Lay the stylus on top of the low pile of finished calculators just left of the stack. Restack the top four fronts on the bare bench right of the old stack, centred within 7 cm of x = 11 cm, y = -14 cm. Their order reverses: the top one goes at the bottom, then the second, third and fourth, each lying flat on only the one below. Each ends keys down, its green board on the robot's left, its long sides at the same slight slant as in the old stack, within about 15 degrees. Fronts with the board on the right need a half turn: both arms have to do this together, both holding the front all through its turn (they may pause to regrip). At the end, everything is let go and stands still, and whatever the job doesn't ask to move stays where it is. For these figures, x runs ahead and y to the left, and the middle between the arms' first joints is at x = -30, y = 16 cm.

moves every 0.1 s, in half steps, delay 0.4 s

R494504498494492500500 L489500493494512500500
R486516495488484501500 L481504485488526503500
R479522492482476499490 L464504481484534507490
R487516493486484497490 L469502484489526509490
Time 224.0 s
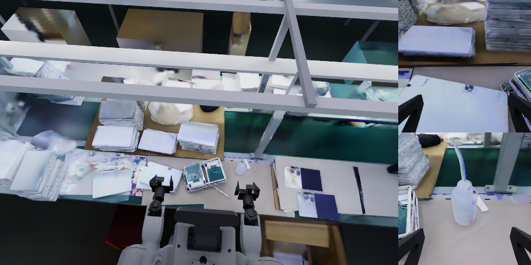C560 R573812344506535594600500494089e558802186 L451813354507536593600502492089e444802195

R488516495484480497494 L472504478484534507494
R477520494480470497493 L466504470480544507493
R471526490474462496493 L451506464475556512493e318438528
R477524490473462490487 L429504463475562518488e294416539
R477524492475462488492 L433506457471570520492e285396552
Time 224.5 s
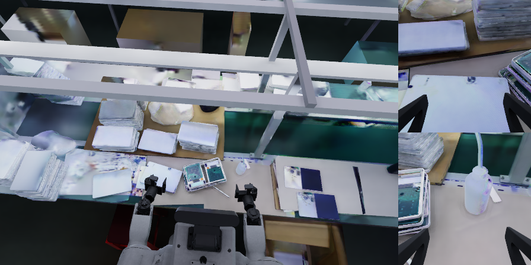C560 R570816342493545589600500508079e568801186 L445812352524543587596502472079e427800196

R473524492475460488487 L430508455471570520488e294388557
R490518495485476489492e585486538 L437506459475564520493e320392555
R494520496485476489495e588480546 L428504455474570524500e314376568
R481524491481468485492 L418502454474578528493e313360580
R471532484473460484492 L414502450474584532493e316346592
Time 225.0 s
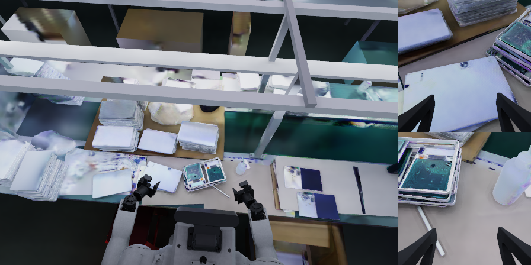C560 R561820339469562572592501539061e589800193 L439812347546553571584502445063e403791200

R488522497478462480489 L406500445475590536488e327338599
R494520502482466477494e599460593 L397500441475596540492e337334604
R498516504489472481492 L393500442477598544489e355340605
R498512502491478485495 L391500442479596546494e375348601
R502510506493486486495 L400500447483588543493e400370590
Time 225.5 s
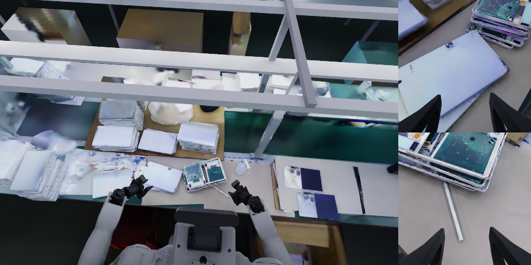C560 R553825335457575550577502563045e611795206 L431813341560564548561502421049e380777208

R500512500491488491500e577440570 L408500455485578539500e423394576
R510506505495490488500 L425502465488560533500e448424558
R521502516499492488500 L446502480494540523500e469454536
R513502513499494490495 L471502490499522512500
R502506504497494492495 L485504489499514508500
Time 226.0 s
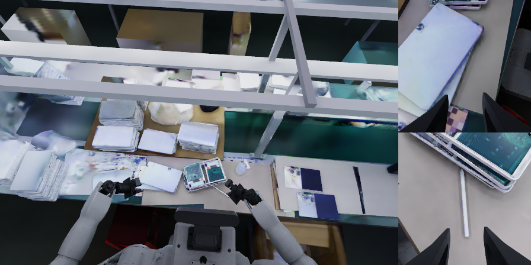C560 R548829333456584532562503579034e628786223 L419812333561578515521503402034e362760219

R500508498496494496500 L491508487496508506500
R513500509 L494506494e500502502
R515500511 L498506496e504506500
R508504503e496506496 L500506496
R506506502e494506494 L500504500
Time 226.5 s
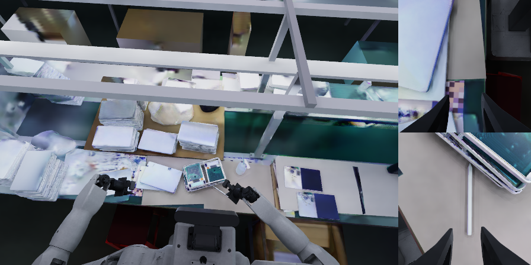C560 R547830332458587525555502583029e639777235 L409811329551586498494502400033e356751226

R504506502 L498504500
R500506498 L498504498
hold
hold
hold
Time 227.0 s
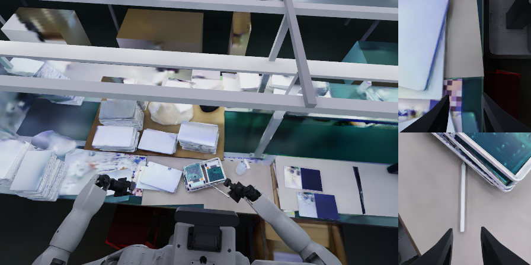C560 R550829335460588527555500583029e640776236 L409812329551586497493501400033e356751226

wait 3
R484524505500502500500
R471548512
R459562515
R455558517502502502500
R475546520
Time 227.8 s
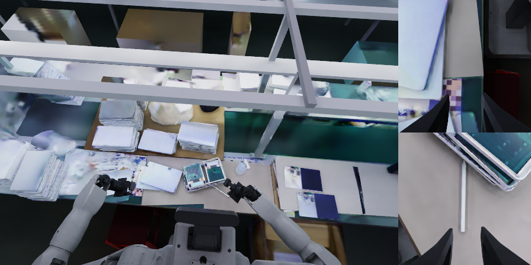C560 R550830335460588527556500583029e639777236 L409812329550586497493501400033e356751226

R491542513e491506515
R498536506e503496514
R511532507
R509522511
R505516510
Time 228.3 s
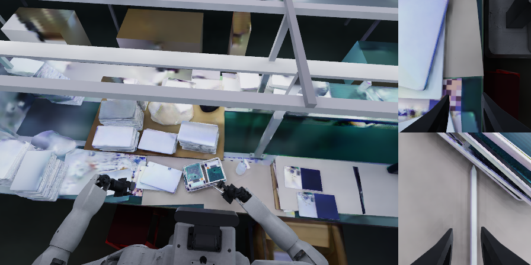C560 R541844336460588527557501582029e631785237 L409812329550586497493501400033e356751226

R509512507502502498472
R513512507500502496472
R506510502498500498485
R504508498
R504508500
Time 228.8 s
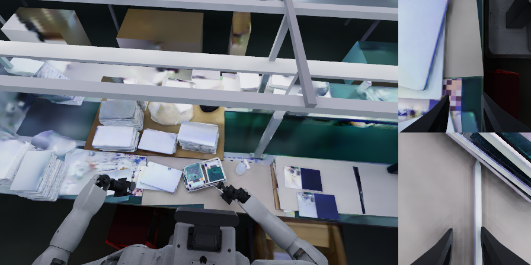C560 R542850336459587527556501583022e631785238 L409812329550586497493501400033e356751226

R504508500
R519498491
R537490481
R534454477
R531422480e552448494
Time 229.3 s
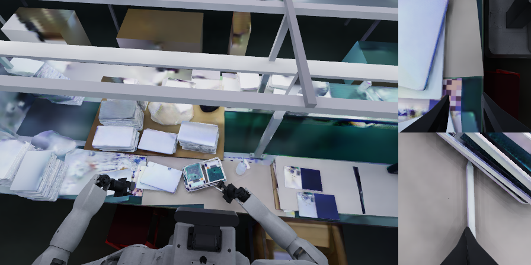C560 R542850338460587527557500583000e631784239 L409812329550586497493501400033e356751226

R512406495e545452509
R501406508
R503428510
R498444504
R498458500
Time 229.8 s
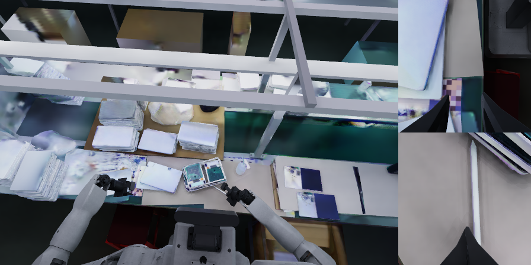C560 R548843332461589525557503582000e637779236 L409812329550586497493501400033e356751226

R498462500
R505466508
R505468510
R502478506
R498488502
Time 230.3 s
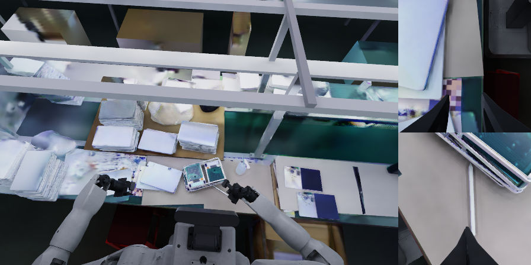C560 R547830333460588526557502582000e642773239 L409812329550586497493501400033e356751226

R498492502
R498494500
R498494500
R496494500
R498494500
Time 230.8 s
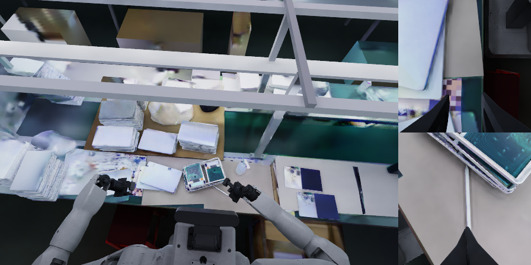C560 R548826334461588526557501582000e645769242 L409812329550586497493501400033e356751226

R498494500
hold
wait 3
R500522502500500500514
R500544504500498498511
R500558504500496498519
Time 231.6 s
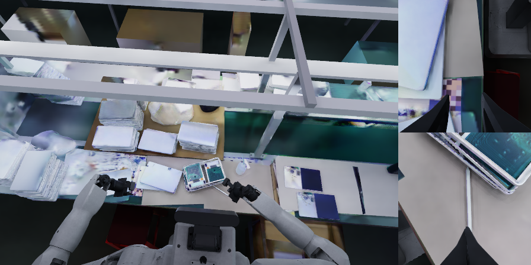C560 R548825334460588527557501582000e645768242 L409812329550586497493501400033e356751226

R503556508498496498510e497500518
R496540506500498502512e499496520
R501526512500498500507
R505518516502500500507
R503518512502500500505
R498512500
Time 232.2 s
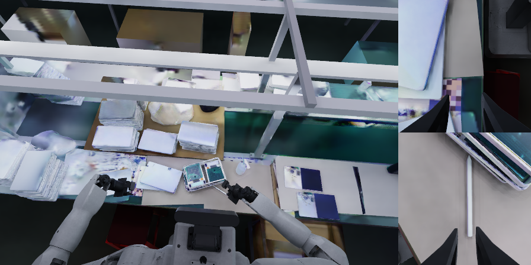C560 R548836333461589524555501584020e644769243 L409812329550586497493501400033e356751226

R496506496e501496508
R496502498e503496508
hold
R500496506
R500498504
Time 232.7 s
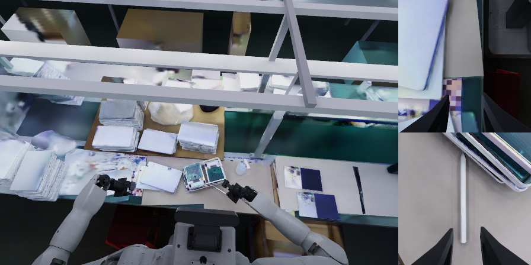C560 R549840335461588526555500584028e644769245 L409812329550586497493501400033e356751226

hold
hold
hold
R483528515
R468554530
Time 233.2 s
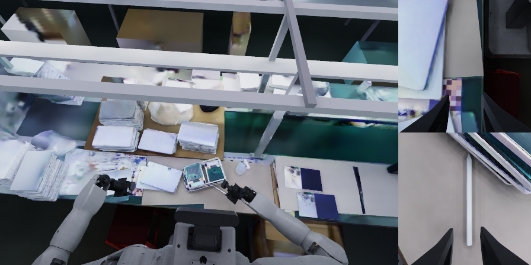C560 R548840334460588525554501584028e644769246 L409812329550586497493501400033e356751226

R472560524
R475544508
R488526499
R504524498e503494512
R502514498498500498472e505492512
R504508502500500498472
R510508505502502496485
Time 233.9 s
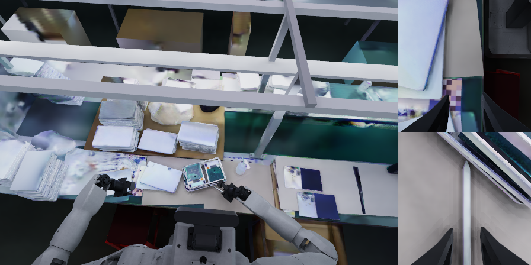C560 R543850338460588525554500584028e638775249 L409812329550586497493501400033e356751226

R513508507504502496494
R513508507504502496494
R513510507502502496494
R528500498
R545492489
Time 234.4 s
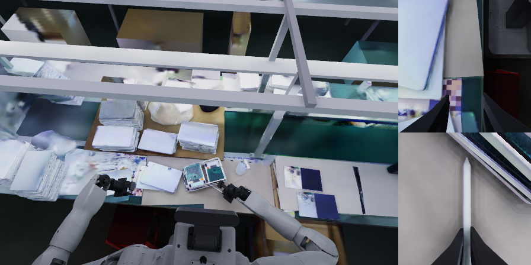C560 R543851337458588523553503585008e639773251 L409812329550586497493501400033e356751226

R541454485
R533420482
R507406487
R498414494
R496434494e521464512
R496448494e519466513
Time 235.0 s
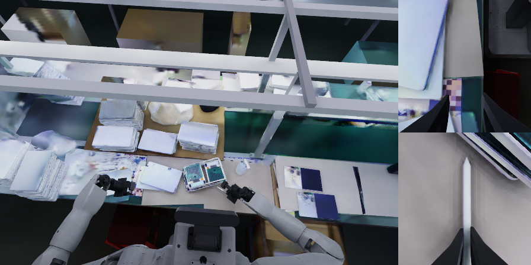C560 R550847336461589525555500584007e643770249 L409812329550586497493501400033e356751226

R498456498
R502464504
R498476496
R498480494
R496486494e509480511
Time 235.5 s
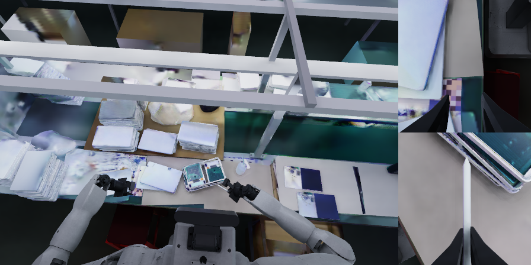C560 R549830335460588524554501584007e649761249 L409812329550586497493501400033e356751226

R496490496e507482512
R500490502
R498490504
R496498496
R496498494
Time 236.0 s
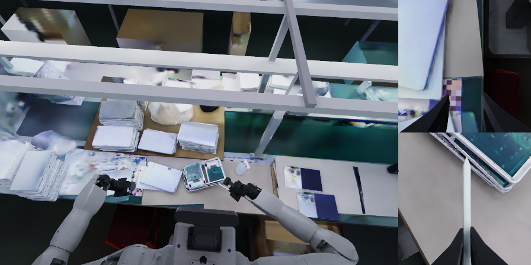C560 R550827335461589524554501584007e650759250 L409812329550586497493501400033e356751226

R496500494
R498500496
hold
hold
hold
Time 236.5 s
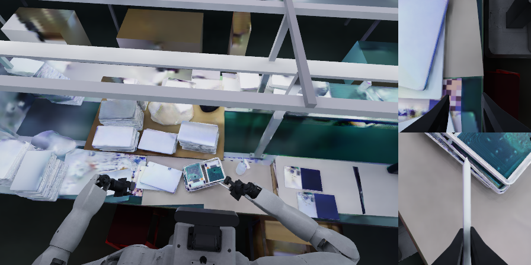C560 R550825336461589525555500584007e650758252 L409812329550586497493501400033e356751226

R472500506500494500494
R447500512500490500494
R403496523500482500494
R370490536502476502494
R353490541502472502494e423538624
R347488547502472504494e418518640
R341488550502470502494e409506651
R332488557504468500494e391504658
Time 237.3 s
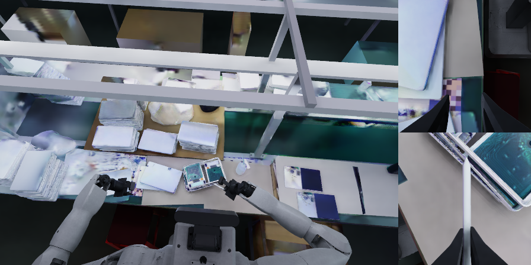C560 R537827337460589520545501589007e644763261 L409812329550586497493501400033e356751226

R316486560504464500494e372500664
R300484555504462502494e354494665
R293486553504460502494e342484662
R289486554502458500494e329472659
R284488558504458500494e313462654
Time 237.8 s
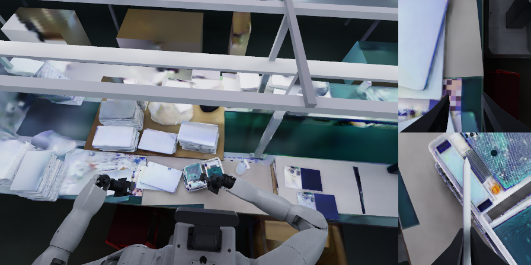C560 R511828344456589512529501596007e628767284 L409812329550586497493501400033e356751226

R276486559504456500494e298454649
R274502557504456500494e287458632
R273516555504456500494e274464613
R303542547504464498494e293482581
R332564538502470498494e313500554
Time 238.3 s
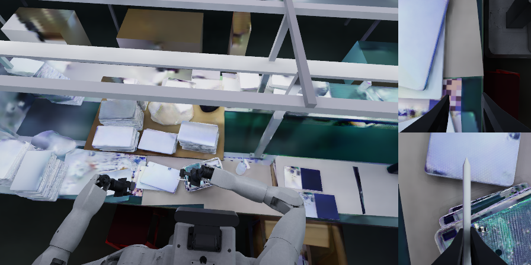C560 R485827350453588504512502599007e608767304 L409812329550586497493501400033e356751226

R368572528502478498494e346512529
R401572517502486498494e378522511
R434560507502492498494e415526496
R466544495
R485524487
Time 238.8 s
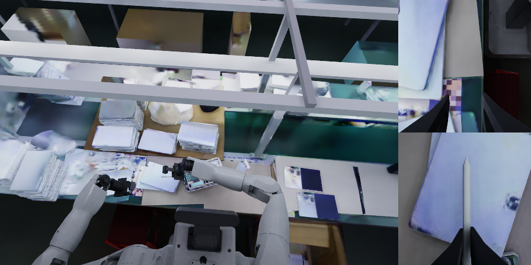C560 R460832358453588497495501600007e584764317 L409812329550586497493501400033e356751226

R498520502
R500512506500500500517
R498504502500500500517
R500500502500500500515e498508494
hold
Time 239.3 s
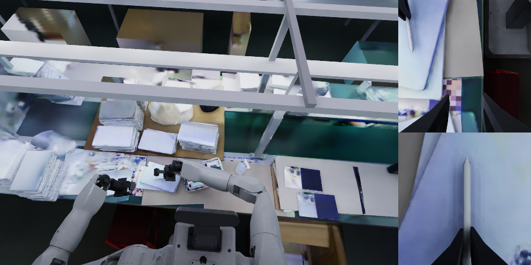C560 R448843358454589495489500599007e569769317 L409812329550586497493501400033e356751226

hold
R500504498
hold
hold
hold
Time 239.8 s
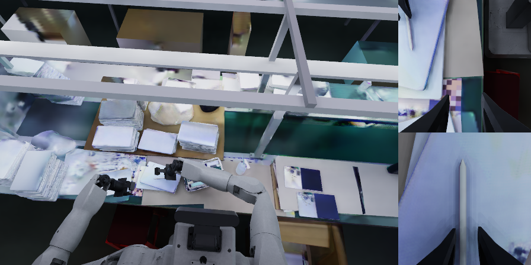C560 R448843360453588496489499599023e569769317 L409812329550586497493501400033e356751226

hold
hold
hold
hold
R500478500 L516504501500508500500
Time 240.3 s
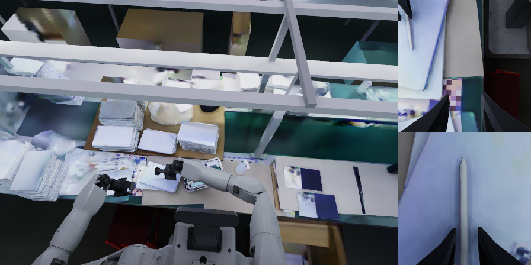C560 R448844360454588495489500599023e569769317 L409812329550586497493501400033e356750227

R500458500 L532506502500516500500
R500418500 L553504506502526500500
R498432504 L541496513504520500500
R501416512 L539492517504520500500
R503450510 L537494515502518500500
R542446497500498500500 L543498511502520500500
R538468495 L537492515504518500500
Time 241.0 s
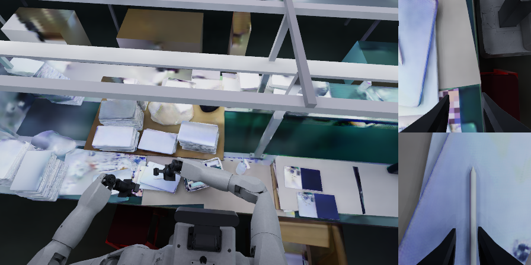C560 R447833358454588494488501599023e571767318 L416816327549587489480499402033e355749232

R532486502 L533490518504516500500
R549472510502500498500 L560498520504530500500
R588468492502494498500 L592504521504542500500
R623474483500490498500 L624508525504556498500e573616591
R652496501502496498500 L655508535504568498500e595634619
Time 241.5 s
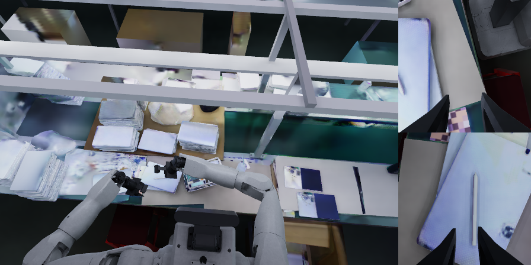C560 R452824357453588493487501599023e578762320 L425817328547586482467499406033e354748242

R663506502502496496500 L682508545504580498500e617642650
R656500490502492498500e627472453 L707506559506590498500e642644682
R653496483502490498500e622474443 L730504571506600498500e666642712
R655496487502492498505e620474435 L753498586506608500500e687628745
R659496484500492498505e615472429 L774494600508616499500e701602778
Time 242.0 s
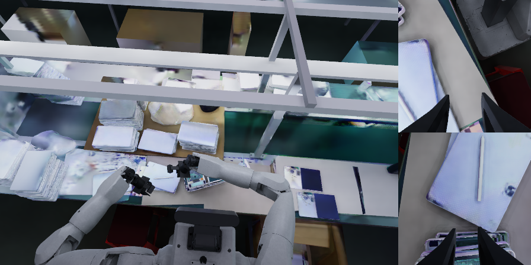C560 R474820356455589492483500599023e597756317 L435818329543586474451498413033e359756249

R657496486502494498500e609472426 L779490608508620501500e703568800
R653498487502494498500e601472422 L785488613510622503500e708536818
R621512487e575484434 L769500612510618503500e701518806
R591528489500496498500 L753512610512612505500e694504794
R548538492 L728522601513602507500e677488774
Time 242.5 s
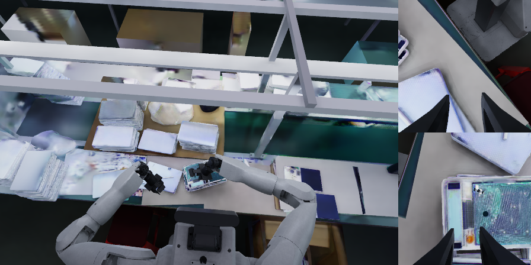C560 R505820352457590489475500597026e621751306 L450821331540584464433499425033e369768261

R512538495 L701530591513592509500e657474751
R496532494e491528491 L673532584515582509500e635460729
R494530496e491530491 L644534576513570511500e616450706
R496526496 L619532567513560511500e596440683
R498518498 L595528561513550509500e578434661
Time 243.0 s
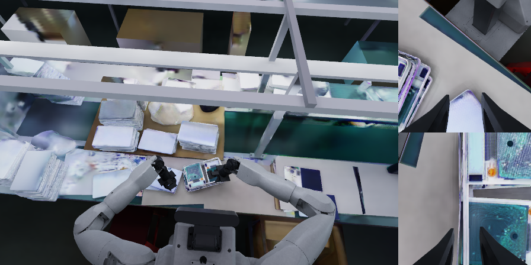C560 R528824351459590488472500596026e635748294 L467824336534583456419502442033e379774277

R498508500 L574522553511540509500e562440632
L554514546511532507500e550448605
L537506539508524505500e536458580
R496498502 L524498530506514504500e524470552
R496498502 L514490523504506500500
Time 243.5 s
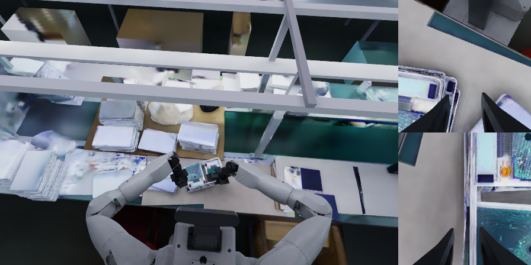C560 R528831349459590487472501596026e633753292 L481829341522584451408502461033e389772295

L509490511
hold
hold
hold
hold
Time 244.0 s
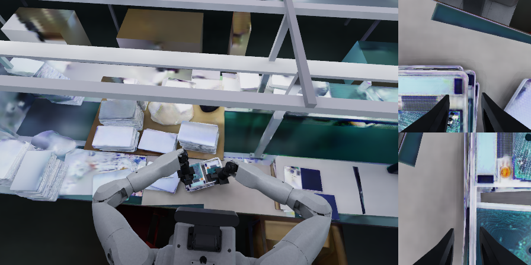C560 R528831349459590487471501596026e633753293 L487830346514587453404500472033e395766307

R496508506500502500500 L498512498
R493518511500504500500 L494522498500504500500
R494522506 L496530498e499484514
R496522498 L498530498e499480518
R500514496498502500474 L498510506502500502467
R500506500500502500474 L499500512504500500467
R500502498500500500486 L500500504500500500480
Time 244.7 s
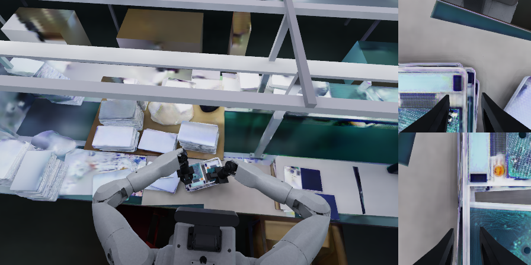C560 R527832351459590488473500596026e632753293 L487832346514587452404501473033e395766307

L500502500
hold
hold
R500490500 L498492500
R500482500 L500482500
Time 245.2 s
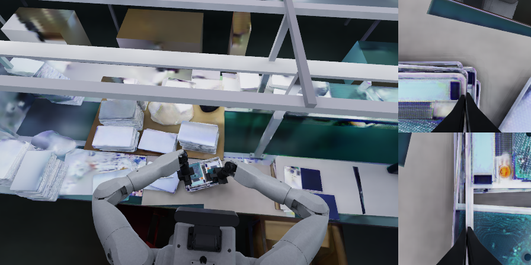C560 R527834351458590488473500596002e631754293 L487835347514587453404501474002e395763309

R502474500 L500472500
R500468498 L498468498e485462517
R500468502 L500470502e486458523
R500474506e504500496 L501468510
R500484506e502504496 L501480510
R500494500 L500492502
R500500496
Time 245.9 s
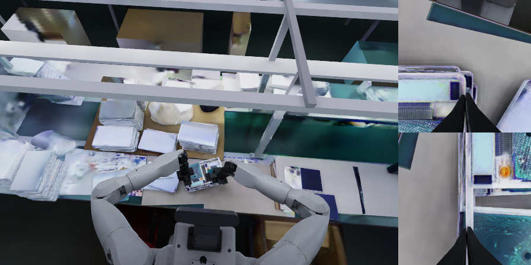C560 R526831350459590487473501596002e632754293 L487832345514586451403500474002e394761310

R500500496 L502500496
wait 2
R513500481 L515500481
R528500466 L528500466
R554500438498502500499 L554502438
R574502420 L570504421500502500499e519506511
R585502407 L583502408e529510514
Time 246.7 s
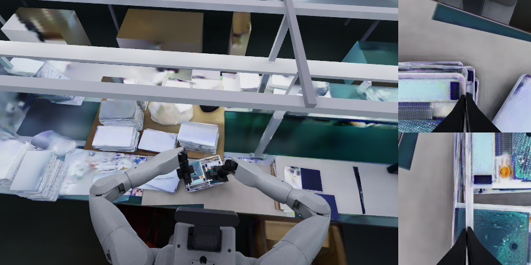C560 R526827351459590489473500596002e633753292 L487828347514587453404501474002e393758312

R558500442 L552500446
R554498446502504500499 L552496448502504500499
R534498467 L534498469
R552498450 L556496450
R547500462 L545498463
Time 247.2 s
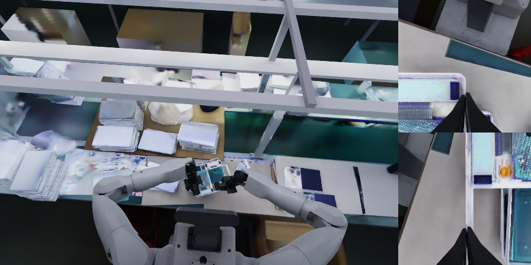C560 R540829334458590487474502596002e645749279 L500829329513586451403500474002e396760313

R562500449e535476429 L564500447e541514517
R546500465e524486448 L544500465e529506514
R569504461 L568500467
R600502463 L598498469500502500499
R629498480 L627498483
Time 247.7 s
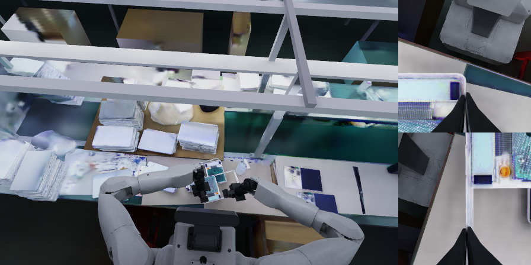C560 R551827324458590489475500597002e653743266 L511828320513587452403501475002e403763315

R642500494 L638496496
R637500510 L637498510
R634500518 L636498518e634516524
R616524520 L618526519e625518513
R597548515 L605548516e616522499
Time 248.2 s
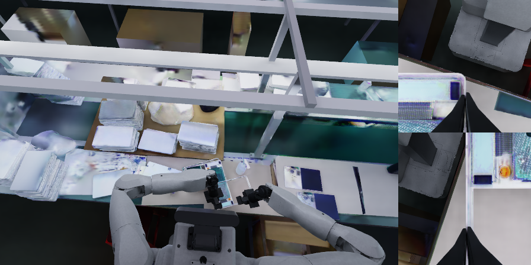C560 R571828316458590489475500597002e660734250 L531828313513586451403501476002e418768319

R555568508 L565566511
R520578499 L524576500
R498572494e487544515 L496568496
R494556498e489540511 L496554498
R498544498 L500536502e508524479
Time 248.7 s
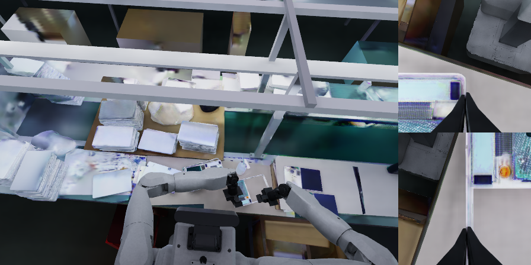C560 R598832321458590490475499597002e663729243 L558833317514587452403502476002e444772323

R498538494 L502528502e508524479
R500524498 L504524496
R500520500 L502518496
R500512500500500500528 L500510502500500500523
R500506502500500500528 L500504504502500500523
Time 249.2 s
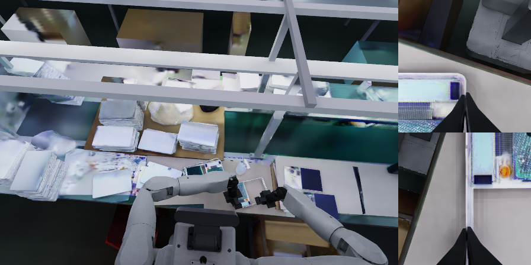C560 R598846320458590490476500597002e661736245 L558847317512587452403500476002e448777319

R502502500500502500521 L500500504502500500518
hold
hold
hold
hold
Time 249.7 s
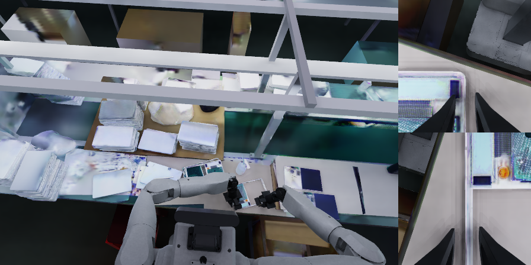C560 R598849320458590489475500597026e660737246 L559850316512587451403500476022e449779317

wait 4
R500478500 L500480500
R500456500 L500458500
R498414504 L502418500
R504382506 L500388504
R476386530503482492500 L476384522500486500500
R449408546507466485500 L451398536500472500500
R412450561509456487500 L414446553500458502500
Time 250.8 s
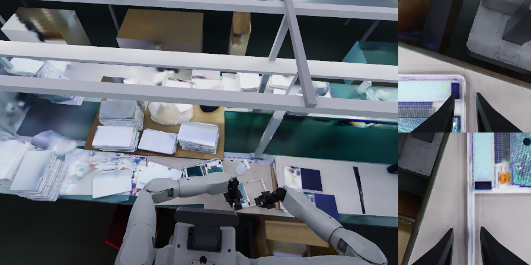C560 R597845318457590488476501597028e661736246 L559846315512587452403500476023e447778318

R417476542506468498500 L431488537500470502500
R425492544508468493500 L424508536498464502500
R456498525503476492500 L455506515498476502500e445498486
R445498538507468489500e468548559 L440498525498468500500
R450494534506476496500e473540544 L458496525500478500500
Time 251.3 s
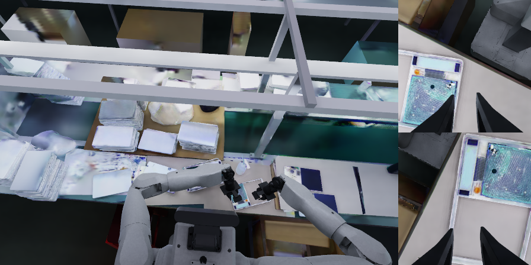C560 R589824327468593484457500590028e661733250 L551822323522587456409502459023e435772321

R431494543508470495500 L439494537500466500500
R447502518502476496500 L454502523498476502500
R443500538507468491500 L445504518496468502505
R456494533508476495500 L463504513498478502505
R438490553512466493500 L455500517498468500500
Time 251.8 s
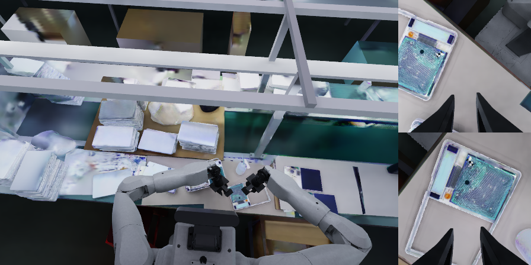C560 R577823336479596484437499578028e655742263 L539822330532587463422502438023e419771317

R424492562512454493500 L446500528498456500500
R416490578513444491500 L440498532498446500500
R406488587514442497500 L439510521496446502500
R418488586512442497500 L453510514496448500500
R436492589510444497500 L466510503496448500500
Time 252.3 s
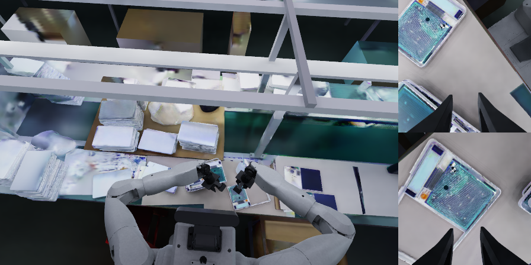C560 R567825343489598484420501560028e646748276 L529822336541587472441501419026e407771310

R447494592508446497500 L476510498496448500500
R455492592508448499500 L481512493496452500500
R456492589508450501500 L486516495496454498500
R463504571506458500500 L489524491494462498500e470470506
R470516556504466500500e456472551 L489526491494470500500e463440537
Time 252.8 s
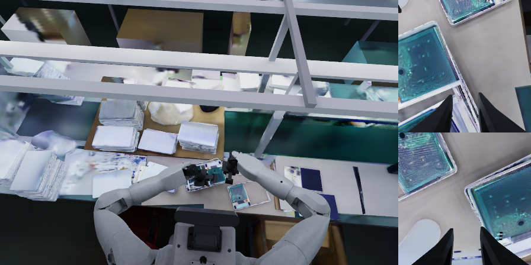C560 R549824362499600490401500514028e630752296 L518822345549587495486502401026e395775298

R478530530500480500500e471468540 L483524511500478502500e472450534
R493534521502490498500 L482522527504482502500e485474517
R500520522 L491524517504494502500
R497520508e493494509 L498528502
R498520500e495488510 L502524494
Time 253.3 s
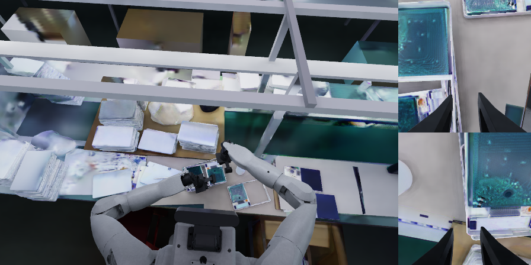C560 R541828378501600494402500479028e618751308 L517828342550586507518497402026e392777292

R504518502 L504516498e499488512
R499502508 L502510498e497486514
R494496504
R496496502 L501490512
R496496502 L501494508
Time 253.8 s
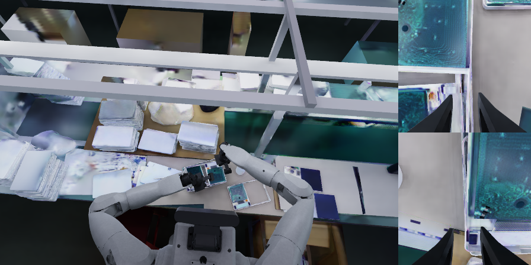C560 R542835380502600494403501476028e616749311 L515832346549587512523501403026e390773294

R498496502
R498498502
hold
hold
hold
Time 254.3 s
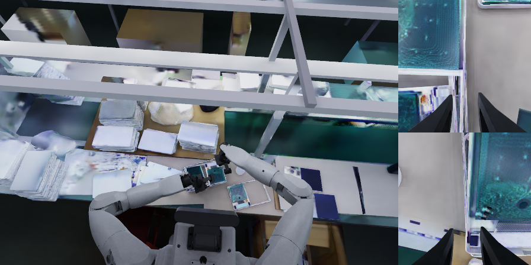C560 R542835380502600495403501476028e615749311 L516834344549587511523499403026e390772296

R500508500500504500500 L498510500498504500500
R500516498498508500500 L494520502498508498500
R500522496498506500500 L494522506
R500522498 L494522502
R502518494500500500473 L500512498500500502473e501490512
R502510494500500500473 L502506498500500500473e499488512
R502504496498500500485 L502498500500500500485
L502494506
L504496502
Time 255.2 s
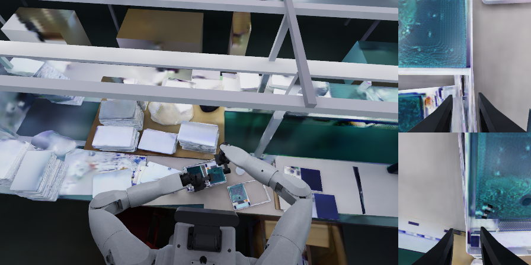C560 R541837381502600495402501479022e615750311 L515837346550586510520500402021e390771297

L504496502
R500494498 L502488502
R500484498 L500480502
R500474500 L498472504
R498470500 L500466506e491474517
R498474500 L502470506e494472523
R498482498 L503474510
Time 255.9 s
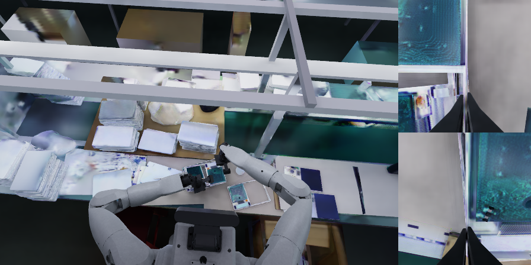C560 R542838380502600494402501480002e615750311 L514838344549587508520498402004e389769299

R498490498 L502486506
R498496498 L500494504
hold
hold
hold
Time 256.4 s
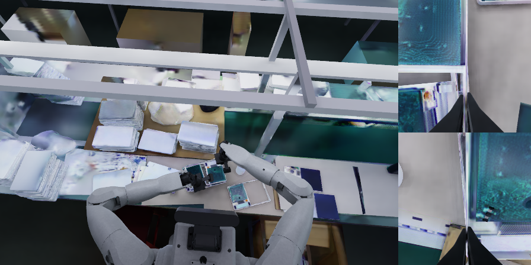C560 R541832381502600495402501480002e616748312 L514833345549587509520499402004e388765301

hold
R501500490500508500499 L498500500500508500496
R509500483500516500499 L492500499500516500496
R512500469500528502499 L482496503502528500496
R517502459500536502499 L476496506502536500496
R516502451500542502499 L475494512502540498496e491446535
R514502447500544500499 L475492516502542498496
R512502447500544500499e533528455 L475492520502542500496
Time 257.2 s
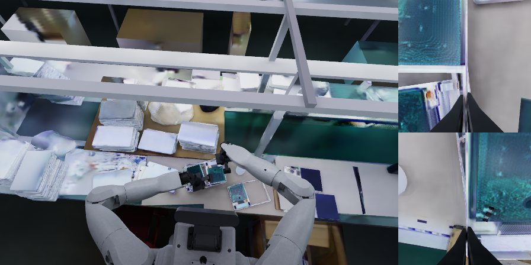C560 R543832379502600495401502487002e618748310 L513832345549587505513499401004e387762303

R510502449500544500499e531530454 L475494516500542500496
R508506445500544500499 L477496516500542500496e509498509
R504510440498544500499 L481498515500542500496e512512505
R502508446500542498499 L485504511500540498496
R498508442498542500499 L487504511498542498496
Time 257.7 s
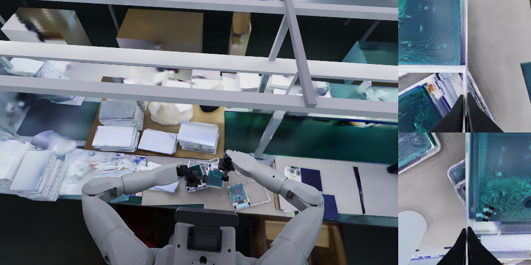C560 R546831366500600495404501527002e627750301 L505832347548587487473500404004e386751310

R492506446500544500499 L489498519500544498496
R488502453500544500499 L490498523502544500496e531514518
R484502453500542500499 L494498523500542500496e533522514
R484504453500542500499 L497502518498542498496
R478510447498542500499 L499510512496542498496
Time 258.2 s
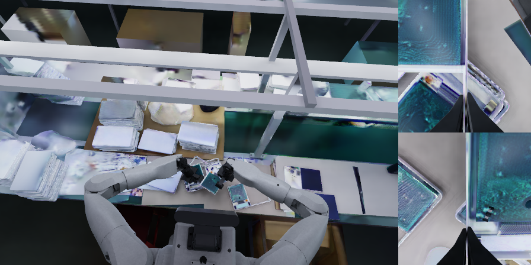C560 R544832353498600495419501558002e631754294 L499833349540587470442499419004e389750313

R472510452500542500499e494536474 L499506518498542498496
R471504462502542498499e488540477 L500502524500542500496e544514521
R469504466502544498499 L500500526502544500496e548516521
R465510464500542498499 L503506520500542500496
R465512466498540500499 L505510516498540498496
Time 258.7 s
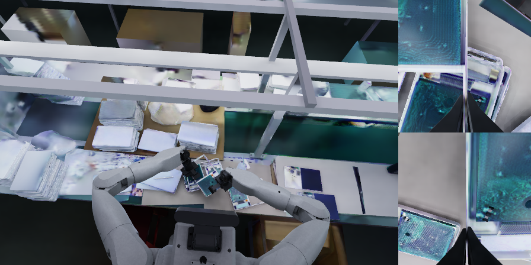C560 R539832341496600496446501584002e632759288 L496833355526587458416499446004e397752319

R468512474500534500499 L505510516498532500496
R473510482500528500499e453594435 L507504516498526502496
R479510490500520500499 L505506512500520502496
R479516490500520500499e429620405 L505508508500518502496
R483530483498516500499e438602416 L502520500498512500496
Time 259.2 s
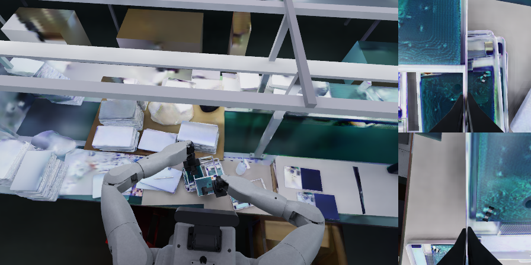C560 R531832333495600498480501598002e629768283 L496833361511587452402501480004e407753324

R487540481498512500499e449580430 L501528492498506500496
R491540483498508500499e462558445 L501528490
R495536484e473538464 L499526490
R497522490496502498523 L503516492498500500525
R502510500498500498523 L504508494498498500525
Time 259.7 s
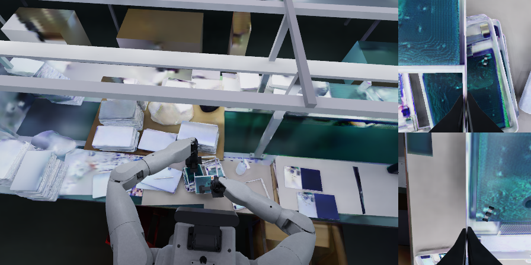C560 R528833333495600500492500600002e622780275 L496833366504588452400501494004e414753327

R502504504500500498518 L504502498498498500520
R502502504
R502502506
R504500506 L498504498
R502500504
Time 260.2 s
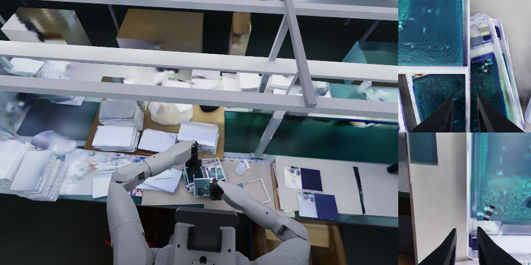C560 R527838330495600498494501600022e618787268 L496838363503587451400501495026e415755326

hold
hold
hold
hold
hold
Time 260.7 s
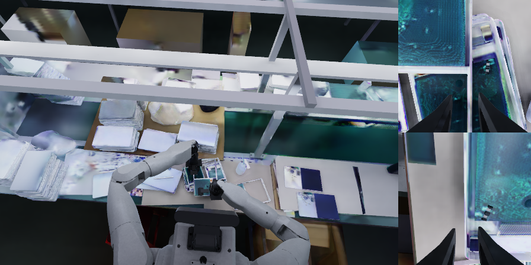C560 R527838330495600499495501600023e617787268 L497838363503587450400501495027e415755326

R500480500500496500500 L500480500500496500500
R500458500500490500500 L500460500500492500500
R522438532502480504500 L503442488500478500500
R542428557503474508500 L501432480502464500500
R573448589501470510500 L499454460502454500500
R586470606499466510500 L498478446500450502500
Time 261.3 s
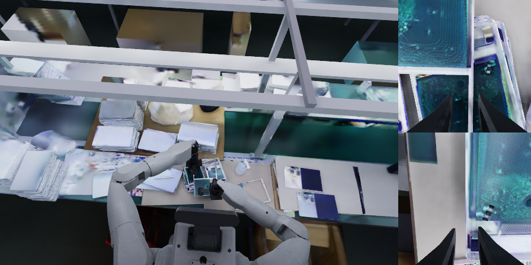C560 R527836330495600498493502600023e618787269 L497837363504586450400501493027e414755326

R565488591497458508505e529448544 L501492438498448502500
R540492573498452506505e520446557 L503498430498450502500
R516490557498444506500e508450560 L509494433498450500500
R508484560500446504500 L512492439498448500500
R496486548502448502500 L520492448500448500500
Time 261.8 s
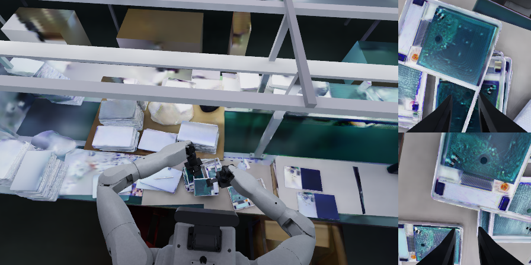C560 R538824346487599494466501594024e623779276 L500824356522587456409501458027e401751322

R483490535500446504500 L526496448498450500500
R478498524498446502500e486464555 L536500449498450500500
R478498522498446502500e486456557 L545500453498448500500e493548456
R482496527500444500500e484454559 L555500458498450500500e509560459
R483484541502446502500 L563504459496448500500
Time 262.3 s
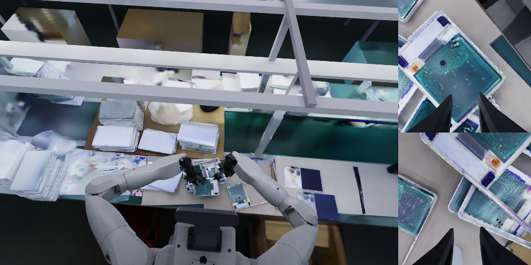C560 R542823359489599487427501569027e623770288 L505823343539587470438501422027e389754311

R479486540502450502500 L569508457496454498500
R476500526500450502500e475464548 L569508459496458498500
R479514516498458502500e483460543 L556520466496466498500
R485516513498464502500 L544532471496474498500
R493518521502478500500 L526540478498486500500
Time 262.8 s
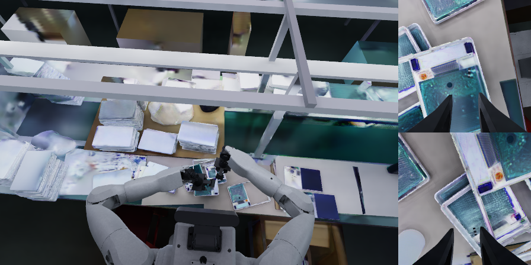C560 R538823364496598482404501527027e619763299 L517821337549587492480501402027e389765302

R493526515502488500500e490478523 L508536493
R494532500e495476518 L500524524506496500500e501488516
R500526500 L498526506e497482518
R499508512 L498516502
R498514504 L497510512
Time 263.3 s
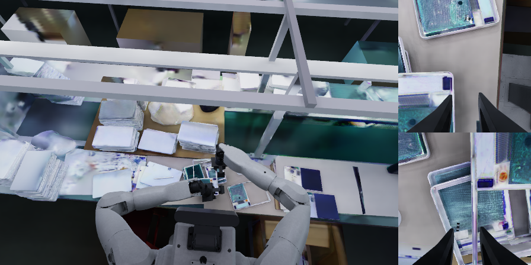C560 R534828368501598480400501497027e614758307 L529828328551586499502497400027e397776298

R496510498e501486508 L498508504
R496504498e503484508 L498504502e499492508
Le499490508
R496492506
R498496502 L498498504
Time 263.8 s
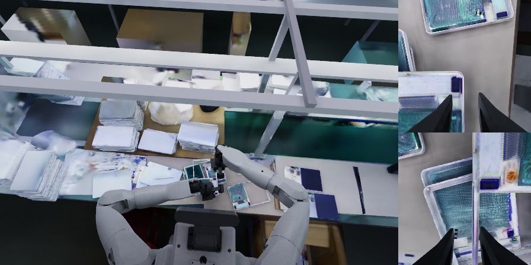C560 R534833368502598480400501495027e613756309 L528833330551586501504498400027e397774300

L498498504
hold
hold
hold
hold
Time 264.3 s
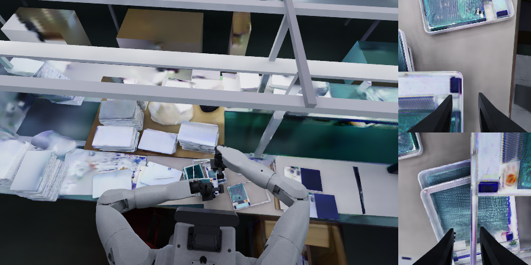C560 R534834367502598480400501495027e613755310 L528833330551586501504499400027e397774301

hold
R494510500 L498510502
R488518503 L494518504
R490522501 L494524504
R492524499 L496524500e501490512
R498516496500500502473 L498516498500500502473e501488512
R500508500500500500473 L500502502500500502473
R500502498500500500486 L501494510502500500485
R500502500500500500492 L500496504
R502500500500500500493
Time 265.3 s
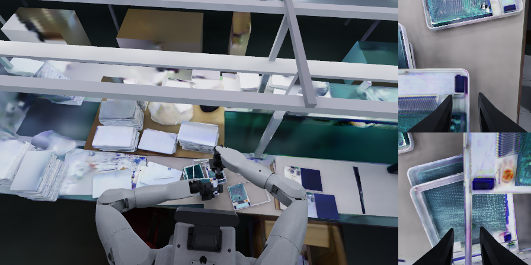C560 R532837368502598480400501495021e611756310 L528837330551586501504499400021e397773301

R502500500500500500493
R500492500 L500492500
R500482500 L500482500
R500472500 L500474500
R498468500 L500466500
R500470504 L500472500e494472523
R502476506e507476510 L498480500e494468527
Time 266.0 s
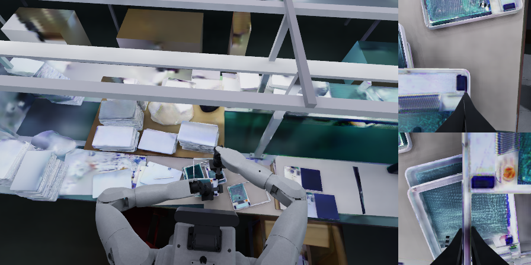C560 R532837368501598480400500496009e611756310 L528837331550586501504499400000e396772303

R502486504e505482508 L499486508
R502488506 L501490510
R500492504
hold
hold
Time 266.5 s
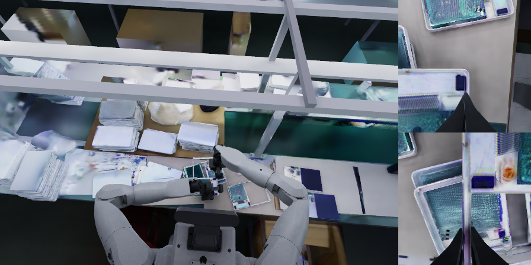C560 R532833367502598480400501495008e612754311 L527832331550587501504499400000e396768306

hold
L500478498
L500458500
L499442492500498500525
L500432496502498500525e490466521
L497468492502500500524e492464523
L496502498502500502508
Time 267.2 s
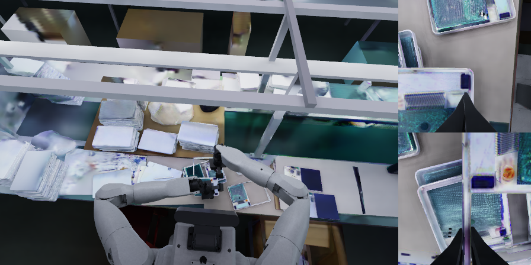C560 R532832368502598480400501495008e612752312 L527829331550586501504499400000e395766307

L497520508
L498530498e503490510
L500526496e503486514
L500514500
L505498512
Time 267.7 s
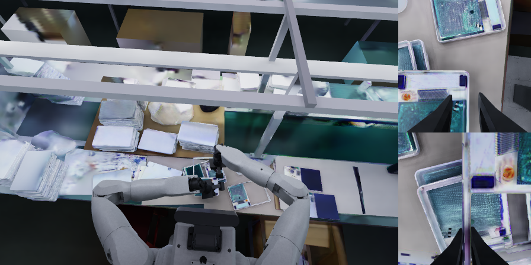C560 R532832368502598480400501495008e612752312 L528820331551586503505501400027e394761310

L503498508
hold
hold
hold
L502508500506502500500
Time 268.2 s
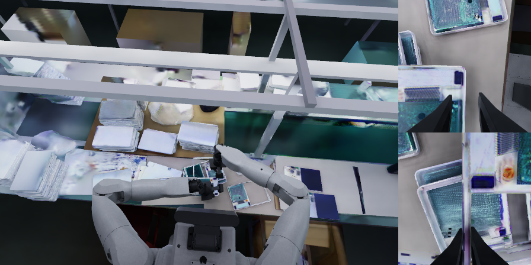C560 R532832368502598480400501495008e612752312 L527825329550587502505499400027e394760311

L504518500512502499500
L506522500514500499500
L506522494512500499500
L503520490510502499500
L503518492508502499500
L502512496506500500500
L504508496506500500500
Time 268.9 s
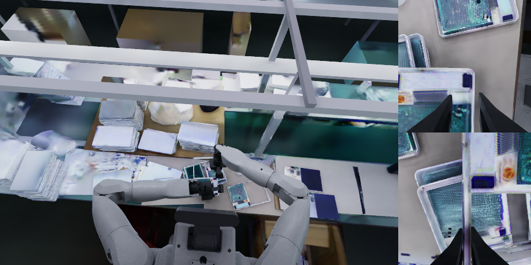C560 R532832368502598480400501495008e612752312 L527827331551586510505509401027e394761310

L502506496
L502504494
L502500496
hold
L502510494
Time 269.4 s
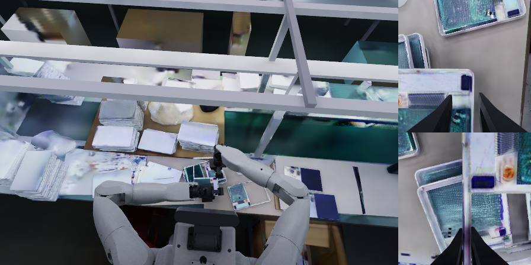C560 R532832368502598480400501495008e612752312 L528831331551585516505515401027e394763309

L499518490
L499524490
L499526492
L500514498500500500472
L502504498500500500472e499510492
L500500500500500500484e499508492
L500504494
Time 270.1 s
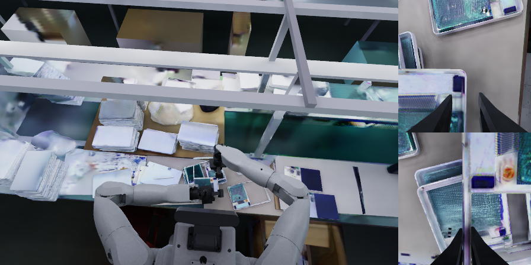C560 R532832368502598480400501495008e612752312 L528834329551585515505515401027e395764308

L498504496
L498502496
hold
hold
hold
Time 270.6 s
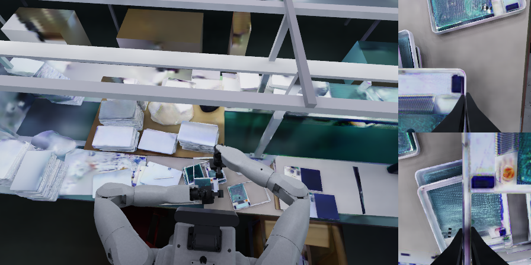C560 R532832368502598480400501495008e613752311 L528835329551584516504516401002e395765307

hold
R507500487498508500493 L497500488498508500499
R516502475498516500493 L496498476496516500499
R529502454496528502493 L491498461494528500499
R538500441494536502493 L487494455494536500499e486478507
R543500431494542504493 L485490455496540500499e486482501
R541498431494542504493 L484494451496542502499
R539502425494542504493 L485492457496542502499
R539500427494544504493 L481490461494542504499e496488506
R539498429496542502493 L486486473496542502499e500502498
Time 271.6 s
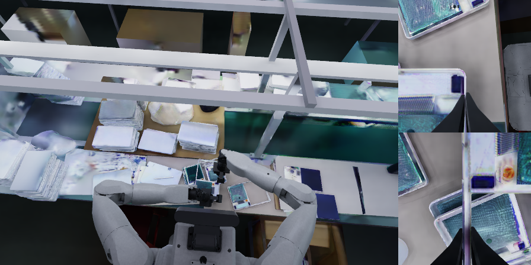C560 R538833358498597477401501516008e621753304 L526835322552585502483513402002e393761310

R539500429496542502493 L486496467496542502499
R535506425496542504493 L488498469494542502499
R535504425496544506493e555498410 L488494473494544504499e517506509
R543502431496544504493e555492408 L501490486498542504499e527520506
R547504432496542504493 L507496483496542504499
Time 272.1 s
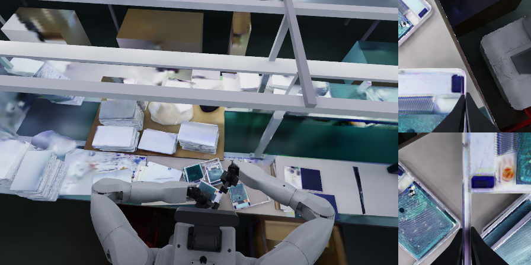C560 R547832339485596477416500555008e638752286 L521833311546586479445509417002e393758312

R559510427494542504493 L525498484494542504499
R568504441498544504493 L536496497498544504499e570530525
R600500463500536500493 L576494518500536502499e598550523
R625502479500528498493 L606500520498528500499
R638506492498518498493 L628506523498520500499e641546530
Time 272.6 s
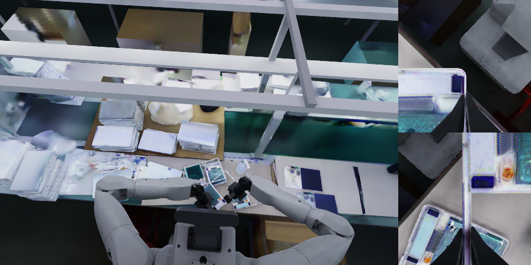C560 R554833323473594480440499580008e649749269 L520832306532587462420503440002e399758315

R641504510498514498493 L637502534500516504499e650546523
R642508522500510496493 L641506538502512502499e652542515
R640510522500508494493 L643512538500510502499e655534511
R601538511500506494493 L606536526500508502499e622534497
R562562503500504494493e495522492 L571560515500506502499e589538483
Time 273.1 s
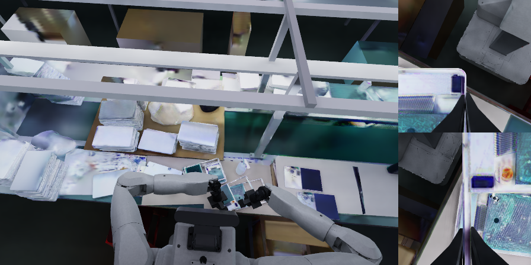C560 R576833317465593488462498592008e659738250 L538830309520586454407501462002e420765322

R528566498e490536503 L532566504
R505568486e488538507 L502558494
R495554488 L494544496
R502534498 L500530502e505522480
R502524500 L500520504e505522482
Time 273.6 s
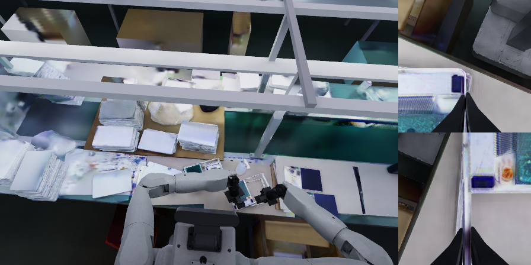C560 R599839322467594491467497594008e662733244 L561838316518587454405503467002e445773322

R504520498 L502516502
R504512496498498498522 L502510500500498500523
R502506498498498498522 L502504504500498500523
R504504496498498498518 L502500504500500500518
R506504494
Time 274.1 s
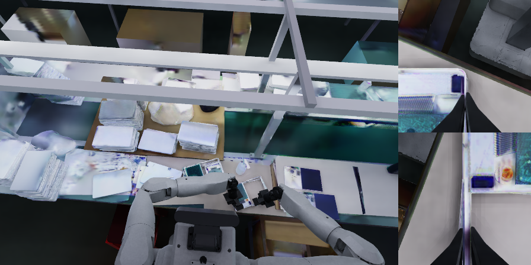C560 R598847321466593490467498594008e660739245 L559846315517587454405501468002e446778318

R506504494
R504504494 L502498504
R504502496
hold
hold
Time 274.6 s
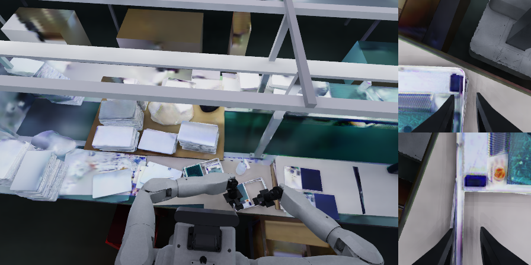C560 R598848322466594491468497595028e660739246 L559847315516587453406500467023e446779317

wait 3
R500478500 L500478498
R500456500 L500456500
R490416505498500500500 L490416503
R487382513 L485386513
R443402540502502502500 L435412539
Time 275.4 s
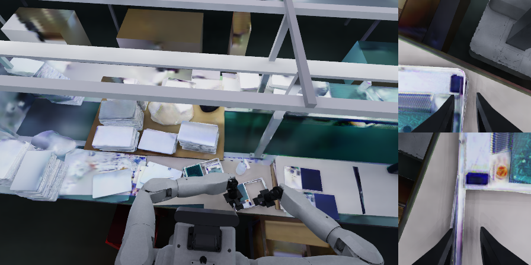C560 R599848322467594490467499594028e660738246 L559847315516587453406500467023e446778318

R400440554502502504500 L394454556
R362476558501500508500 L359488567
R345490552499496512500 L348504563
R398492536501496508500e466562551 L407500541
R409492539500498506500e461560547 L413496539
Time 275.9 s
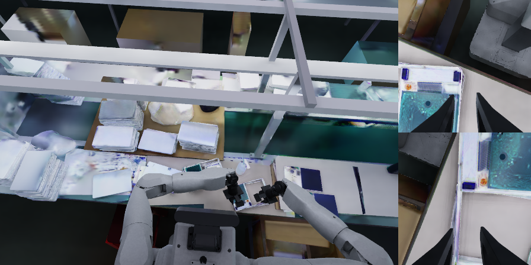C560 R595829325469594488468501595028e661734245 L555826318518587453405502468023e439772322

R444496526 L453492521
R421508522496502504500 L426492534
R431498521 L442498526e456470499
R408494535500498506500 L415498538500500500505e437462495
R434492529 L442492532502500500505
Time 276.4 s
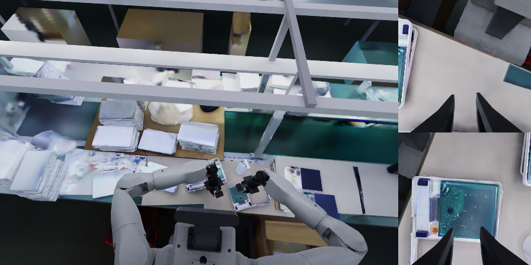C560 R569826336464593488467500595028e653748260 L528827329516587453405500468023e417766320

R419492540502500504500 L421494538
R436492529 L444498526
R414492536500500506500 L424496534
R397492542498500506500 L399494546
R420494534e445540544 L428494533e457466493
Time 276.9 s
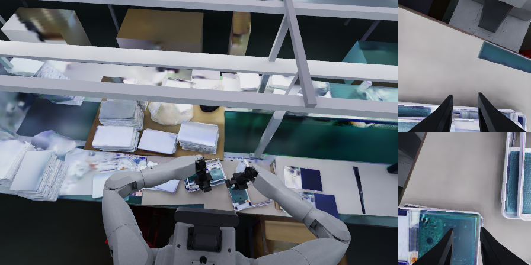C560 R553827341462592486467501595028e645756270 L512827336516587453405500468026e406760319

R424500528e448538534 L432508535e466470495
R430510523500500506500 L442512532
R455534517 L463526517
R475542508 L479540508
R486538497 L490542499
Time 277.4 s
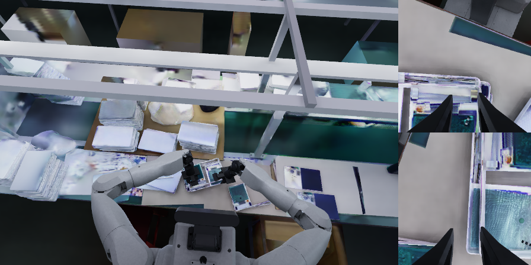C560 R533825350459590486467499594028e633764282 L492827346515587454406499467026e395755315

R492532497 L497536492
R496522500 L504524496
R496516502 L504518498
R494508500 L502510500
R496504500 L500506500
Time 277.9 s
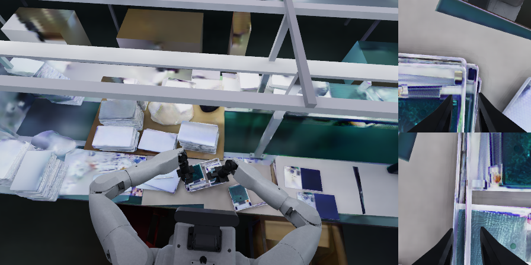C560 R528833352459590485467501595028e627769284 L487833348516587454406500467026e393754314

R494500500
R494498500
R494498500
R494498500
R496498500
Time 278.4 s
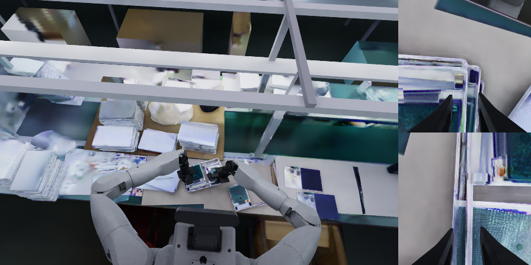C560 R529836352459590485468501595028e626770284 L488835348516587454405500467026e394756314

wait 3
R494510498 L500512498500504500500
R492520499500504500500 L498524496500506500500
R492526497 L500530496
R498528496 L502528496
R502518500500500498473 L500516498498500500473
R502506502500500500473 L500504500500500500473
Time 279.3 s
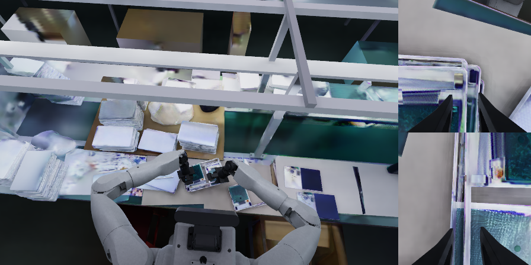C560 R527837353458590487469499595028e626771284 L488837348515587454405501470026e394756314

R502498502500500500485 L500500502500500500485
hold
hold
hold
R502490500 L500488500
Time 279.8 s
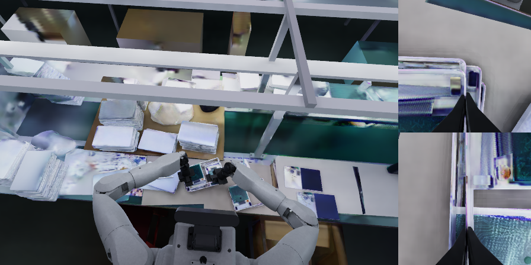C560 R527841352459590487469500595003e625772283 L488841347515587453405500470002e396758314

R502480500 L500480500
R502474502 L500472502
R498468498 L502466500
R498470504 L500470502
R498474504 L500476504
R500486502 L500486502
R500492500 L502492500
R500496500 L502496500
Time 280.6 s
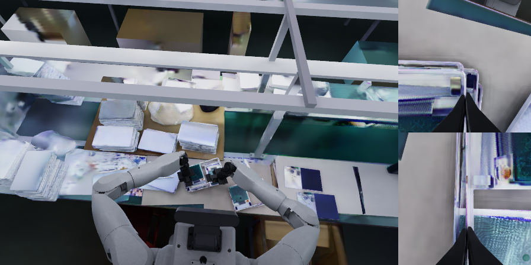C560 R527838351459590486470501595003e625771283 L487838346515587452404500471002e395757314

R500496500 L502496500
R500496500 L500496500
R500496500
R498496502
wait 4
R513500483 L513500485
R528500466500504500498 L526500470500504500499
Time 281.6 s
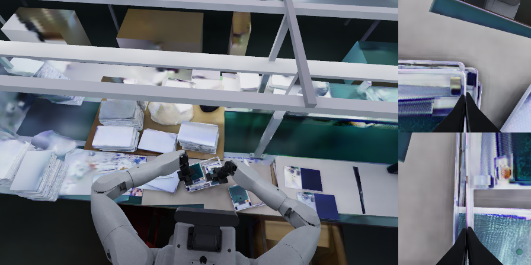C560 R527835351459590486470501595003e627770283 L488836347515587453404500471002e394756314

R551500434500506500498 L548502442500506500499
R568506411498508500498 L567502425500508500499
R578510394496508500498 L579506408498510498499
R555510426496506498498 L552506440500506498499
R553508430498506498498 L554504442500508498499
R531504454 L529504464
R548500446502506500498 L551502452500506500499
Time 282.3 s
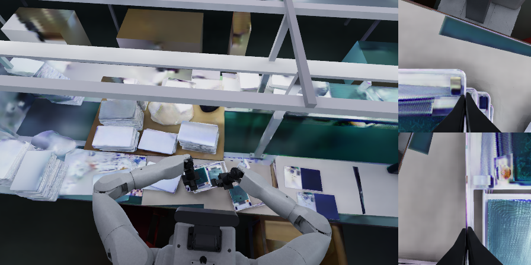C560 R536834340458590489473499596003e636767274 L497834337513587453404500474002e396757315

R543504457 L542502467
R558506440498504500498 L560502449500506500499e540534499
R545506455 L541502463e528528496
R567506455498504500498e534460439 L567506461
R554504474e525472456 L553504480
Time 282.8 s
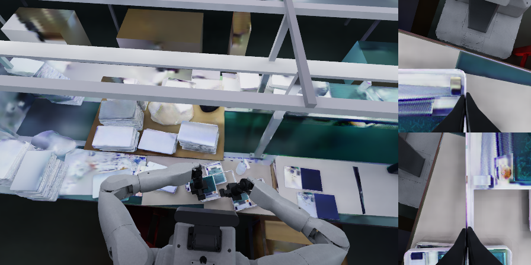C560 R547834327458590491478500597003e647760260 L508834325511587452402500478002e402762316

R576504470500504500498 L576502474500506500499
R554504476 L555502482
R583506486 L580502492
R608504494 L606502502
R629504505 L627504509
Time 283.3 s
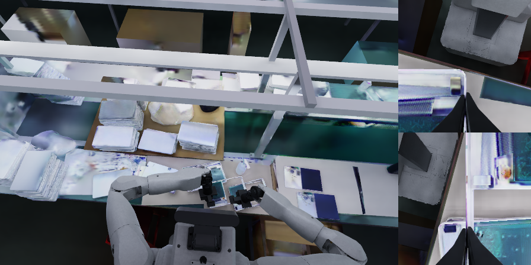C560 R560834318457590491480500598003e654751248 L521835317509587451402500481002e413767317

R635502510 L637502510
R611510512 L615508510
R589516509 L593514509e596512503
R554530504 L556528504
R530540500 L528538502
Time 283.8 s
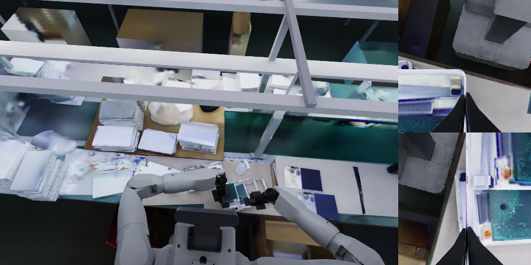C560 R582835316457590491480500598003e660739241 L542835315509586450402500481002e431771321

R510540499 L508540499
R500536496 L502534498
R500528496 L500526498
R502524496 L498522500
R502516498500502500527 L500514498502500500523
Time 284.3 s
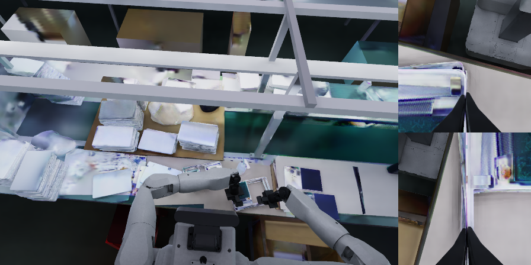C560 R598839319457590492481500598003e662735238 L559840319509587451402500482002e449774322

R500510498500502500527 L500508498502500500523
R502506496500500500521 L498506500500500500518
R502506496 L498506500
R504506496e498510494 L498506500
R504506496 L498506498
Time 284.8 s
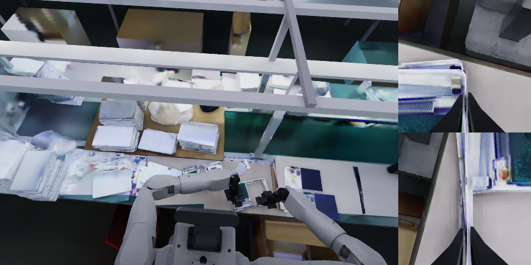C560 R598843319457590492481500598025e661738239 L559843318510587451402501482021e450775321

R499510490 L498504498
R499508490
R500496506
R503496508
hold
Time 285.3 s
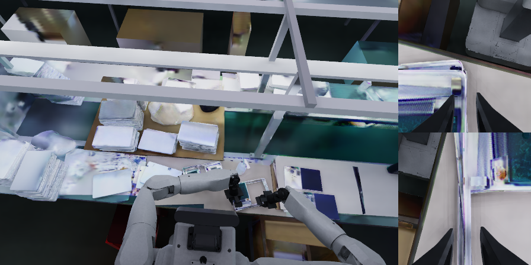C560 R598843318457590492481500598028e661738238 L559843318510587451402500482023e450775320

hold
hold
hold
hold
hold
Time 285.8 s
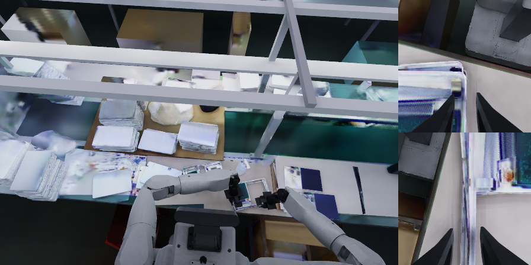C560 R598844318457590492481500598028e661739238 L559844318510587451402500482023e449775321

R500480500 L500480500
R500458500 L500460500
R483434513500490496500 L485432511500490500500
R468420526501478490500 L470412524502480500500
R442442552507466487500 L437436547502462500500
R443470544508474495500 L449476536502472500500
R431492543508470495500 L434500535500466502500
R451502520502476494500 L455504515498478502500
R442498534505470492500 L447496520498470500500
R452492536506478498500 L464496523498476500500
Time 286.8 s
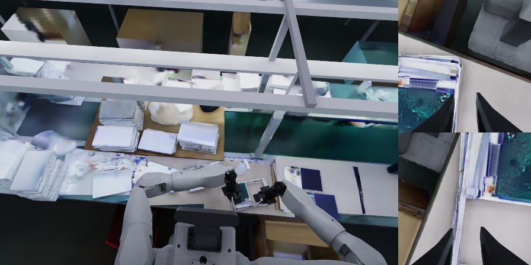C560 R593831324466593487466501594028e660739242 L553829322517587454405502468023e439772322

R439490547508470493500 L446494530498466500500
R456492529506478496500 L458500523500478500500
R443496542507468491500e458550553 L449498522500468500505
R424494554509456491500e443556572 L436498533498456502505
R411494571513446489500e431556593 L434498529498448500500
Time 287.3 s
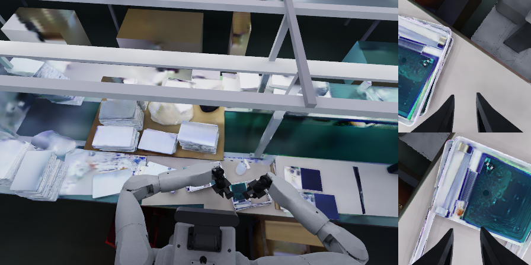C560 R579831331475595483444501583028e652752255 L541830329528587459417500444023e422772318

R392488584516442495500e423546604 L428502535498446502500
R404486583516442495500 L440504527498446502500
R416486584514444497500 L451502516496448500500
R434488585512446497500 L465502509498450500500
R440492583510448497500 L470504504498450500500
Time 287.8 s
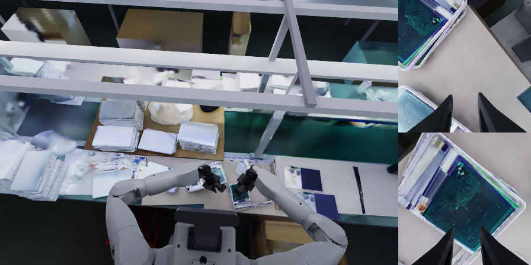C560 R568831340489598483422502563028e643761267 L530828337540587471439501421026e409772311

R452492586510448497500e450478584 L478506500498450500500
R456492587508448499500e452464586 L482508495496450498500
R461488593508446501500e454460584 L485514493496452498500
R469482601508450499500 L487518491494456500500e498536444
R470494580506462500500 L493524488494464500500
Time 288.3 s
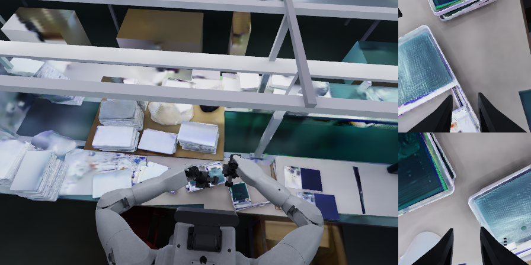C560 R550831359498599490402500519028e627766288 L520828344549587493482502402026e397776298

R470514554504470502500 L497522490496472500500
R486530533502480500500e485408569 L492518507502484500500
R499530536504486500500e484436551 L488518523504490502500
R510528533504492498500e486464531 L495520516
R508512525 L498526500
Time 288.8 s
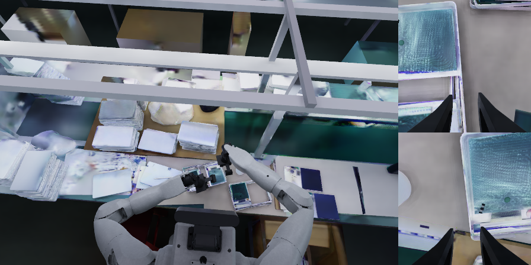C560 R542832377501600494402500481028e617758304 L518833342549587508520498402026e395782287

R497504512 L504520496e497490512
R498514498 L504516498e495484516
R496512494 L500504504
R498506496 L497490516
L497492512
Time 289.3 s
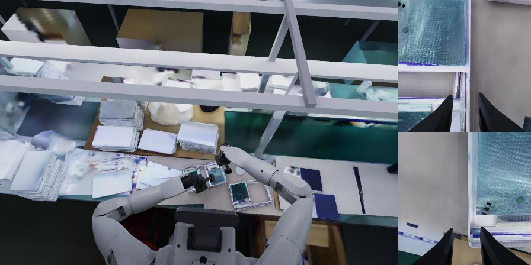C560 R542839381502600495403501474028e615749312 L516838345548587514527500404026e393780289

L498496504
L500496504
L500498504
L500498504
hold
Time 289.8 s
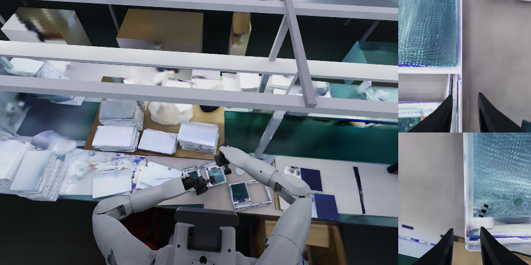C560 R542840381501600495404500474028e614750312 L517840343549587512526499403026e393779291

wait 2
R502512500 L500508504
R502522502502500498500 L501518508
R502528502 L502522506
R498530494 L504522502
R496518496498500500473 L506514496500500498473e499490512
R498508498500500500473 L504506496500500498473e497488512
R502502502500500498485 L500496500500500498485
L498494506
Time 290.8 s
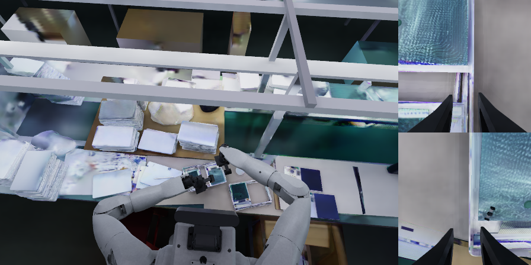C560 R542844381502600496404501473028e613751312 L516843346548587514527500404026e394779291

L498496504
hold
R504490500 L500486502
R502478500 L500476502
R502466500 L498464504
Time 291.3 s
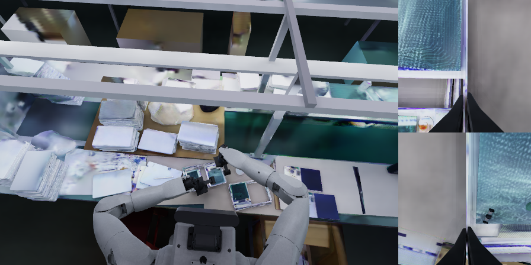C560 R541845381501600495404500473002e612752312 L517844344549586513526499404004e394778293

R500460502 L498458506e490474523
R502466502 L500464506e490470527
R502476502 L501468512
R502488500 L501482508
R504496500 L500494504
hold
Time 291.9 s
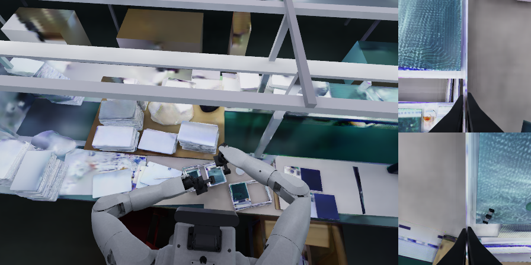C560 R541840381502600494404500473002e613750312 L517839344549586512527498404004e392776294

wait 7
R505500492500508500499 L494500500500508502496
R509500483500516500499 L488500501500516502496
R514500469502528500499 L478496506500530500496
R517500461502538500499 L474496506500540498496e479432548
R514500451500544502499e539526455 L471492510500544500496e484428549
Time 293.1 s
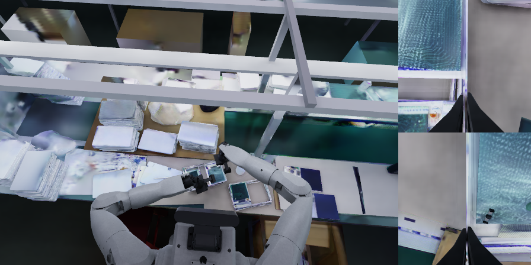C560 R541837381502600495403500474002e615748312 L517836344549586512526499403004e391772297

R514500449500544502499e536534449 L467490516502546500496e489438543
R508504445500546502499 L465492519502548500496
R506508439498546500499 L471494516502546500496
R500502442500544500499 L473496518502544500496
R498502444500544502499 L473496520502546500496e511492515
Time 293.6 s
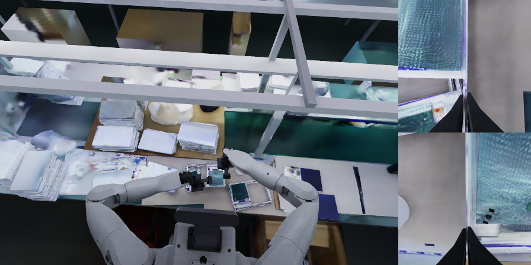C560 R545836372501600495400501507002e622750305 L511836345550586496493500400004e387760305

R496502446500544500499e521526458 L478496524500546500496e517504513
R494504444500544498499e515528461 L484498521500544498496
R485510437498544500499 L483504515498544500496
R479508437498544502499 L481502517498544502496
R478504445498544500499 L486500523500546500496e536514519
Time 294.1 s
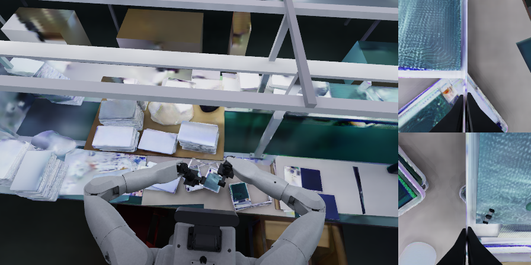C560 R545836360497600496409499542002e628754297 L503835348545587479457501410004e388753311

R474500452500544500499 L490496529502546500496e537520517
R468504450498544500499 L492504527500544500496
R464508445496544500499 L493510519498544500496
R458508451498544500499 L496504524500546500496
R455504457500544502499 L496502528500546502496e550512524
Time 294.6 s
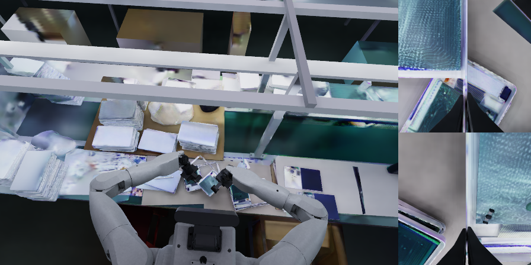C560 R540836347496600499436498577002e631760289 L497835354532587463423501437004e395753316

R451504465500544502499e472550476 L496500532500546502496e554514524
R451506464498544500499e466558474 L500506526500546502496
R453514461496538500499 L503510520500538502496
R456510471498532502499 L503510516500532502496
R464518479498522502499 L503512514500524502496
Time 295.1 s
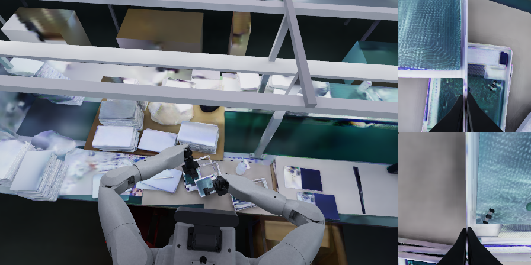C560 R534837337496600500467499594002e629767284 L495836359517587453405501468004e404754322

R466524478498520504499e425606407 L501518510500518502496
R470536476496516504499e434588419 L498528502500510502496
R476542478496512502499e445570432 L498534496
R482540479496506502499e458548451 L498530494
R485532481 L500526494
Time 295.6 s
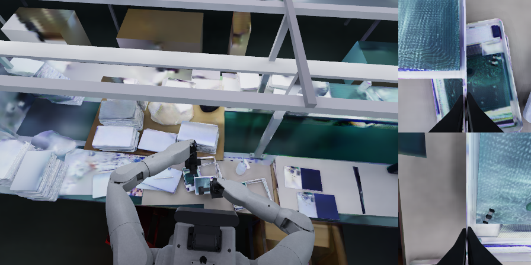C560 R528838334497600501491499600002e621781275 L496837365505587451400503494004e413755326

R489516485494500502523 L502514494498500502525
R494502494496500502523 L506506496498500502525
R494498500500500502518 L504500500500502502520
R496498504
R496498504 L500504498
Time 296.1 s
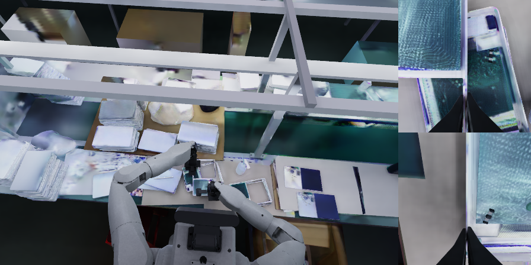C560 R524845331496600501497499600004e612792264 L494844364502587451400501498006e416757326

R496496506 L500504496
R496498504 L500504496
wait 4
R500478500500496500500 L502480500500494500500
R500456500498490500500 L500460500500490500500
R522438526498480502500 L503442486500476498500
R545426561502474506500 L501434480502464500500
R573442595503472510505 L497454462500454500500
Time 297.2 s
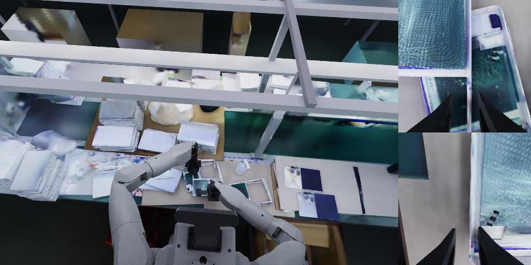C560 R524845330495600500496500600023e613792265 L495843364502587451400500497027e416757326

R586464608499468512505 L498480446500450500500
R567486591497460508500 L501492438500448500500
R544490575496452504500e520450559 L501500428498448500500
R516492555498446504500e511450567 L505496433498448500500
R502486552498442504500e503452568 L512494439498448498500
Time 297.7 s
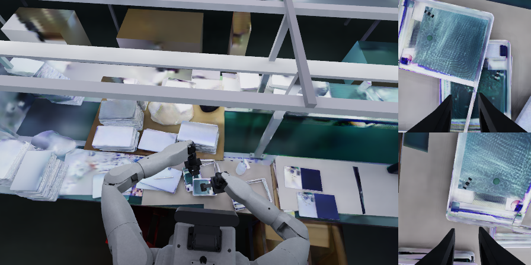C560 R531831341488599497474500597026e617786272 L498830360516588454405501470027e406754323

R502482554502444502500 L520494448498448498500
R498486548502448502500 L526494450498448500500
R484490533498446502500 L533500451498448500500
R478496524498446500500e482462559 L541500453498450500500e488544453
R476498524498446500500e484456561 L551502460498450500500e505556456
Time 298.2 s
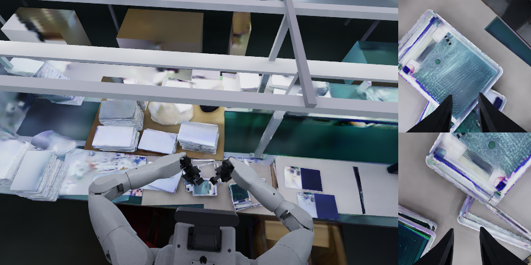C560 R539831355487598488435501576027e620776283 L502829345535587466428501430027e391756312

R482494529500444500500e482454561 L563506459496448498500
R487486543504448500500 L567508457496452498500
R483488539504452500500 L565508459496458498500
R480506524500458500500e477464546 L554520466496466498500
R483520513498466500500e483462543 L544530473496472498500
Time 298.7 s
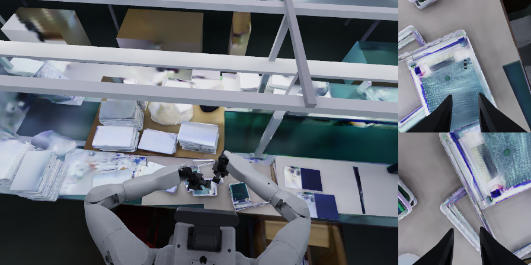C560 R536832360494598480407502537027e616770295 L511827339547587487469503405027e388764302

R493526513498478500500 L525542480496484500500
R500522522502488498500 L511546485496494500500
R499526512e493484517 L502538498e502500502
R498528502e497480516 L498530502e498494506
R498516502 L497516508
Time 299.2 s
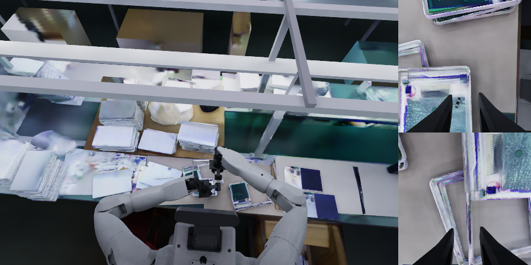C560 R532835366500598479400500499027e611762306 L525832332551586501501501400027e396779293

R497504510 L496514506
R501504508 L498510502
R500502504e500492506 L498504504
Re502490506
R500496504
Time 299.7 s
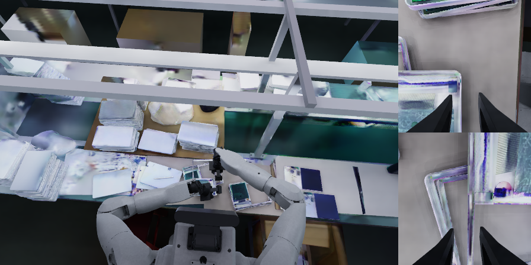C560 R532840367502598479400501496027e610761308 L526838330551586500502499400027e397781292

R500498504
R500498502
hold
hold
hold
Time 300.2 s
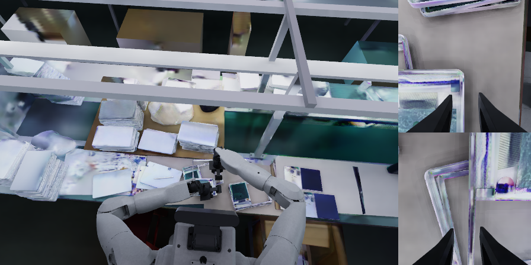C560 R532841367502598480400501496027e609760309 L526839331551586500502499400027e397781292

R494508504 L496510502
R491518509500502502500 L494520504
R492522507 L494522504
R498522500 L498520498
R502516496e498494506 L500514494
R502512496e500490506 L500510496e497490510
R502504498500498498473 L500504498500500500473e497490512
R500496506502500500473 L500498500500502500473
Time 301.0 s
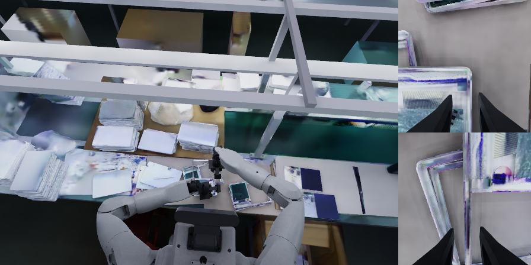C560 R531842370501598480400500498027e608760309 L525841333551586501502500400027e397781292

R498496506502500500486 L499494508502500500485
R500498504502500500493 L500496502
R502502500500500500493
R502502500500500500493
R502494500 L500492500
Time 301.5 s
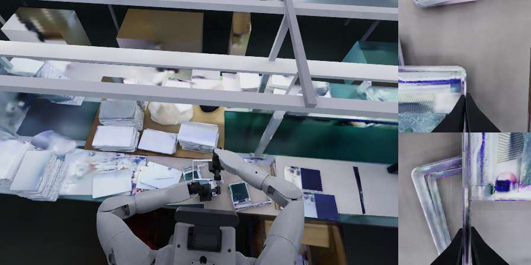C560 R531845368501598479400500498009e608760310 L525844331550586501502500400002e397780293

R502488500 L500486500
R500484500 L498482502
R500480500 L500478500
R498486500 L502486500
R500494500 L502492500e499490510
Le499492510
L502494502
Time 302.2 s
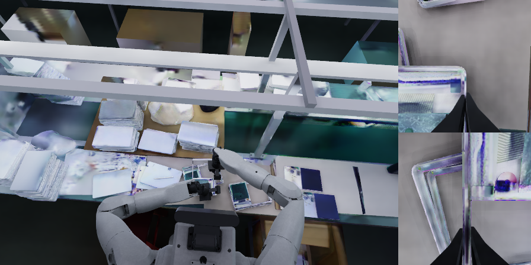C560 R530843369500598480400500497009e608759310 L524842332550587501502500400002e397780293

hold
hold
R502480498 L502478498
R504460496500502500493 L502458496500502500498
R518460473502518500493 L496460478500518500498
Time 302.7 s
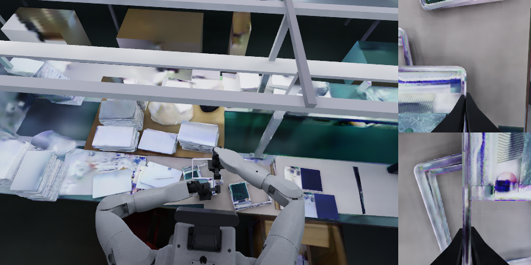C560 R530842369500598480400500497009e609758310 L524841332550587501502500400002e396778295

R535474451502534500493 L493474462502534500498
R545494430500542502493 L488488453502542498498
R546506418496544502493 L486494451500542500498
R544506419498544500493 L487498455500542500498e491456537
R540502423500544500493 L485496457500544500498e497462534
R537500425500544502493 L486494469502542500498
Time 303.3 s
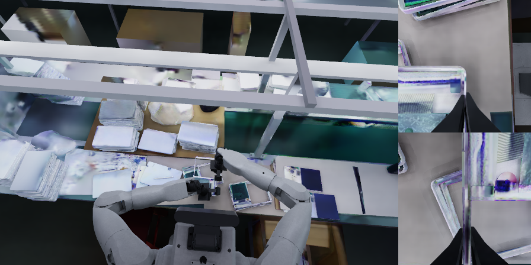C560 R534834363499598481401501512008e617756306 L523834328549587495487501401002e393773299

R537500427500542502493 L486496471500542500498
R534502423500542502493 L490496473500542498498
R534504423500544500493 L490498473500544500498e513500511
R534504423500544500493 L496498478500544500498e521512507
R537504425500542500493 L500502476500542500499
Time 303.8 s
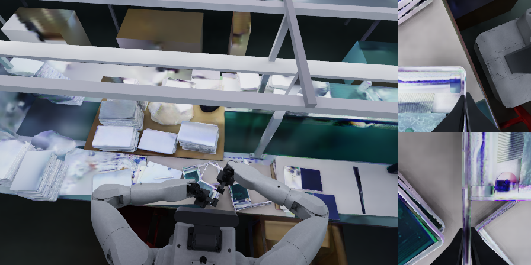C560 R543835344491598482413501549008e633756290 L519835315544587476451501413002e392765305

R543506425498542500493 L512502479500542500499
R547504430498542500493e546488412 L519500491500542500499e548518521
R570502443500542500493e549474406 L548498504500542498499e574532527
R588504443498544500493 L571504505500542500499
R615508461496534498493 L603504506498532500499
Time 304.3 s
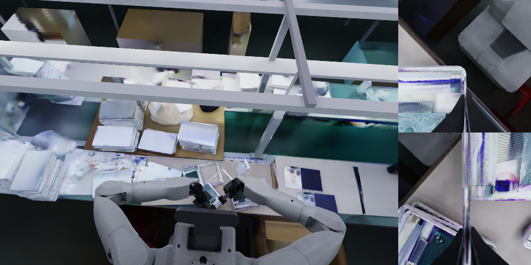C560 R550835326485598487437500578008e645753273 L517834309531587462422501437002e397764310

R631506484498522498493 L624500519500522500499e635538534
R633500510500512498493 L633500532502514500499e638538524
R632500516500510498493 L637500534502510498499e642532518
R611504512498508496493 L618504523498508500499e625522515
R595504511500506496493 L602506521500508502499e613514512
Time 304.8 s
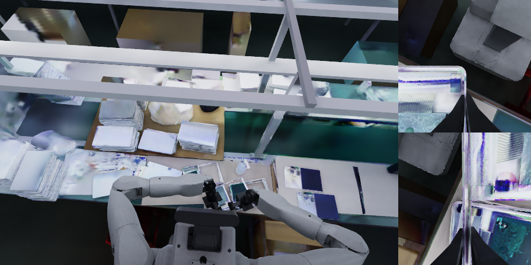C560 R567835315480598492464500593008e656746254 L530834308517586453406500465002e415768317

R565512507 L571514515e581510504
R542522505500502500493 L549520506
R520528501 L520528505
R508530497 L506530502
R500528494 L500524498
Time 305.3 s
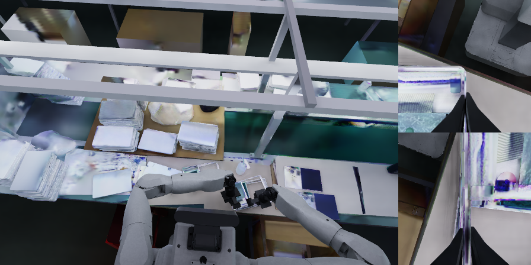C560 R593835319481598495471499596008e661735244 L555835315514587453404500472002e441773321

R500524496e494520498 L500520498
R500514498498500500515 L498514500500500500523
R499512492498500500515 L498508500498500500523
R500506494498500500513 L498504498498502500518
L498504498
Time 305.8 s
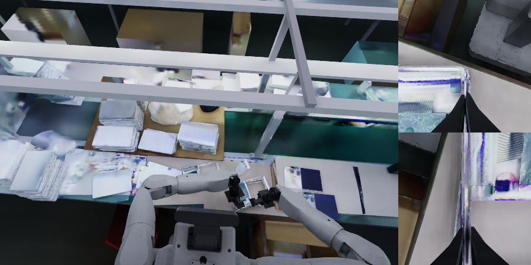C560 R597840320480598495472499596008e661735243 L560839316514587453404501472002e447775321

hold
L500504500
hold
hold
hold
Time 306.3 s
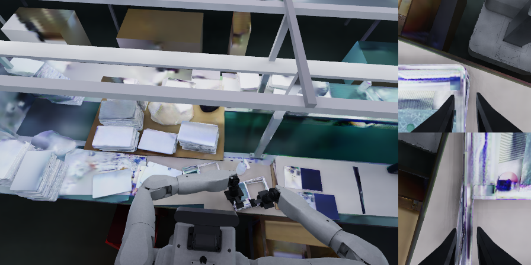C560 R597841319480598494472500596021e661736243 L559840317514587453404501473023e447775321

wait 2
R500480500 L500480498
R500458500 L500458498
R518430495502500500511 L484430501500498500510
R536408495504500498511 L469410508502498500510
R563424489502502496522 L445426516502498500521
R571448485500502498516 L433452517502498500516
R561470483500502500518 L439474511502498502518
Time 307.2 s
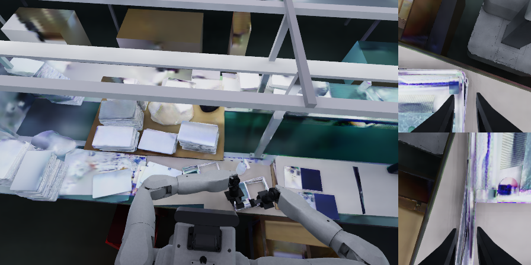C560 R596838318480598493471501596023e661734242 L559836315513586452404500474024e446774321

R549478484500502500510 L446484506500500502510e449472510
R537482491500500498511 L462486505500500502511e463470513
R529486492500500498507 L473482508502500500507
R522490494502500500508 L483484511502498500507
R518490495500500500505 L484488505
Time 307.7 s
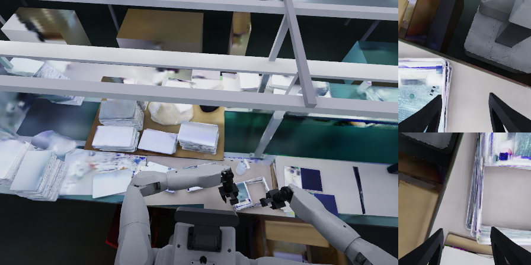C560 R608823316480598494472500596051e665722234 L548822318515587453404501472051e434768324

R512494497 L488494503
R506498500 L494496502e492488507
Le496490506
L500496506
hold
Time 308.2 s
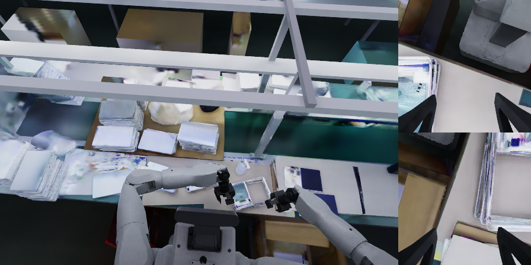C560 R613821314481598493472501596062e665717231 L543820317514587452404500473061e429765325

hold
hold
hold
hold
hold
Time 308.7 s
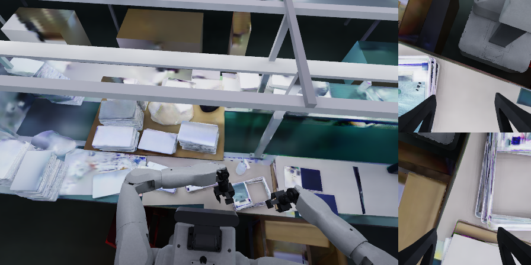C560 R613821314481598493472501596062e665717231 L542819318514587452404500473061e428764326

hold
hold
hold
hold
hold
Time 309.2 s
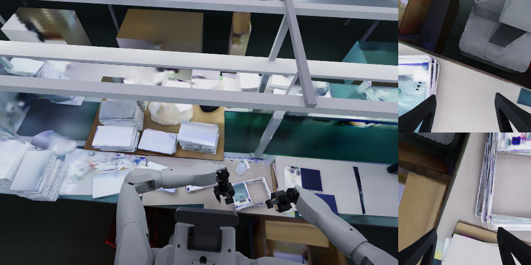C560 R614821314481598493472501596062e665717231 L542819318514587452404500473061e428764326

hold
hold
hold
hold
hold
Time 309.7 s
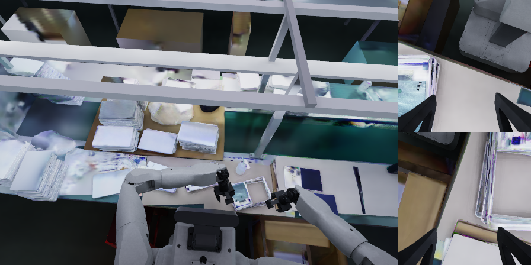C560 R614821314481598493472501596062e665717231 L542819318514587452404500473061e428764326

done
